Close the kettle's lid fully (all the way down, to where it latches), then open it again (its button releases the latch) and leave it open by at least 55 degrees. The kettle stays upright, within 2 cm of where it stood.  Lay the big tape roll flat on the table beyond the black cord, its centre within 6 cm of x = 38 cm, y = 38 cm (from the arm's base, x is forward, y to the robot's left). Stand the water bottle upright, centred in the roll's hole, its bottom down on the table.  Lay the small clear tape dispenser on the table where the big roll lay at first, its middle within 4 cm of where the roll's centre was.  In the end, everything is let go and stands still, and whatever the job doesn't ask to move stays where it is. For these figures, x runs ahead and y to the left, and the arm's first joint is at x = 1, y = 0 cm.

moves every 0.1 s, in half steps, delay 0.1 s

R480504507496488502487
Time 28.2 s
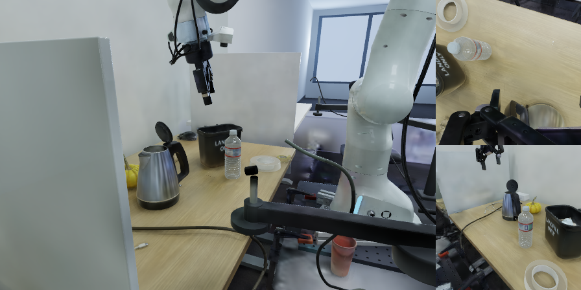C518 R497534446524595521492523403088e597445417

R461510517491476504487
R448514523488464505474
R441516526485458505484
R441514526484454504470
R440510524481454505479
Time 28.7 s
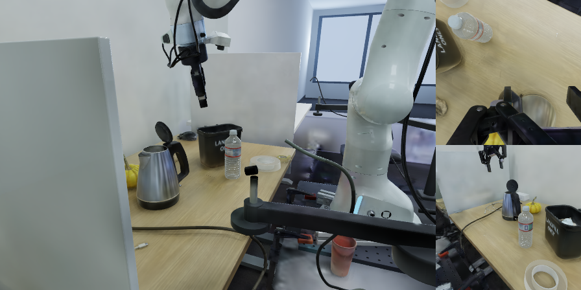C518 R491536448518596520506519402065e596445418

R441508519481454505473
R442506517481454505482
R442506517481452505470
R442508517481452505477
R439508518483452506472
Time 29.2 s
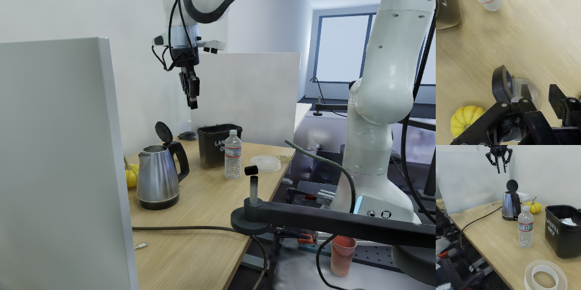C518 R482538452509598515534511407028e591446420

R438510520482452508482
R441508519483456506486
R445508519484462504492
R449506517486468504500
R458502513491478504500
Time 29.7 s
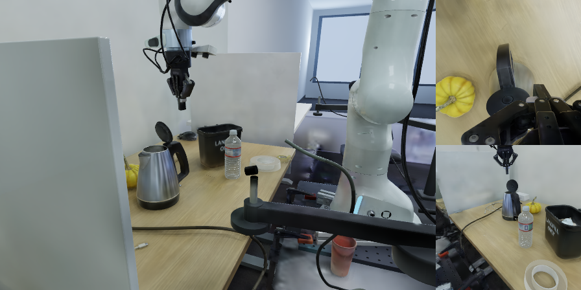C518 R473541456503600506561503421000e585447424

R464502511491482504500
R466500511493486505500
R468500512494486503500
R470500513494488503500
R470500513494488503500
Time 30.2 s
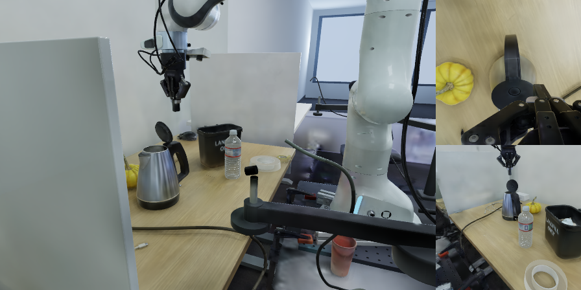C518 R468542457501600503569501428000e581448425

R471500511494490503500
R476500509494492503500
R482498508495496501500
R484496507
R487494506
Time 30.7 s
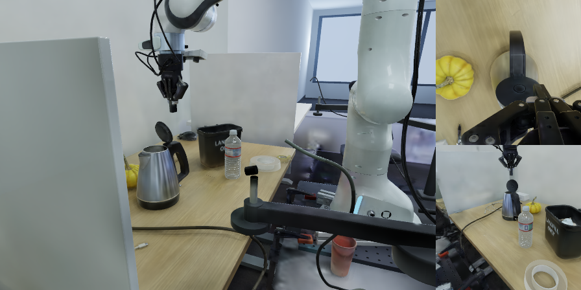C518 R466543458500600501572500431000e579449426

R488494505
R491494504
R493496505
R496498502
hold
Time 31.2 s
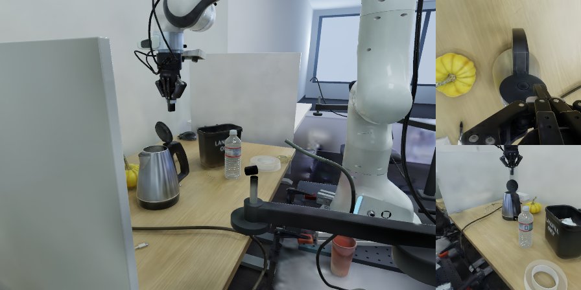C518 R464542459499600500573500431000e578449427

hold
R504500498
R504498498
R504498498
hold
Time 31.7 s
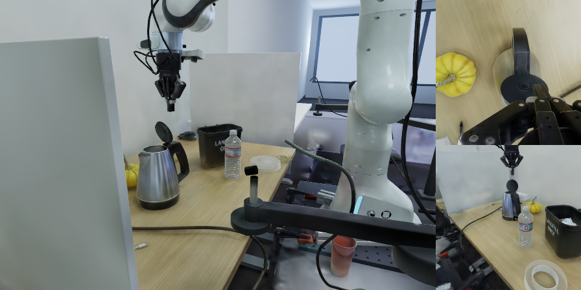C518 R464543459500600499573500431000e577449427

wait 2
R496522507
R491546516
R489562512
R483570509
R471560490
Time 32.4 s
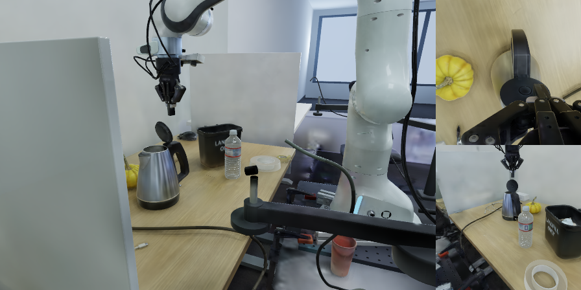C518 R464547459502600499573498431000e575450428

R460546473
R448534454503500506500
R437526441503500506500
R432530438503502506500
R431538442504504505500
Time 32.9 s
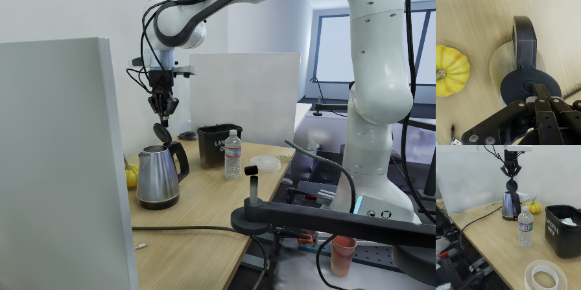C518 R459555455502600498574497433000e570452429

R437550453504504505500
R443560463505504503500
R452558475505504503500
R461554484507504504500
R470544492507504504500
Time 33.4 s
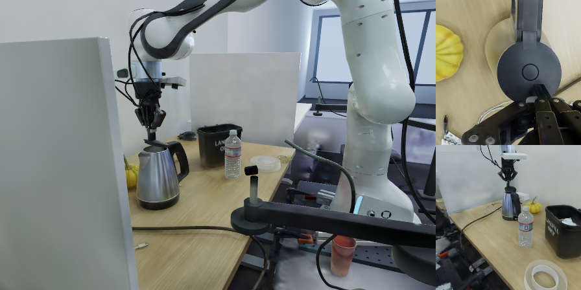C518 R451562445501600497574497433000e562456429

R476534498507502504500
R481526501507502504500
R485522503507502504500
R486520504509502505500
R486520504509502505500
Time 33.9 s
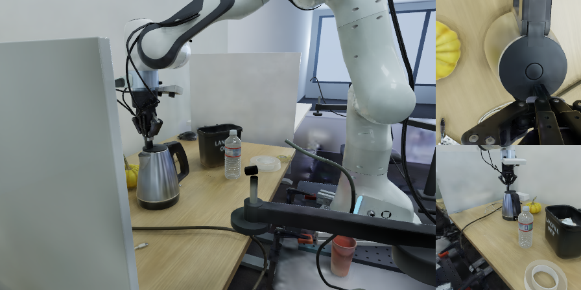C518 R449568443502600496574496433000e558458429

R489516503509502505500
R489518503507504504500
R492494502507504504500
R492472502507502504500
R494464506507502504500
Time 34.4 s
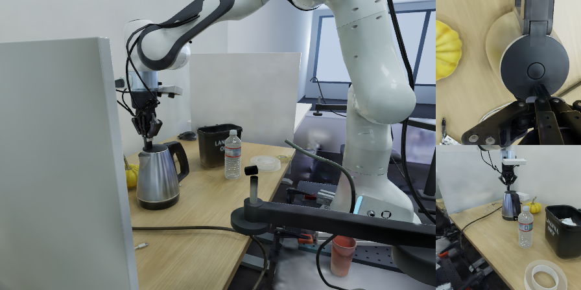C518 R448569443501600497574497433000e558459429

R502460508507502504500
R516468516506502501500
R526478519506502501500
R530486524
R529492521
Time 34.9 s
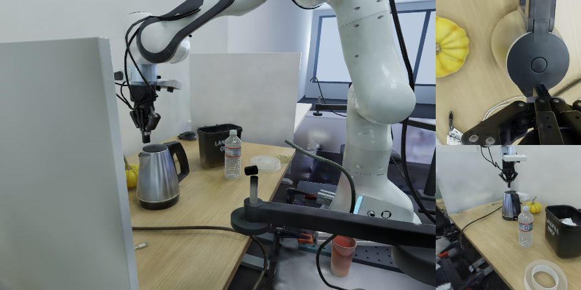C518 R447564445499600497573499432000e559458429

R532498521
R531500518
R531502518
R531502518
R526500515
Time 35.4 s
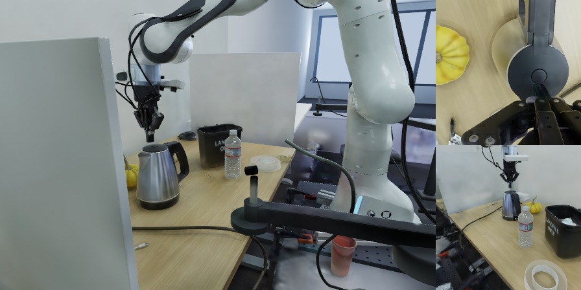C518 R449564447500600497573498431000e560457430

R522498510
R517496507
R515494506
R515494506
R515494506
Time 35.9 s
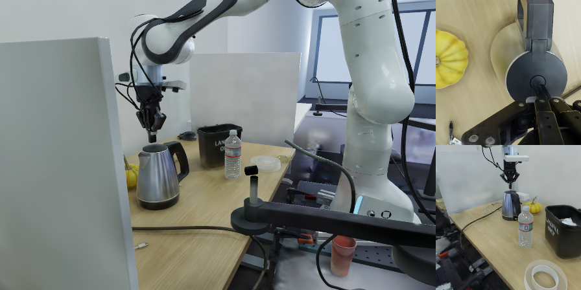C518 R451565448501600497573498431000e561457430

R512496507
R508498507
R504498505
hold
hold
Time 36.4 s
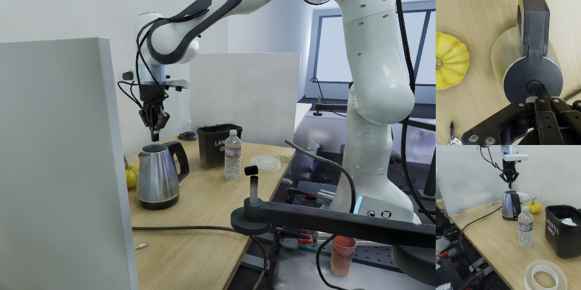C518 R453564449499600500573500432000e563455429

R497502501
R496502500
R496502500
R496502500
R496502500
R496502500
R496502500
R496510500
R496518500
R496518500
R497520498
R497518498
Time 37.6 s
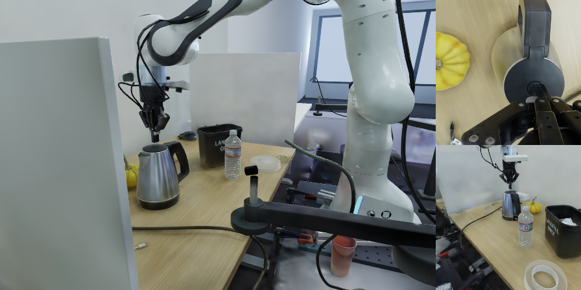C518 R452565449499600500573501432000e563455429

R498516499
R498516499
R499514497
R499514497
R499514497
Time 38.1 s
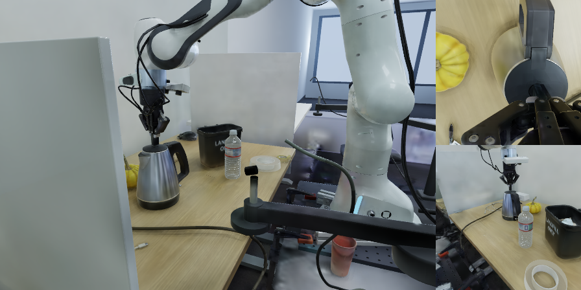C518 R452567449499600500573500432000e562456429

R499512497
R499514497
R499514497
R499512497
R499512497
R499512497
R499512497
R499512497
R499512497
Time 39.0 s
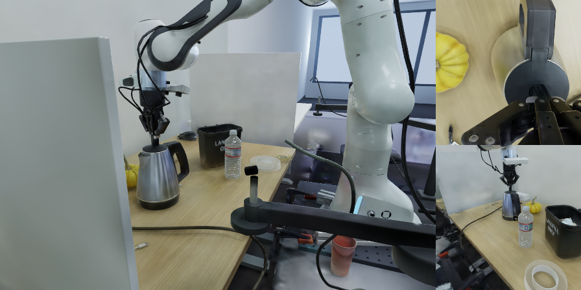C518 R452568449499600500573501432000e562456429

R499512497
R499510497
R499510497
R499510497
R501510498
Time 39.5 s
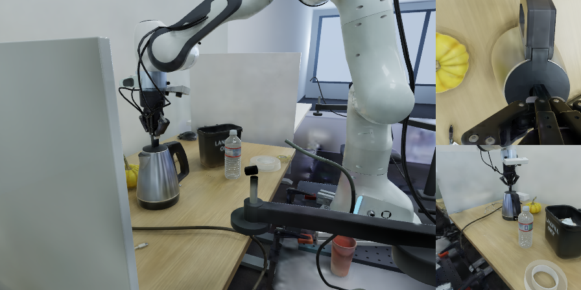C518 R452569449499600500573501432000e562456429

R501510498
R501510498
R501510498
R501510498
R501510498
R501510498
R501484498
R501460498
R501422498
R501384498
R508354498
R517340498498502496500
R546362503498504496514
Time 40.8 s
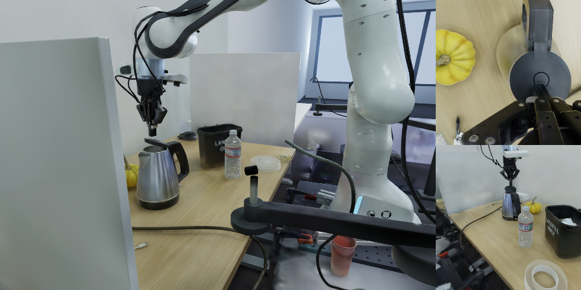C518 R451558450498600501573502432000e565455429

R571390508498504496505
R580424509496504495500
R595452511496504495500
R607472510495504497506
R618482512495504497505
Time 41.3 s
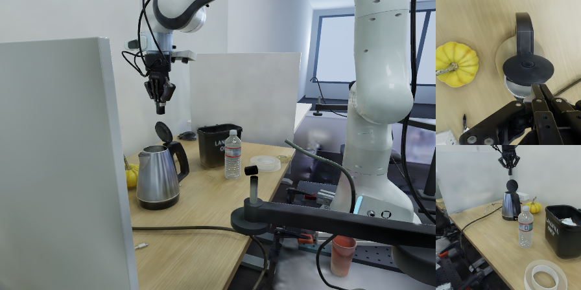C518 R459543453499600502571502430005e574450427

R600480506494502499500
R597484507495502501505
R596488509494502503506
R601496512494502506505
R583494508494500506500
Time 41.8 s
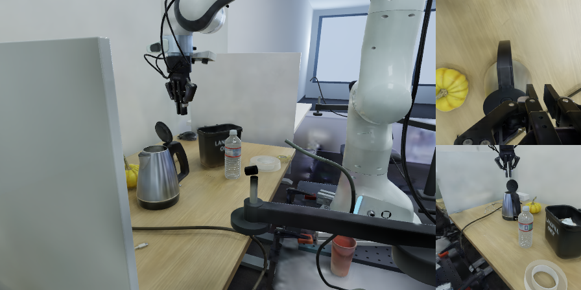C518 R475545457502600502568500427016e585447424

R586496510494500506507
R589500509494502506507
R596504513494502506505
R578500508494502506500
R579502511494502506506
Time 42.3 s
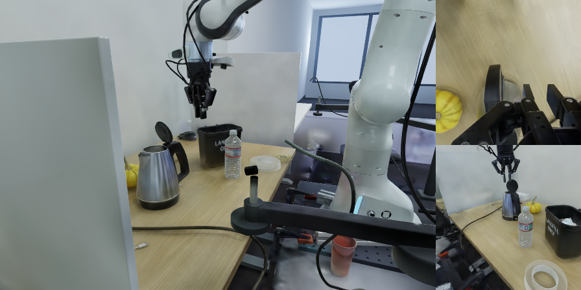C518 R489549462502600502565500424023e595445422

R583504513494502506506
R590510517494504506505
R575504513494502506500
R574506515496502507507
R578508517496502507507
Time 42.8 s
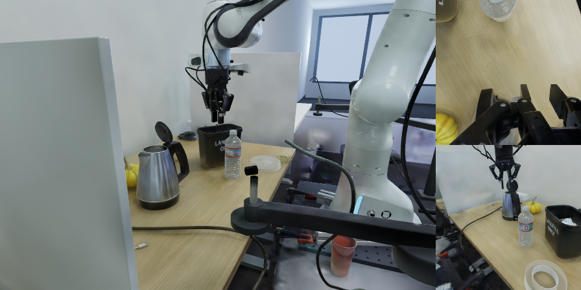C518 R502554467502600501562500422029e603445419

R584514523496502507507
R571508517497502505500
R573510521499502506508
R574514524500502504508
R582520530500502504505
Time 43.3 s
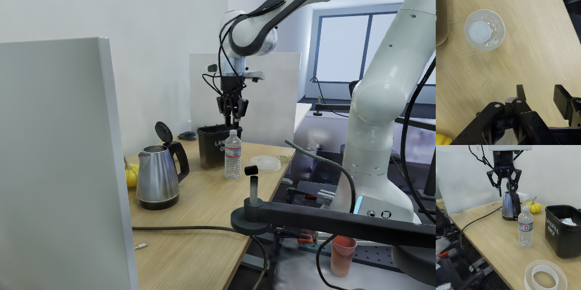C518 R515560471501600500559499419042e609445417

R568512523
R568514525500500504507
R569516528500500504507
R575522534500502504507
R561516526
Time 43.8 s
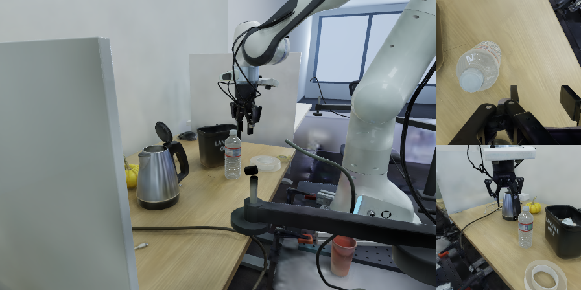C518 R527566478502600500556499417052e613446416

R562518528499502506507
R563522531499502506507
R570528538500502504505
R557520530
R555524533500500504500
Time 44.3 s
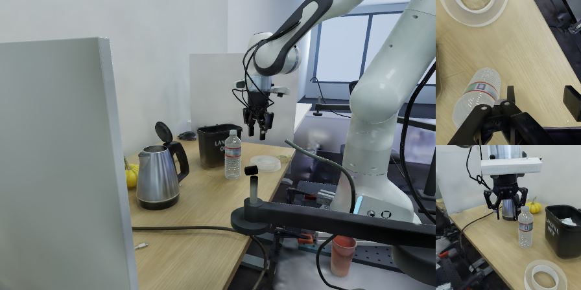C518 R539573484501600500552499415059e614446417

R553530540500500504500
R560540548501502503500
R549532539
R547538543497502501500
R544542548
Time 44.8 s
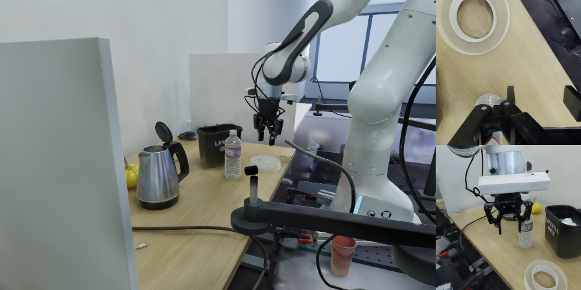C518 R548581491500600500550500413059e612446419

R551548557499502502500
R541538549
R537544551
R530548556497502501500
R528552564
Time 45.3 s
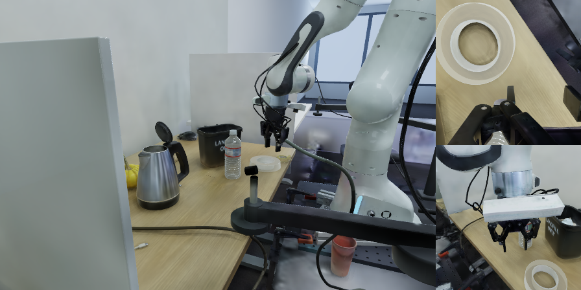C518 R556590499500600501548501412059e605445427

R522544559
R511544553498500499500
R500540544
R495538536499500502500
R493532533
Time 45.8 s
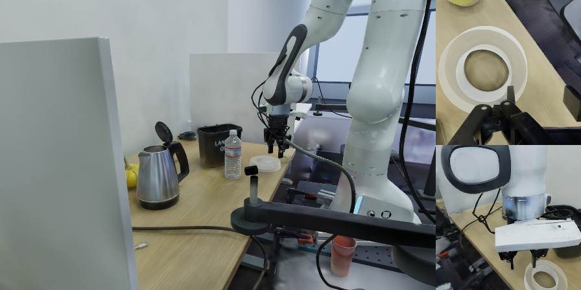C518 R561599506500600500546500411059e594447437

R493526528
R492516526
R489512519
R488510514
R485510510
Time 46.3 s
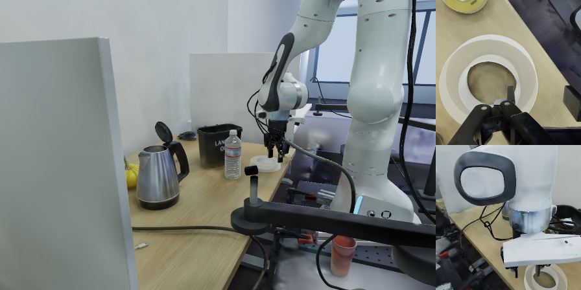C518 R562604509501600500545500411059e587449442

R486512508
R486510508
R488504509
R490498510
R490494510
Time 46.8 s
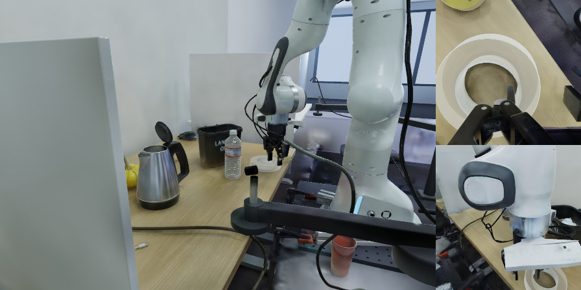C518 R562608509501600500546500411059e584451444

R490492510
R488490509
R492492507
R494494503
R497496498
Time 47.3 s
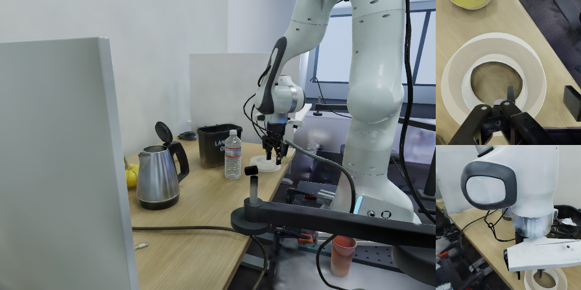C518 R560607511499600501546501411059e583451445

R500498496
R501498494
R500498496
hold
hold
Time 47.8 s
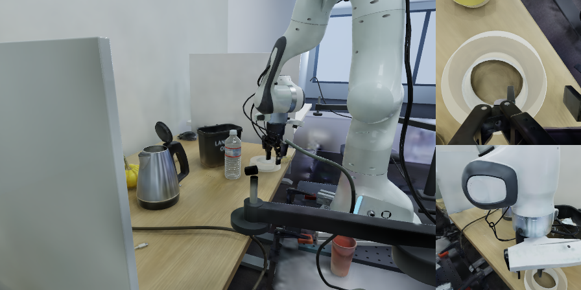C518 R560607511499600500546500411059e583451445

hold
hold
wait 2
R501512498
R501526498
R503538499
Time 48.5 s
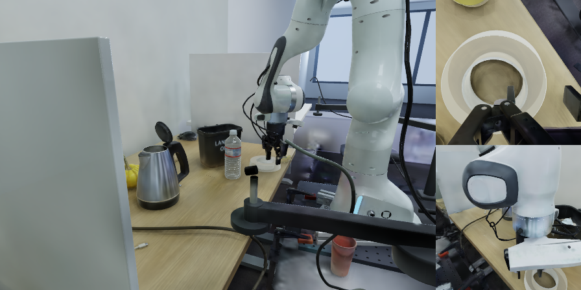C518 R560607510499600499546500411059e583451445

R506548501
R507546508
R506542513505500496500
R507532516505500496500
R507522516505500496500
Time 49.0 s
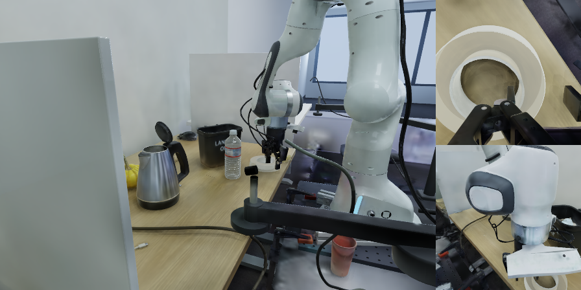C518 R559612509497600497546499411059e580453448

R507516516505500496500
R505514515506500497500
R506512513506500497460
R507512511506500497460
R507512508505500496460
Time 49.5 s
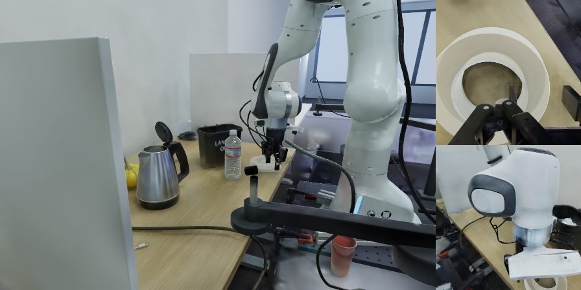C518 R560613510498600498546499411051e579454449

R504510505502500497460
R501506503501500498464
R500504500501500498472
R500504500501500498472
R500504500501500498472
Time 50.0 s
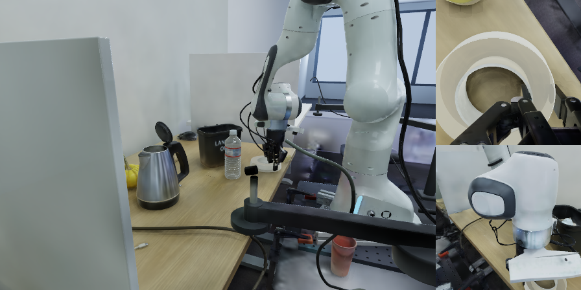C518 R560614511499600499546500411028e578455450

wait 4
R500486500
R500468500
R500446500
R498424496
R493418492498504503490
R493420484496504507490
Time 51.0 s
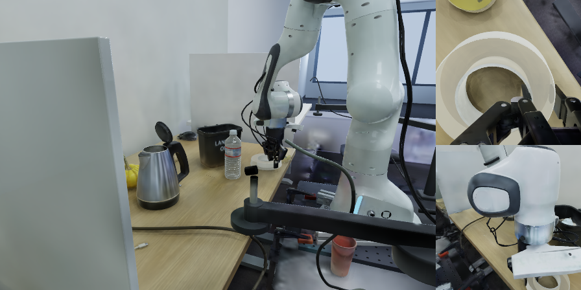C518 R561611513502600501547500412028e579454448

R496436479496504507490
R498454476496504507490
R499468474495502504490
R499474474495502504490
R498476478495502504490
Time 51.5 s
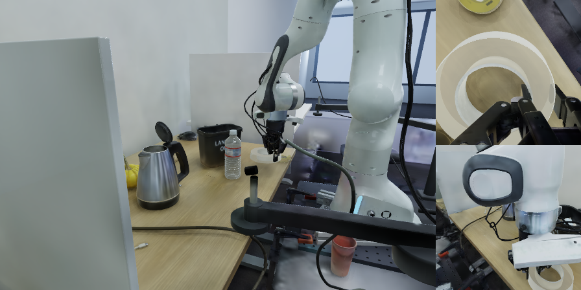C518 R561605513501600502546501411028e584451444

R498476480495502504490
R497476485
R496478491
R496482495
R496490500
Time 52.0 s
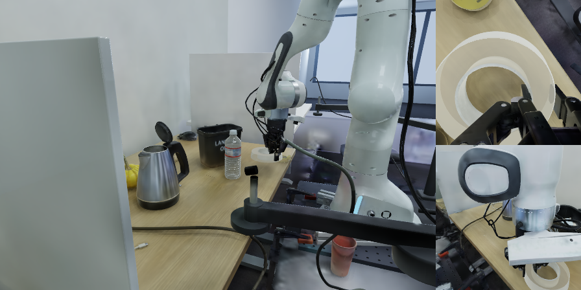C518 R561603510500600499546500411028e587449442

R497498501
hold
R501506503
R500506504
R500506504
R500506504
R501506505
R501504505
R500504504
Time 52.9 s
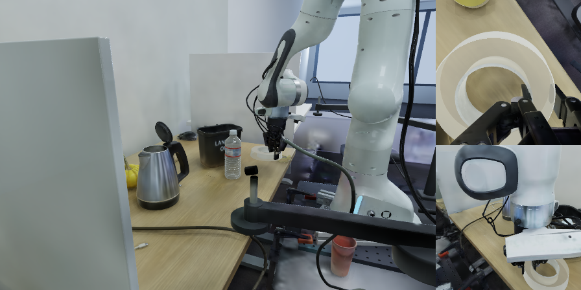C518 R560602510498600499546500411028e589449441

R499502506
R499502506
R499500506
R497500505
hold
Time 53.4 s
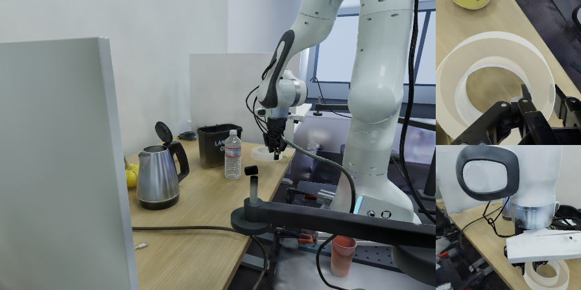C518 R561602510499600499546500411028e588449441

hold
hold
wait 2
R499480497
R499462497
R498422492
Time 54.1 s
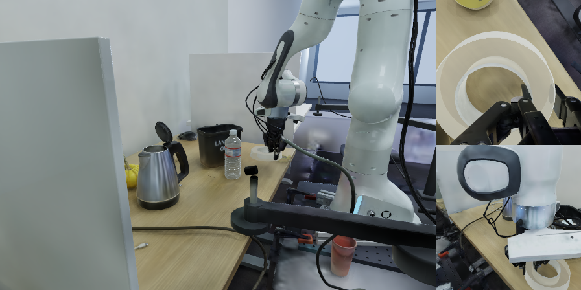C518 R560602511500600500546500411028e590449440

R497386485
R493354468
R492334454
R486334432
R481342416
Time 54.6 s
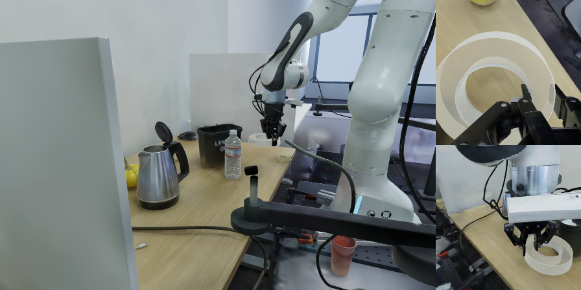C518 R557584509501600499546499411028e603446430

R473364395
R470384379
R473418381
R477442388
R477458395
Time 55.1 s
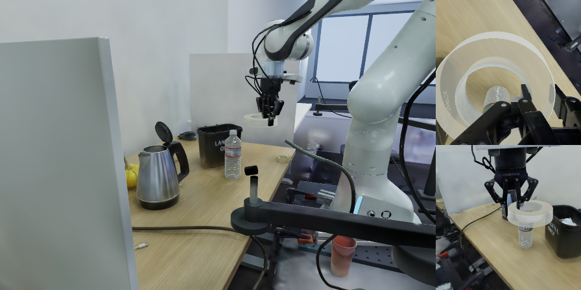C518 R548561492499600500546500411028e623448411

R486474420
R481480420
R477484415
R469486404
R478488421
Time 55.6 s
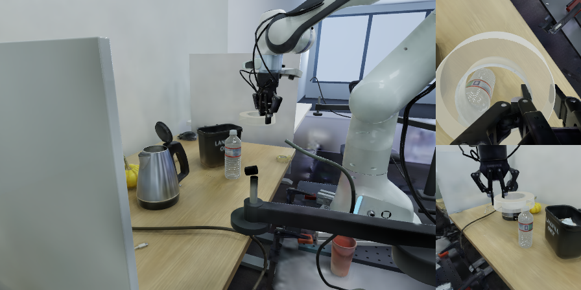C518 R544557480500600501546501411028e630451405

R478490418
R477494415
R473496406
R481496425
R480500422
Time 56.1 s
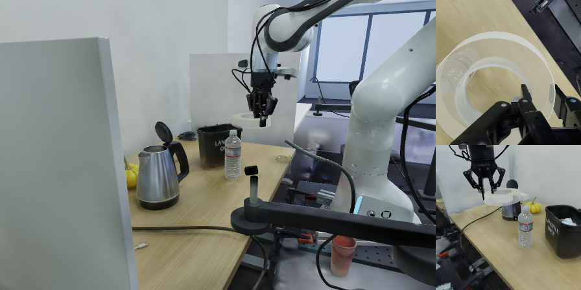C518 R536556466499600500546501411028e633453404

R478504421
R473506411
R481506429
R479508428
R474512428
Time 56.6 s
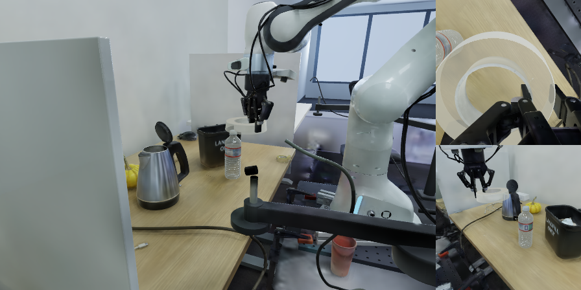C518 R530557450500600500546500411028e635453405

R466516418
R472516436
R469522434
R465526432
R461530423
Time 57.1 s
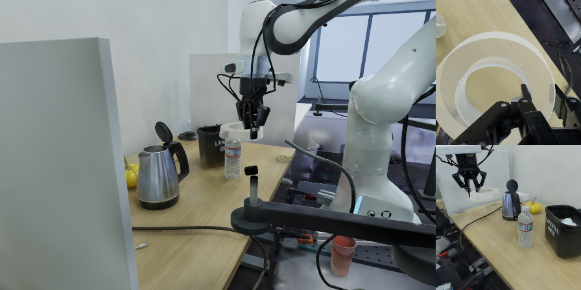C518 R525559437499600500546501411028e634453406

R468524438
R467526437
R462526434
R455528426
R461522439
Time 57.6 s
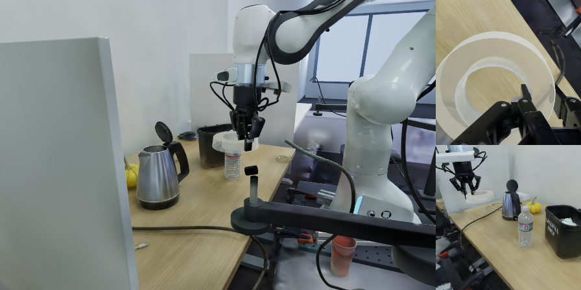C518 R519564425499600501546501411028e629450408

R461526436
R457530434
R453534425
R461528439
R461530436
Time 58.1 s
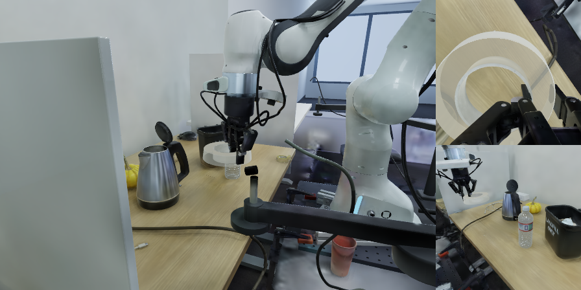C518 R513569412498600501546502411028e619448410

R459534435
R455538426
R463532440
R462536437
R458538437
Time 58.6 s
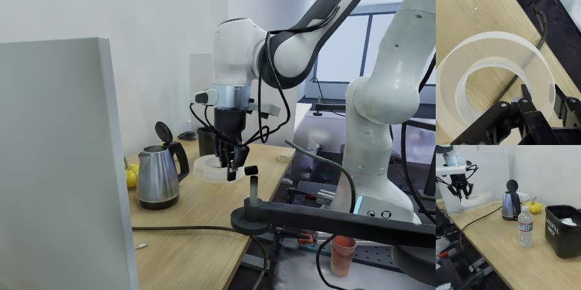C518 R507574401498600501546501411028e609446410

R455542430
R463534447
R462540446
R458542444
R454548435
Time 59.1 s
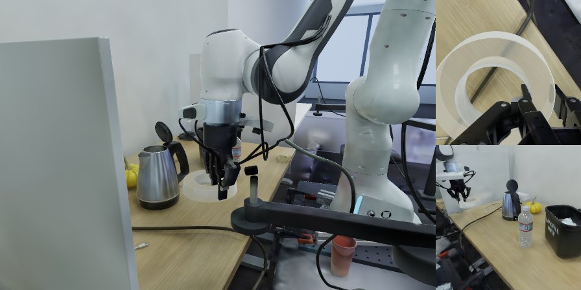C518 R501581388499600500546500411028e595446411

R463540449
R461544448
R459548447
R455554438
R464544450
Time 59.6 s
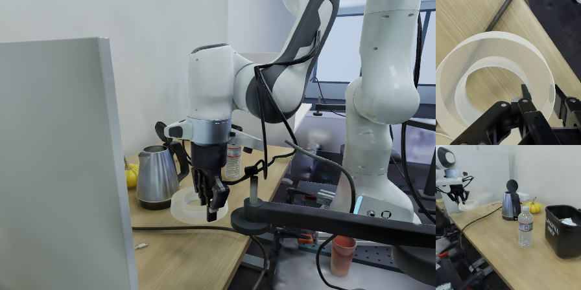C518 R495587379498600500546501411028e581448413

R464550445
R462554446
R458562441
R464552454
R468556463
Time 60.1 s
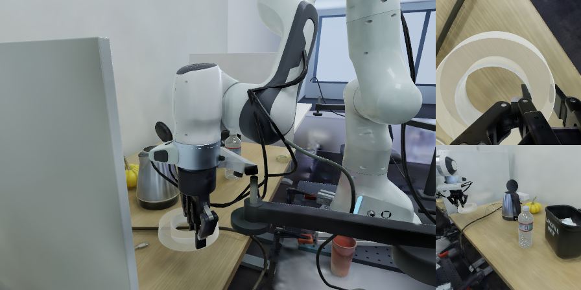C518 R490596368499600500546500411028e566453414

R472556472
R473554478
R479546484
R484542491
R487536499
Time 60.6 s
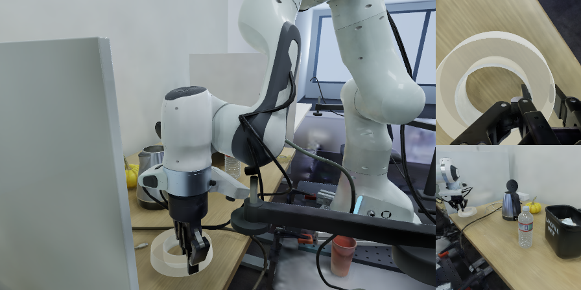C518 R486606361500600499545499411028e555461412

R488530505
R492526507
R493518505
R493518505
R494518506
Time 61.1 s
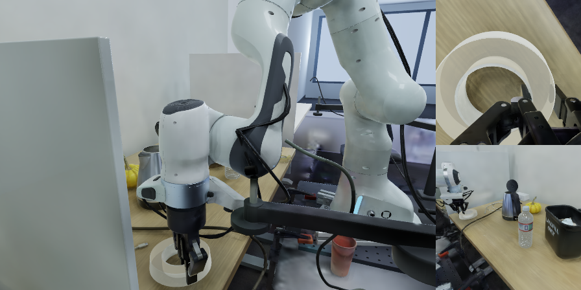C518 R485611360500600498545499411028e551464412

R494520506
R494518506
R494514506
R494508506
R494504506
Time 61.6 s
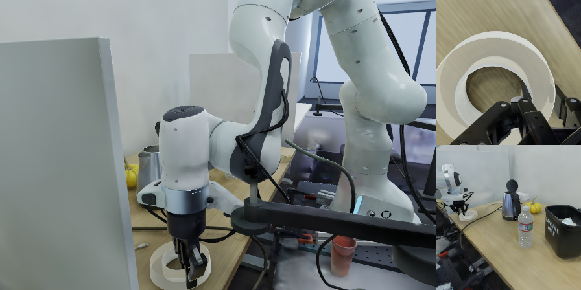C518 R485614360500600498545499411028e549465411

R494502506
R494502506503498502532
R497502505502500501532
R498500503502500501532
R501502503500500500523
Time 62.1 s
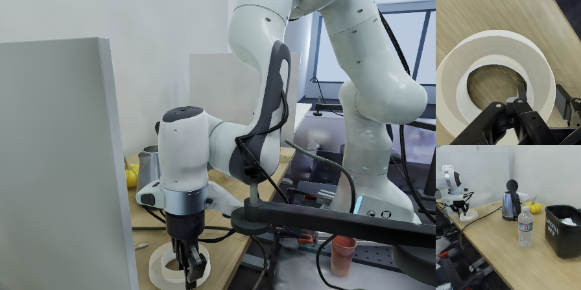C518 R484614360499600499546500411041e549465411

R504502505501500498514
R505502503501500498505
R505502503
R505502503
R505502503
R505502503
R505502503
R503502502
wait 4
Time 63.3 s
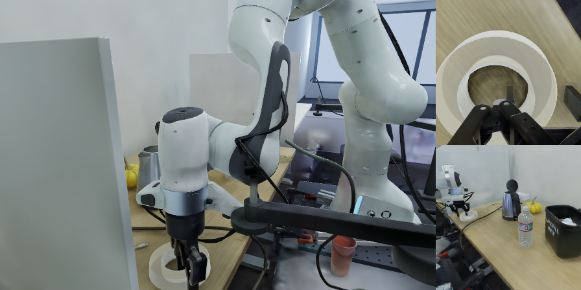C518 R484614361499600500545500411060e549466411

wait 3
R500470500
R500444500
R506418510
R510400522
R524410551
R540426576499500502500
R551442592500502500500
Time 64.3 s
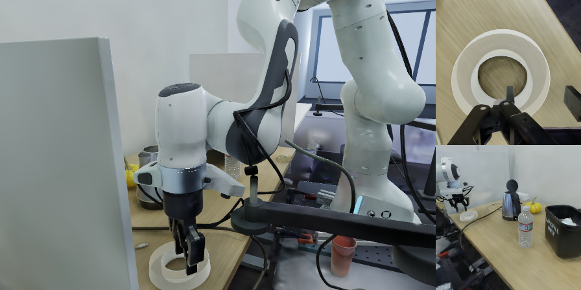C518 R484603363500600500545500411060e556460412

R545462574
R545468574
R548470573
R552470583499502502500
R541474569
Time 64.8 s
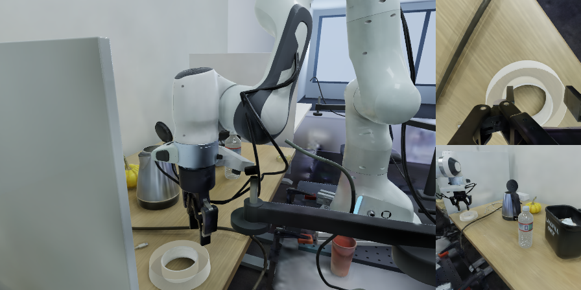C518 R491598377502600500543499410060e567453415

R539474573499502506504
R540476576499500506500
R544476585499500506500
R534478570500500509500
R534480574501502510500
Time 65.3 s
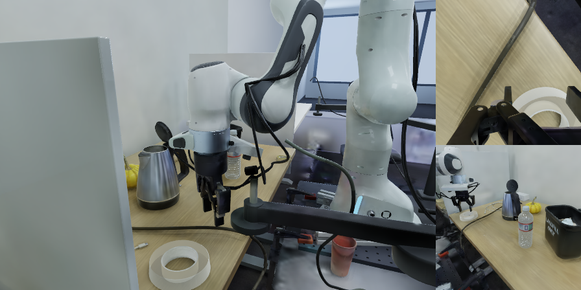C518 R499595390503600499542498409064e577449415

R537480581501502510500
R540480592501502507500
R532482578501502507500
R532482581501502507500
R536484583501502507500
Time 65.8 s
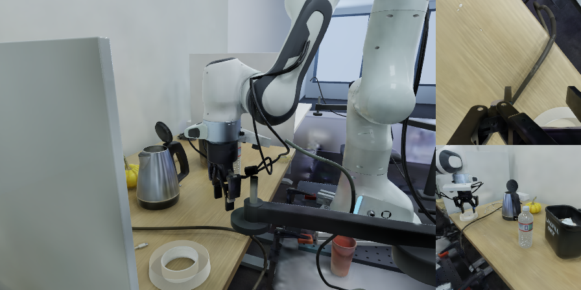C518 R505593402503600499540498408064e587447414

R540484592501504507500
R533486576502502508500
R533486579502502508505
R537486581502502508505
R540486592501504507500
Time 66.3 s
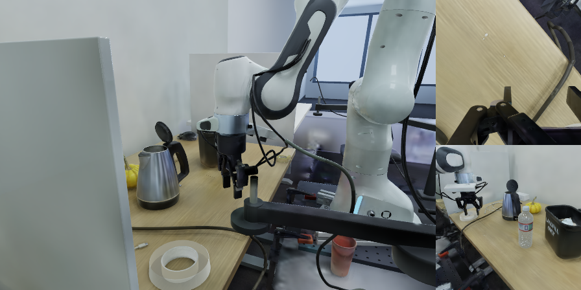C518 R511592414502600499538498408065e593446414

R533488576501504507500
R535488580501504507500
R537488581501504505500
R543488589501504505500
R536488574501502505500
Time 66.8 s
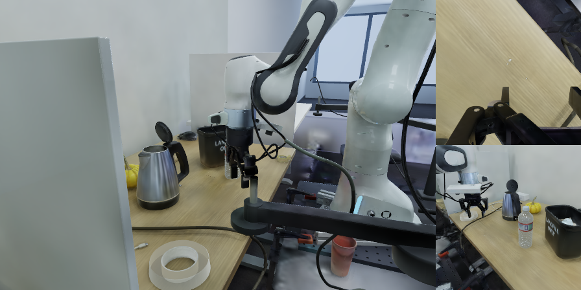C518 R518591429502600499535498407069e600445415

R539488577501502505500
R541488581502502504500
R547490591
R540490576
R541490577503502502506
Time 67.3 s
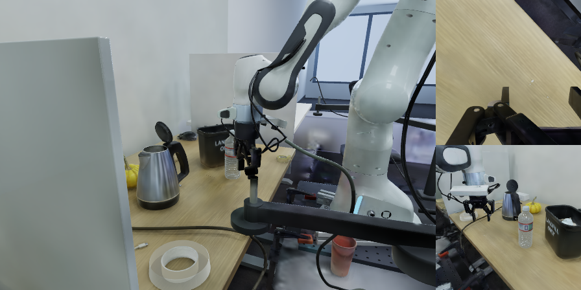C518 R524591442501600498533498406069e604445415

R544490580503502502506
R550490591
R543492573
R545492574503502502500
R546492577
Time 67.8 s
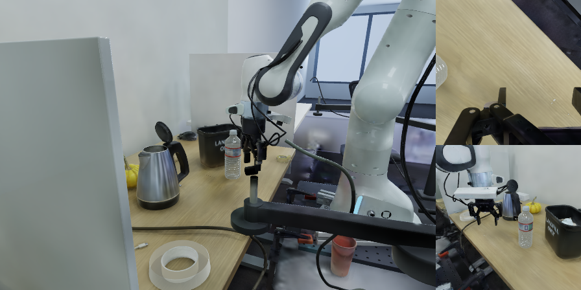C518 R530590455500600498530498405075e605445416

R552492587503502502500
R543492573
R542492575
R543494578503500502500
R546494589503502502500
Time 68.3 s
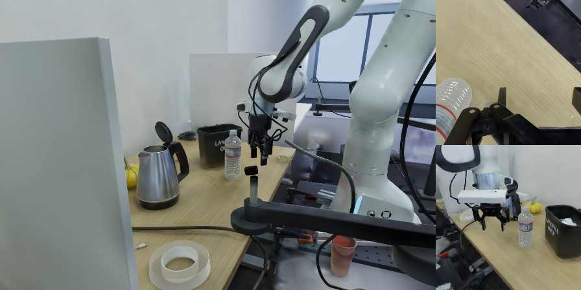C518 R538590468500600498528499404075e606445417

R535494575
R537496581503502499505
R538500584503500499505
R543504594503500499500
R536504578
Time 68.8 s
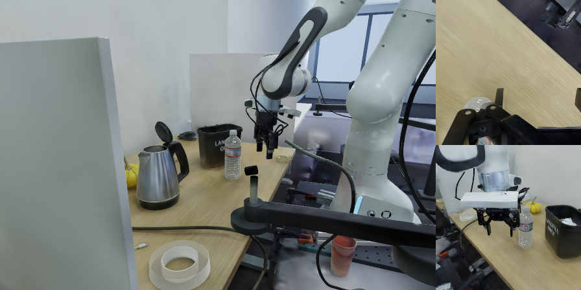C518 R545589480499600499526500403080e606445419

R539506582501500498500
R540506587501502498500
R546508597
R539506582
R540508583
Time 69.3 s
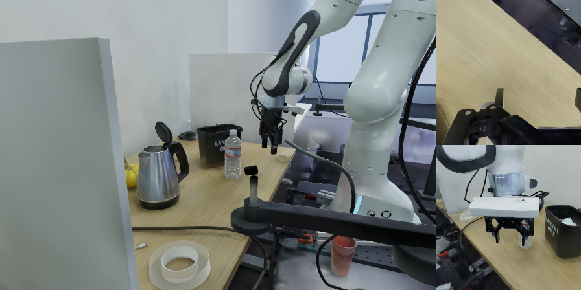C518 R552590493498600499523499403080e604445424

R542510584502500497500
R548510594
R540510578
R541512581503502499500
R542514584
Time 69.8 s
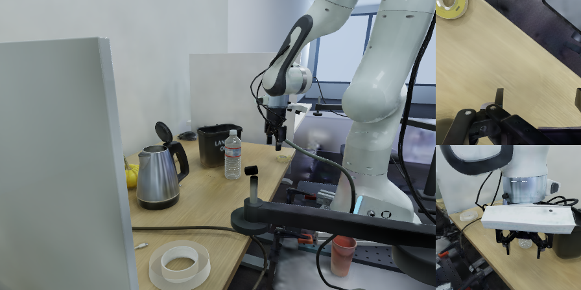C518 R559591506499600499522500402080e600446431

R546514593
R536512578
R539518580500502500500
R540522583
R547524591500502500500
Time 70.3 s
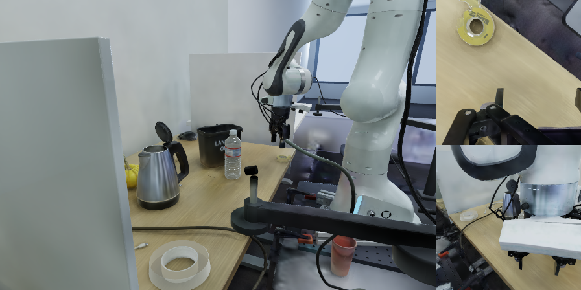C518 R566592518499600500521500402080e595447438

R539522577
R541530577501502498500
R541538577
R542542579500502500500
R538538570
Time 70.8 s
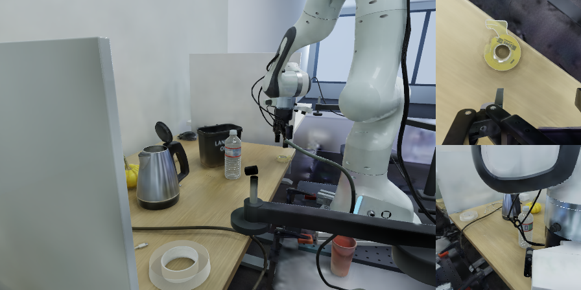C518 R572596529500600500519500402080e590450446

R529544558
R520548546
R511548536
R511544534
R510538531
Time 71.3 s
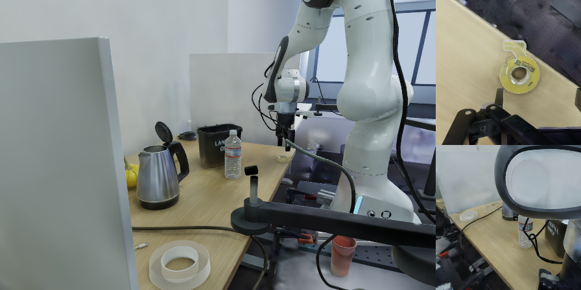C518 R577602537500600498518498402080e585455455

R509530528505502503500
R508526526505502503500
R506524522505500503500
R504524521505500503500
R504526521506500501500
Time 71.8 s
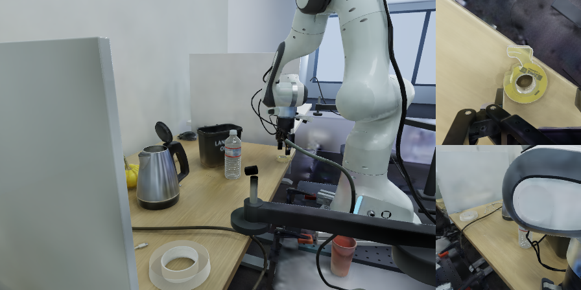C518 R578608538500600497518497402080e583458460

R505524519506500501500
R505518519506500501500
R505512519505500503500
R505508519505500503500
R505506519505500503500
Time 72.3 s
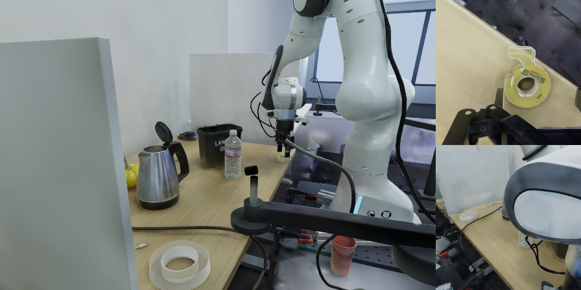C518 R578610538501600497518497402080e582459462

R506506517505500503500
R505506515
R504506509
R501504505
hold
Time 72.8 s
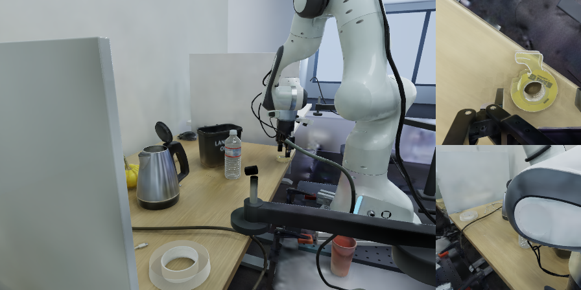C518 R579611541499600499518499402080e582460463

hold
hold
hold
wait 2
R499512502
R498526503
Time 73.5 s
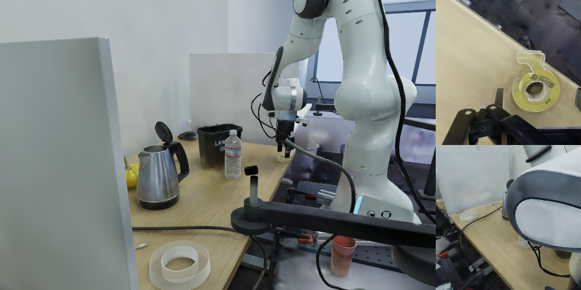C518 R579611541499600500518500402080e582460463

R498534503
R500536504
R501528503
R501516505
R500506504
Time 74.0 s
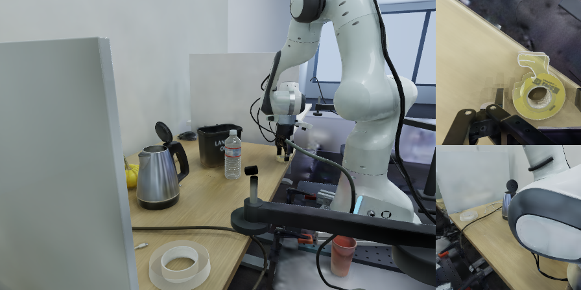C518 R578616541499600499518500402080e581463466

R500502504
R501500503502500501460
R499500502502500501460
R500500500500500500460
R501500498500500500460
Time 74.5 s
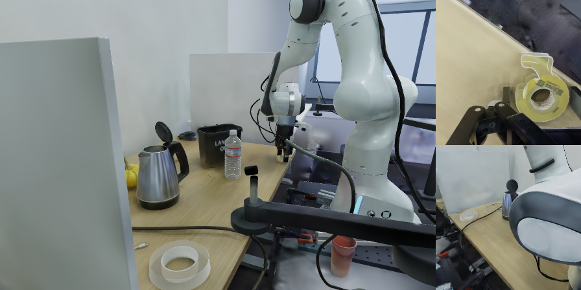C518 R578616542499600500518500402063e581463467

R501500498500500500460
R501502498500500500460
R501502498500500500460
R501502498500500500460
hold
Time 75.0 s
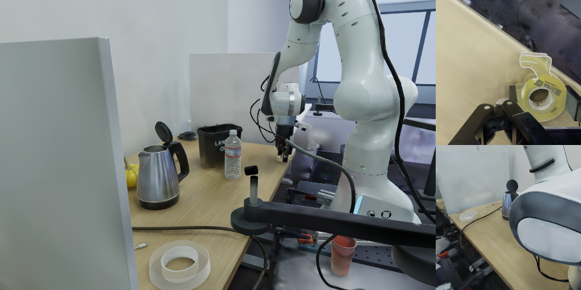C518 R578616542499600500518500402054e581463467

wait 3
R501486498
R501470498
R501450498
R501430498
R501426494
R499430486
R498448480
R498466476494502499490
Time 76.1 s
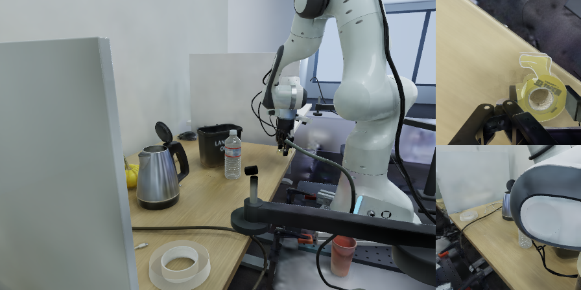C518 R579609545498600502519503402054e583460463

R499478474495502497490
R499484477495502497490
R501484478495504497490
R500484479495504497490
R500484484
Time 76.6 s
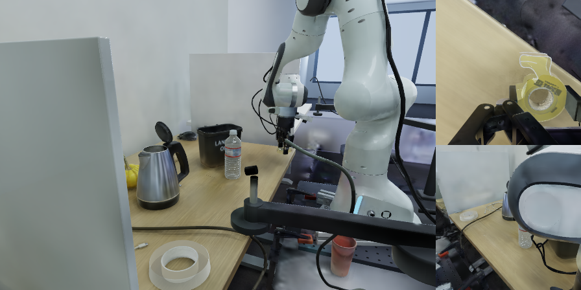C518 R578607543498600501519502402054e584459462

R498486487
R499490493
R501496498
hold
R501504503
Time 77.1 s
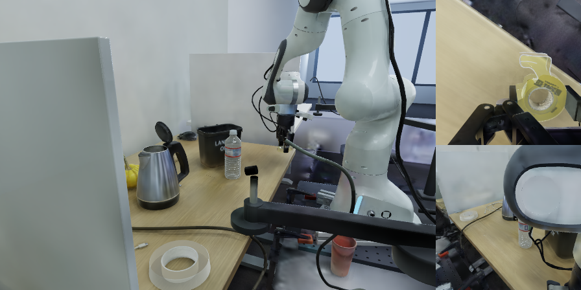C518 R578605541499600500517500401054e584457459

R501504503
R501504503
R501504503
R501504503
R501504503
R501504503
R501504503
R481500485
R464498466
R443494447500502500490
R428490436502504501490
R428484436503506502490
R427486438505506503490
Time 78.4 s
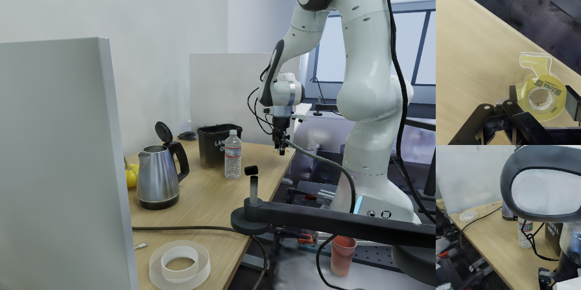C518 R571606534501600497516497401054e583456457

R428490436505506503490
R434494442507506504490
R446510453507504504490
R460520466505504503490
R470524476505504503490
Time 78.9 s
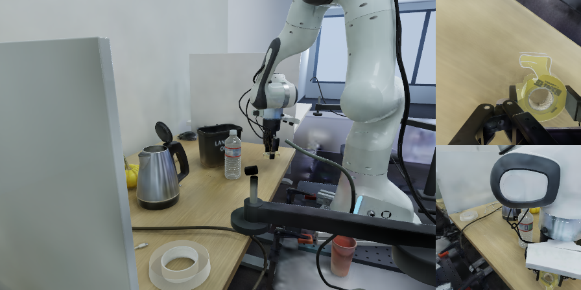C518 R559607523500600497514497401054e581454452

R481520489505504503490
R488524498505504503490
R492526502505504503490
R493528505505504503490
R494528506505502503490
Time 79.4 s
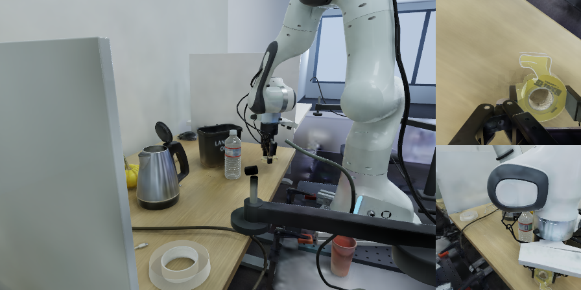C518 R556610520500600498513498401054e579455452

R496522507
R497522510
R499520511
R498522512
R499518513
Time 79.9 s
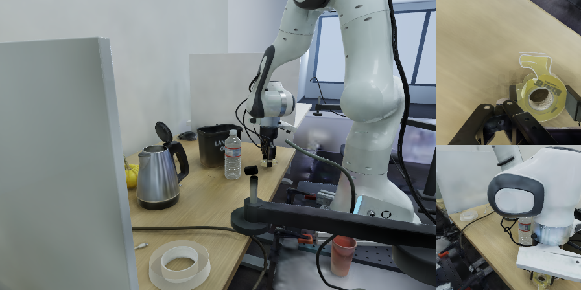C518 R556614519501600498512498401054e577457454

R498514515
R497508514
R496506516
R496504516
R496504516505500503526
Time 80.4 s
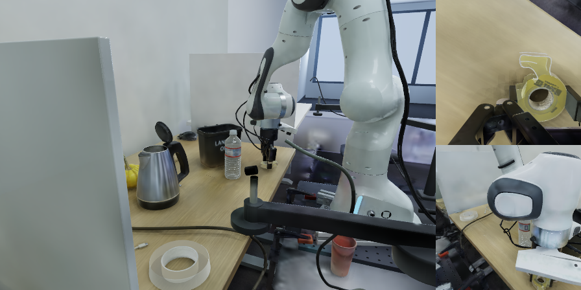C518 R556615519501600498512498401054e576458455

R498504512503500502526
R498504508502500501526
R498502503500500500519
R499502502500500500510
hold
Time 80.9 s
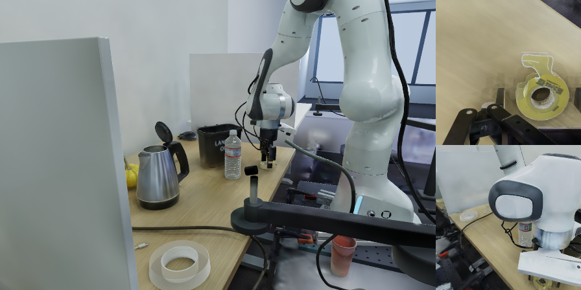C518 R556616521499600500512500401079e576458456

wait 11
R500470500
R500442500
R491400488
R481364473
R462344450497502501493
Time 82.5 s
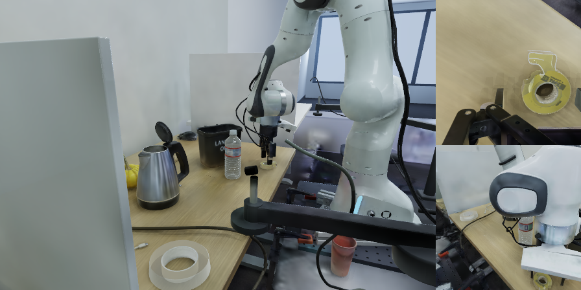C518 R556612523500600501513501401080e577457455

R452338431496502502493
R445344415497502501490
R443354410497502501495
R438366407498504499491
R432374409497504498495
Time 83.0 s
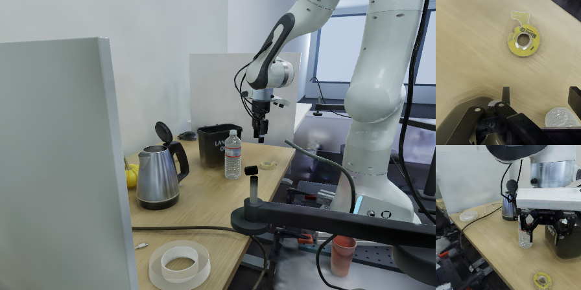C518 R545586517498600501514501401068e592447436

R427386410498502496493
R420392415
R422416428499502495500
R431438442499504493500
R445460455499504493500
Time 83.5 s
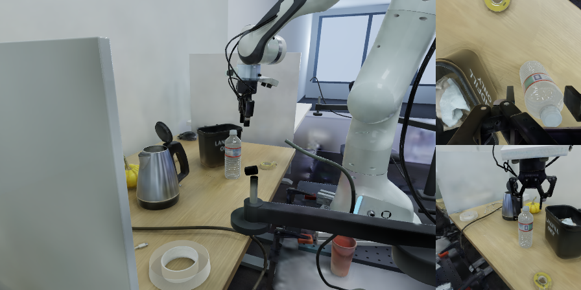C518 R526563501496600500514501401059e602445424

R463474468499504493500
R474494476499504493500
R481508480499504495500
R484518484497504494500
R483522486497504494500
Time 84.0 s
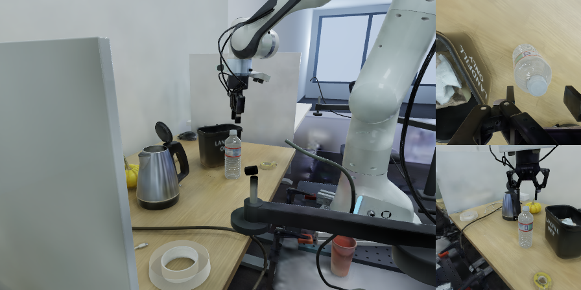C518 R519560496497600501514501401059e602445423

R485516489499504495500
R487516495
R489516496
R491518500
R492522498
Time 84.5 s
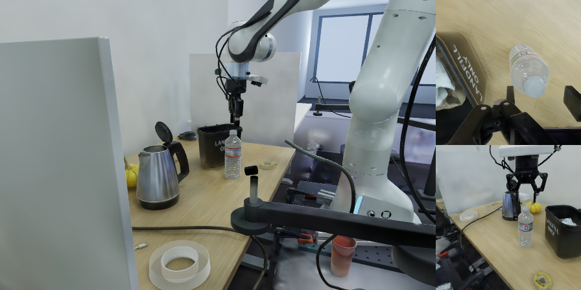C518 R518563495499600500514500401059e600445424

R493520496
R493516496
R494510494
R494506494
R495504493
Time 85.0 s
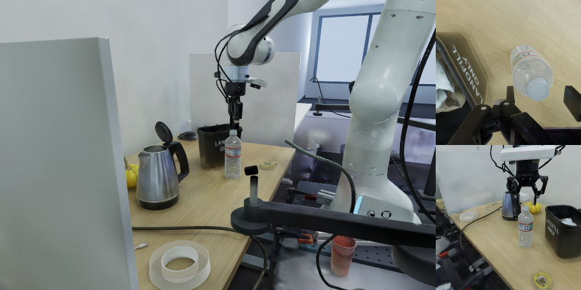C518 R517566495499600500514500401059e598445425

R495504493
R496504495
R499504497
hold
R503502502
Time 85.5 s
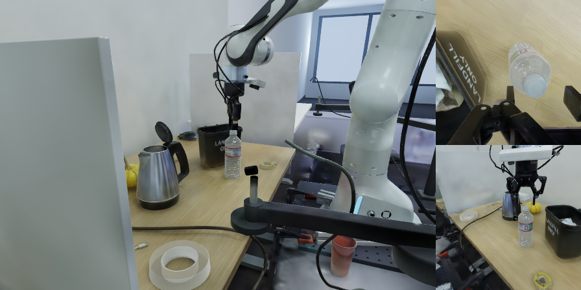C518 R516566494499600500512500401059e598445425

R505500503
R503500502
hold
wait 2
R502512501
R503526499
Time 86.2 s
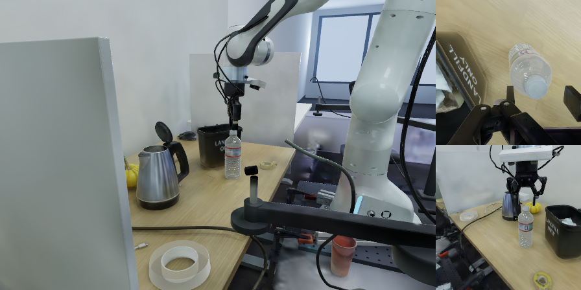C518 R516566494499600500512500401059e597445426

R503530499
R502532501
R499522502
R499512502
R499504502
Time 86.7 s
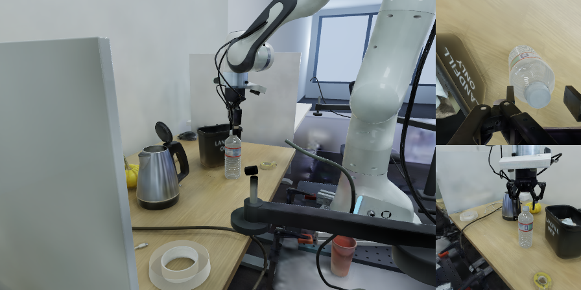C518 R517571494499600500512500401059e596445427

hold
R499498502500500500460
R499498502500500500460
R499498502500500500460
R499498502500500500460
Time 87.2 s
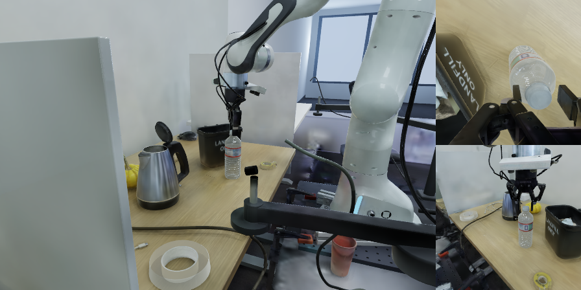C518 R517571494500600500512500401042e595445427

R499498502500500500462
R499498502500500500472
R500498500500500500473
R500498500500500500473
R500498500500500500473
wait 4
R500480500
R500460500
R500436500
R500412500
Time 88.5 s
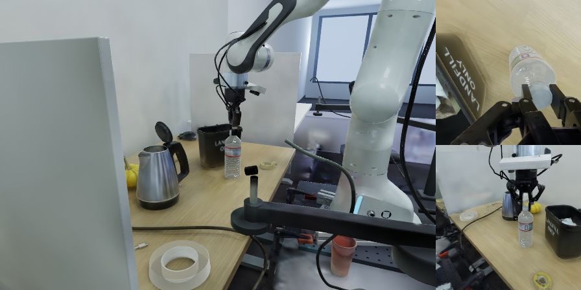C518 R517571494499600500512500401027e595445427

R501410498
R502416497
R505440496
R506460494
R506474494
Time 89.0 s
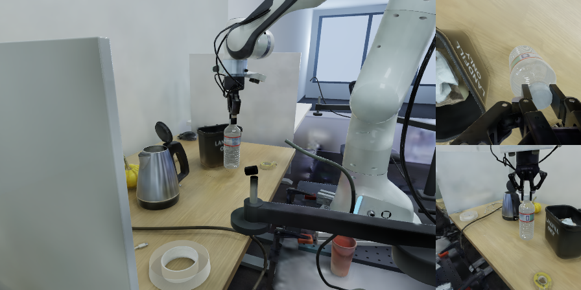C518 R516560495499600500513501401027e600445424

R506480494
R504482498
R501484498
R498490499
R498496499
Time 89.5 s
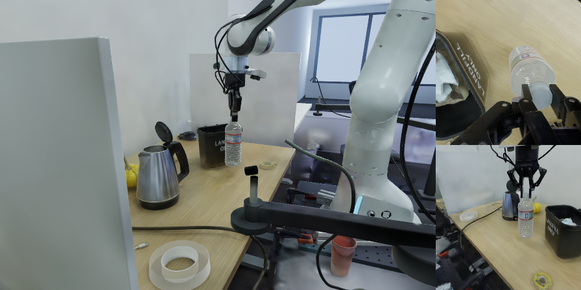C518 R517558494499600500512500401027e601445423

hold
hold
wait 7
R493500475
R484496447
R477494423
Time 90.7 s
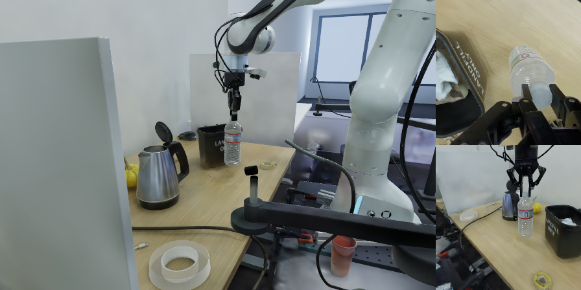C518 R516557493500600500512500401027e602445422

R474490405
R476486397
R487486419
R488486420
R488486417
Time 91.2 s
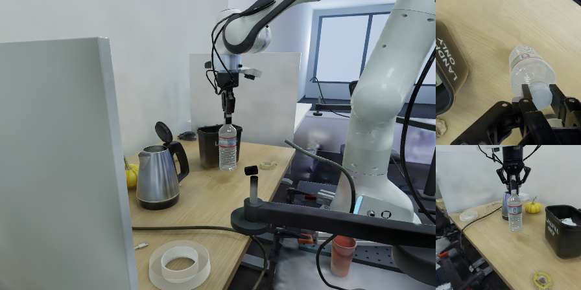C518 R510557479501600501513501401027e604445419

R483488405
R487490419495500504490
R484490415495500504490
R483490412495502504490
R479490403495502504490
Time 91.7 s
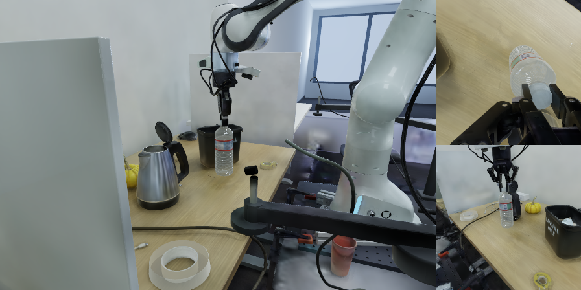C518 R506555465501600502513502401027e606445416

R486492420495502504490
R486492416495502504490
R485492413495502504490
R483492405495502504490
R487492421495502504490
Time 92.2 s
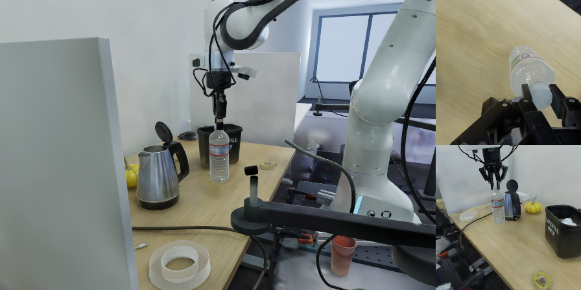C518 R502555452501600502513502401027e607445415

R487492419
R485492418
R482492407
R484492424
R479490419
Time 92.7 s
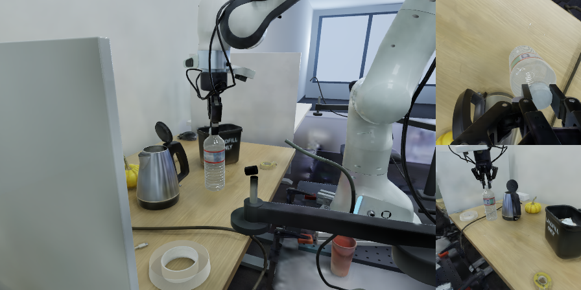C518 R498555436501600502513502401027e608445413

R476490417495502504490
R469490409495502504490
R474492425494500503490
R471494421495500501490
R468498419493502501490
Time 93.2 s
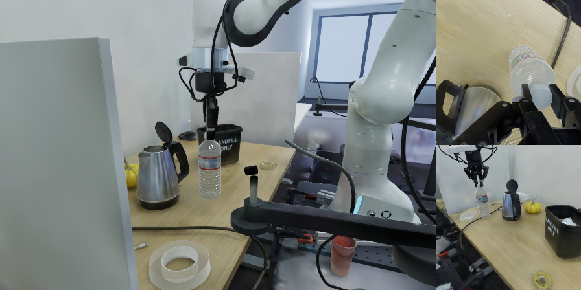C518 R495554422500600503513503401027e607446412

R463500407493502501490
R468500422493502501490
R466500418493502501490
R465502416493502501490
R461502407493502501490
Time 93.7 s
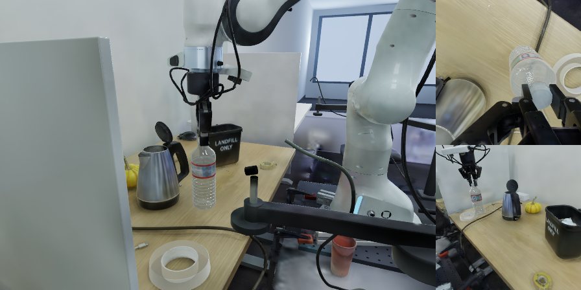C518 R492554408499600503513503401027e604445411

R467502421493502501490
R466504418493502501490
R464504417493502501490
R460506408
R465504425
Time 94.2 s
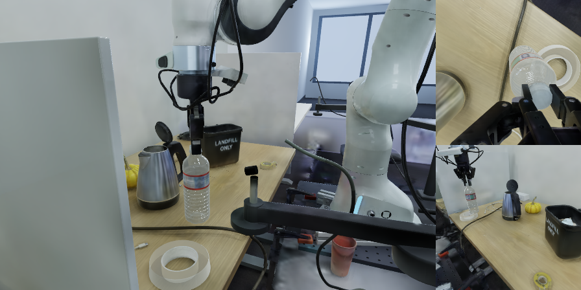C518 R488555393500600502513502401027e598445411

R465508427
R465508436
R466510439
R467510444
R470508451
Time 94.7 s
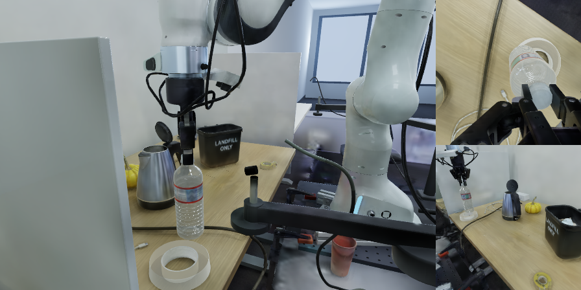C518 R485556381500600501512501401027e592446411

R474506465
R476506470
R478506474
R480508475
R481508473
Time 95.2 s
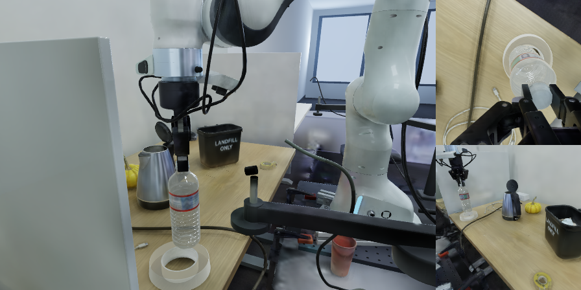C518 R483557375501600501512501401027e588447412

R481508473
R481508473
R482506476
R483504481
R483504486
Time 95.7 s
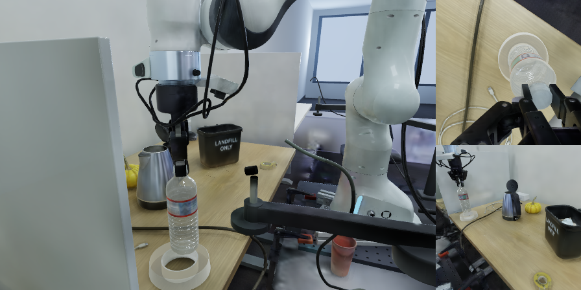C518 R482558372501600501512501401027e586447412

R483502490
R484502491
R484502491
R486502492
R488502493
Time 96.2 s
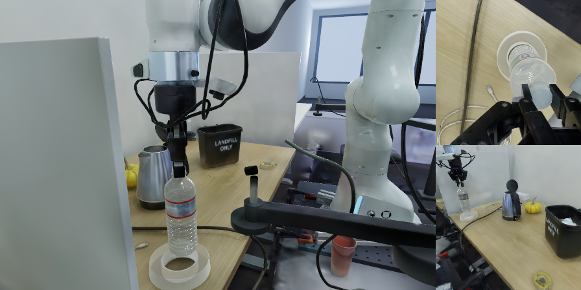C518 R481558372500600500512500401027e585447412

R493502496
R497500498
hold
hold
hold
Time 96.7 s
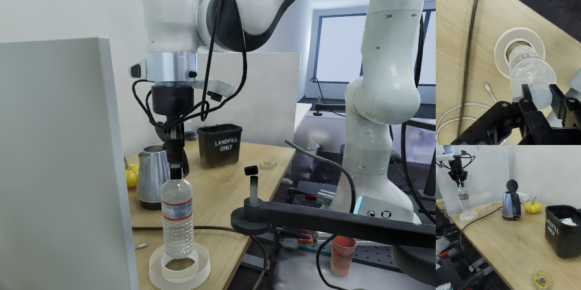C518 R480558371499600499512500401027e584447412

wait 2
R502506504
R504512505
R504526505
R504540505
R504548505
R505548503
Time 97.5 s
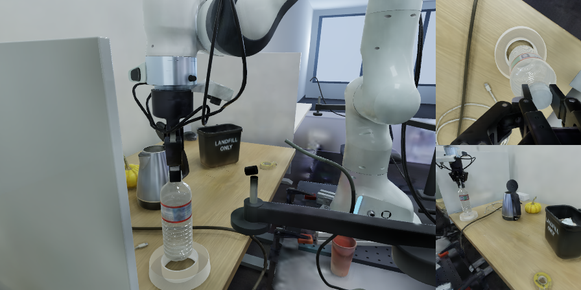C518 R480561371499600499512500401027e583448412

R505542503
R505534503
R507528504
R507524504
R507520504
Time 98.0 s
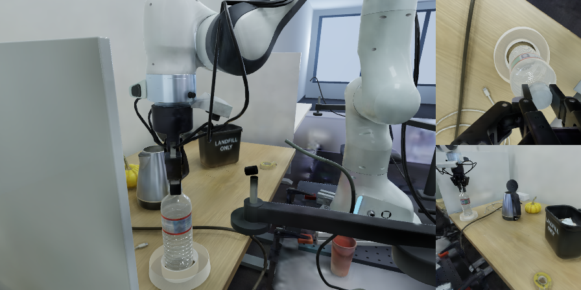C518 R479567371500600499512499401027e579449413

R508520502
R508520502
R508516502
R507512504
R507508504
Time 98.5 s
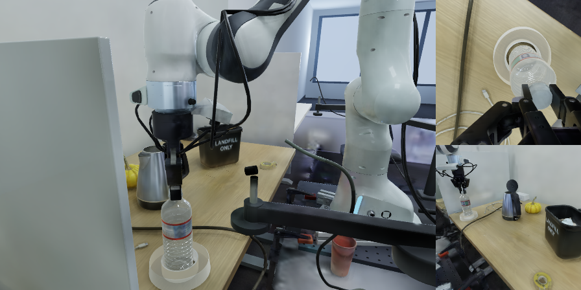C518 R479570371500600499512499401027e577449413

R507506504
R507504504
R507502504
R505500503
R503498502
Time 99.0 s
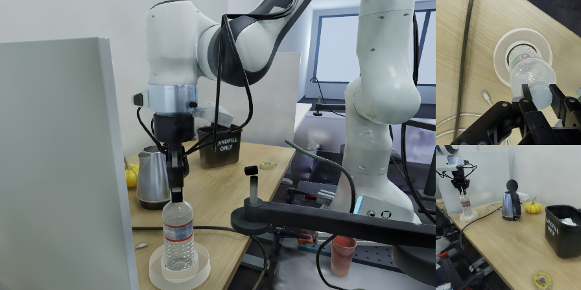C518 R480571371500600499512499401027e577449413

R502496501
R503496502
R503496502
R502496501
R502496501
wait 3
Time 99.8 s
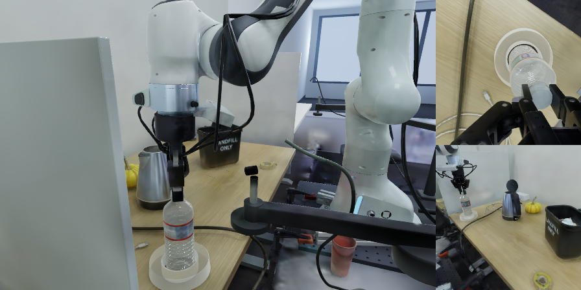C518 R480571372499600500512500401027e578449413

hold
hold
R500502500500500500535
R500500500500500500535
R500500500500500500535
R501504498501500498527
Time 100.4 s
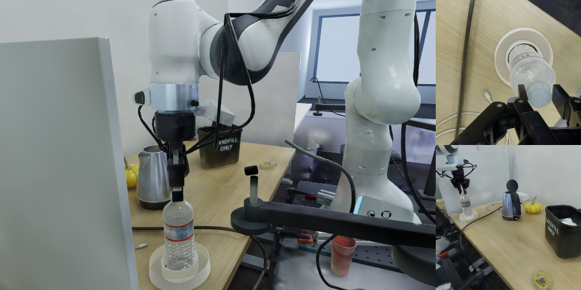C518 R480570372498600500512500401039e578449413

R503510499501500498518
R505514499500500496509
R504514500
R503512499
R501510498
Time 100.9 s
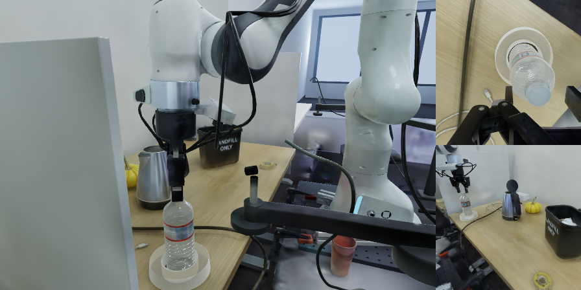C518 R480570372498600500512500401062e579449413

R500506500
hold
hold
R496496500
R496480500
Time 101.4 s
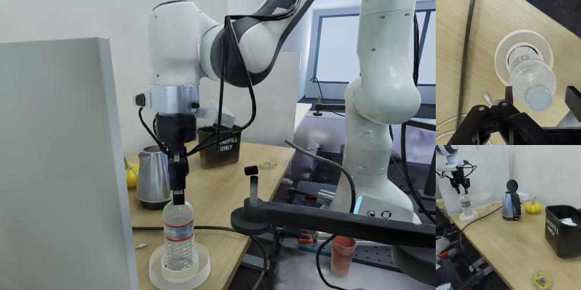C518 R481571372499600500512500401062e578449413

R498466499
R498434499
R502406501
R506388501
R509382500
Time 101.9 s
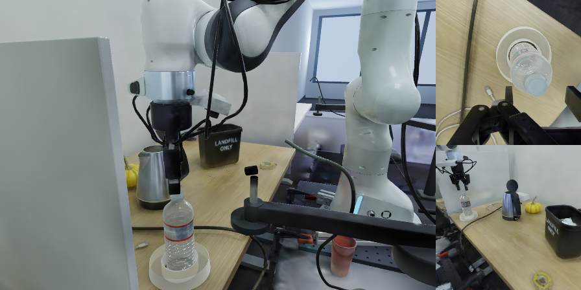C518 R479564371500600501511501401062e580448413

R512414500
R513450501
R512480502496496500500
R511496501495496497500
R511500501495496497500
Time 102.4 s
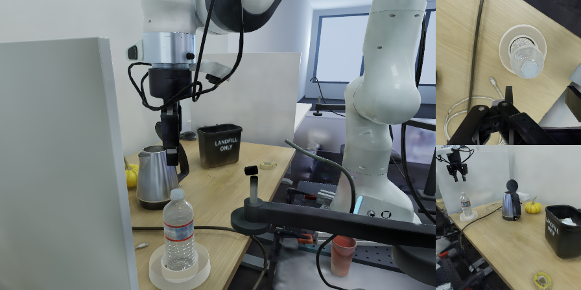C518 R479551371498600502511502401062e586447412

R512500500495496497500
R509498500
R508498502
R505498503
R504498505
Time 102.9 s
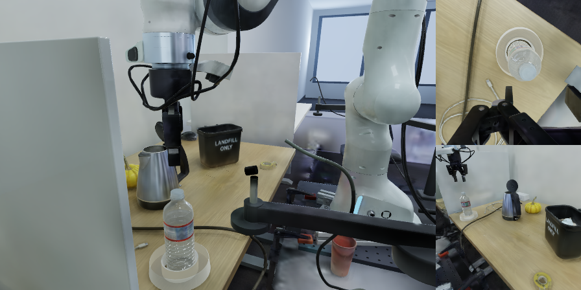C518 R480551371500600500512500401062e586447412

R502498504
R502498504
hold
hold
hold
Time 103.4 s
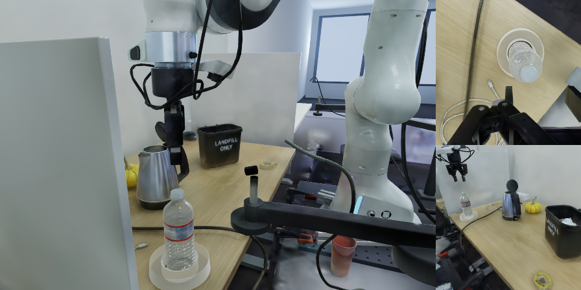C518 R480551372500600500513500401062e588447411

hold
hold
hold
hold
hold
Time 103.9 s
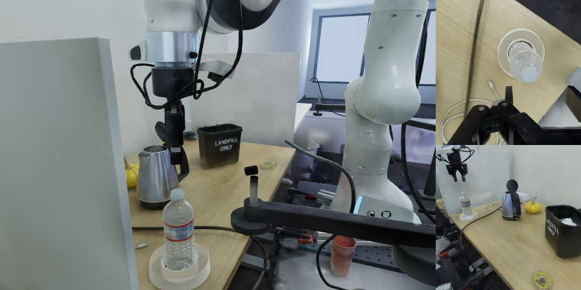C518 R481551372500600500512500401062e588447411

hold
hold
hold
hold
hold
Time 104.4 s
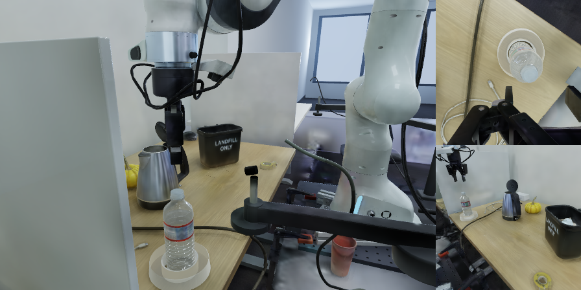C518 R481551372500600500512500401062e588447411

hold
hold
hold
hold
hold
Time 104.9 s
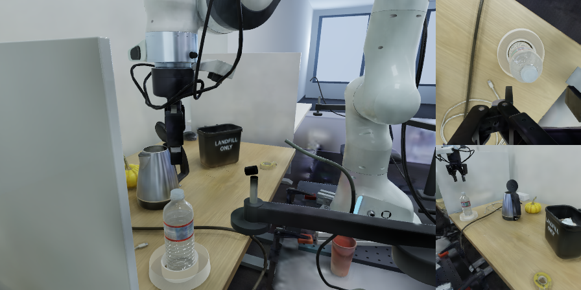C518 R481551372500600500513500401062e588447411

done
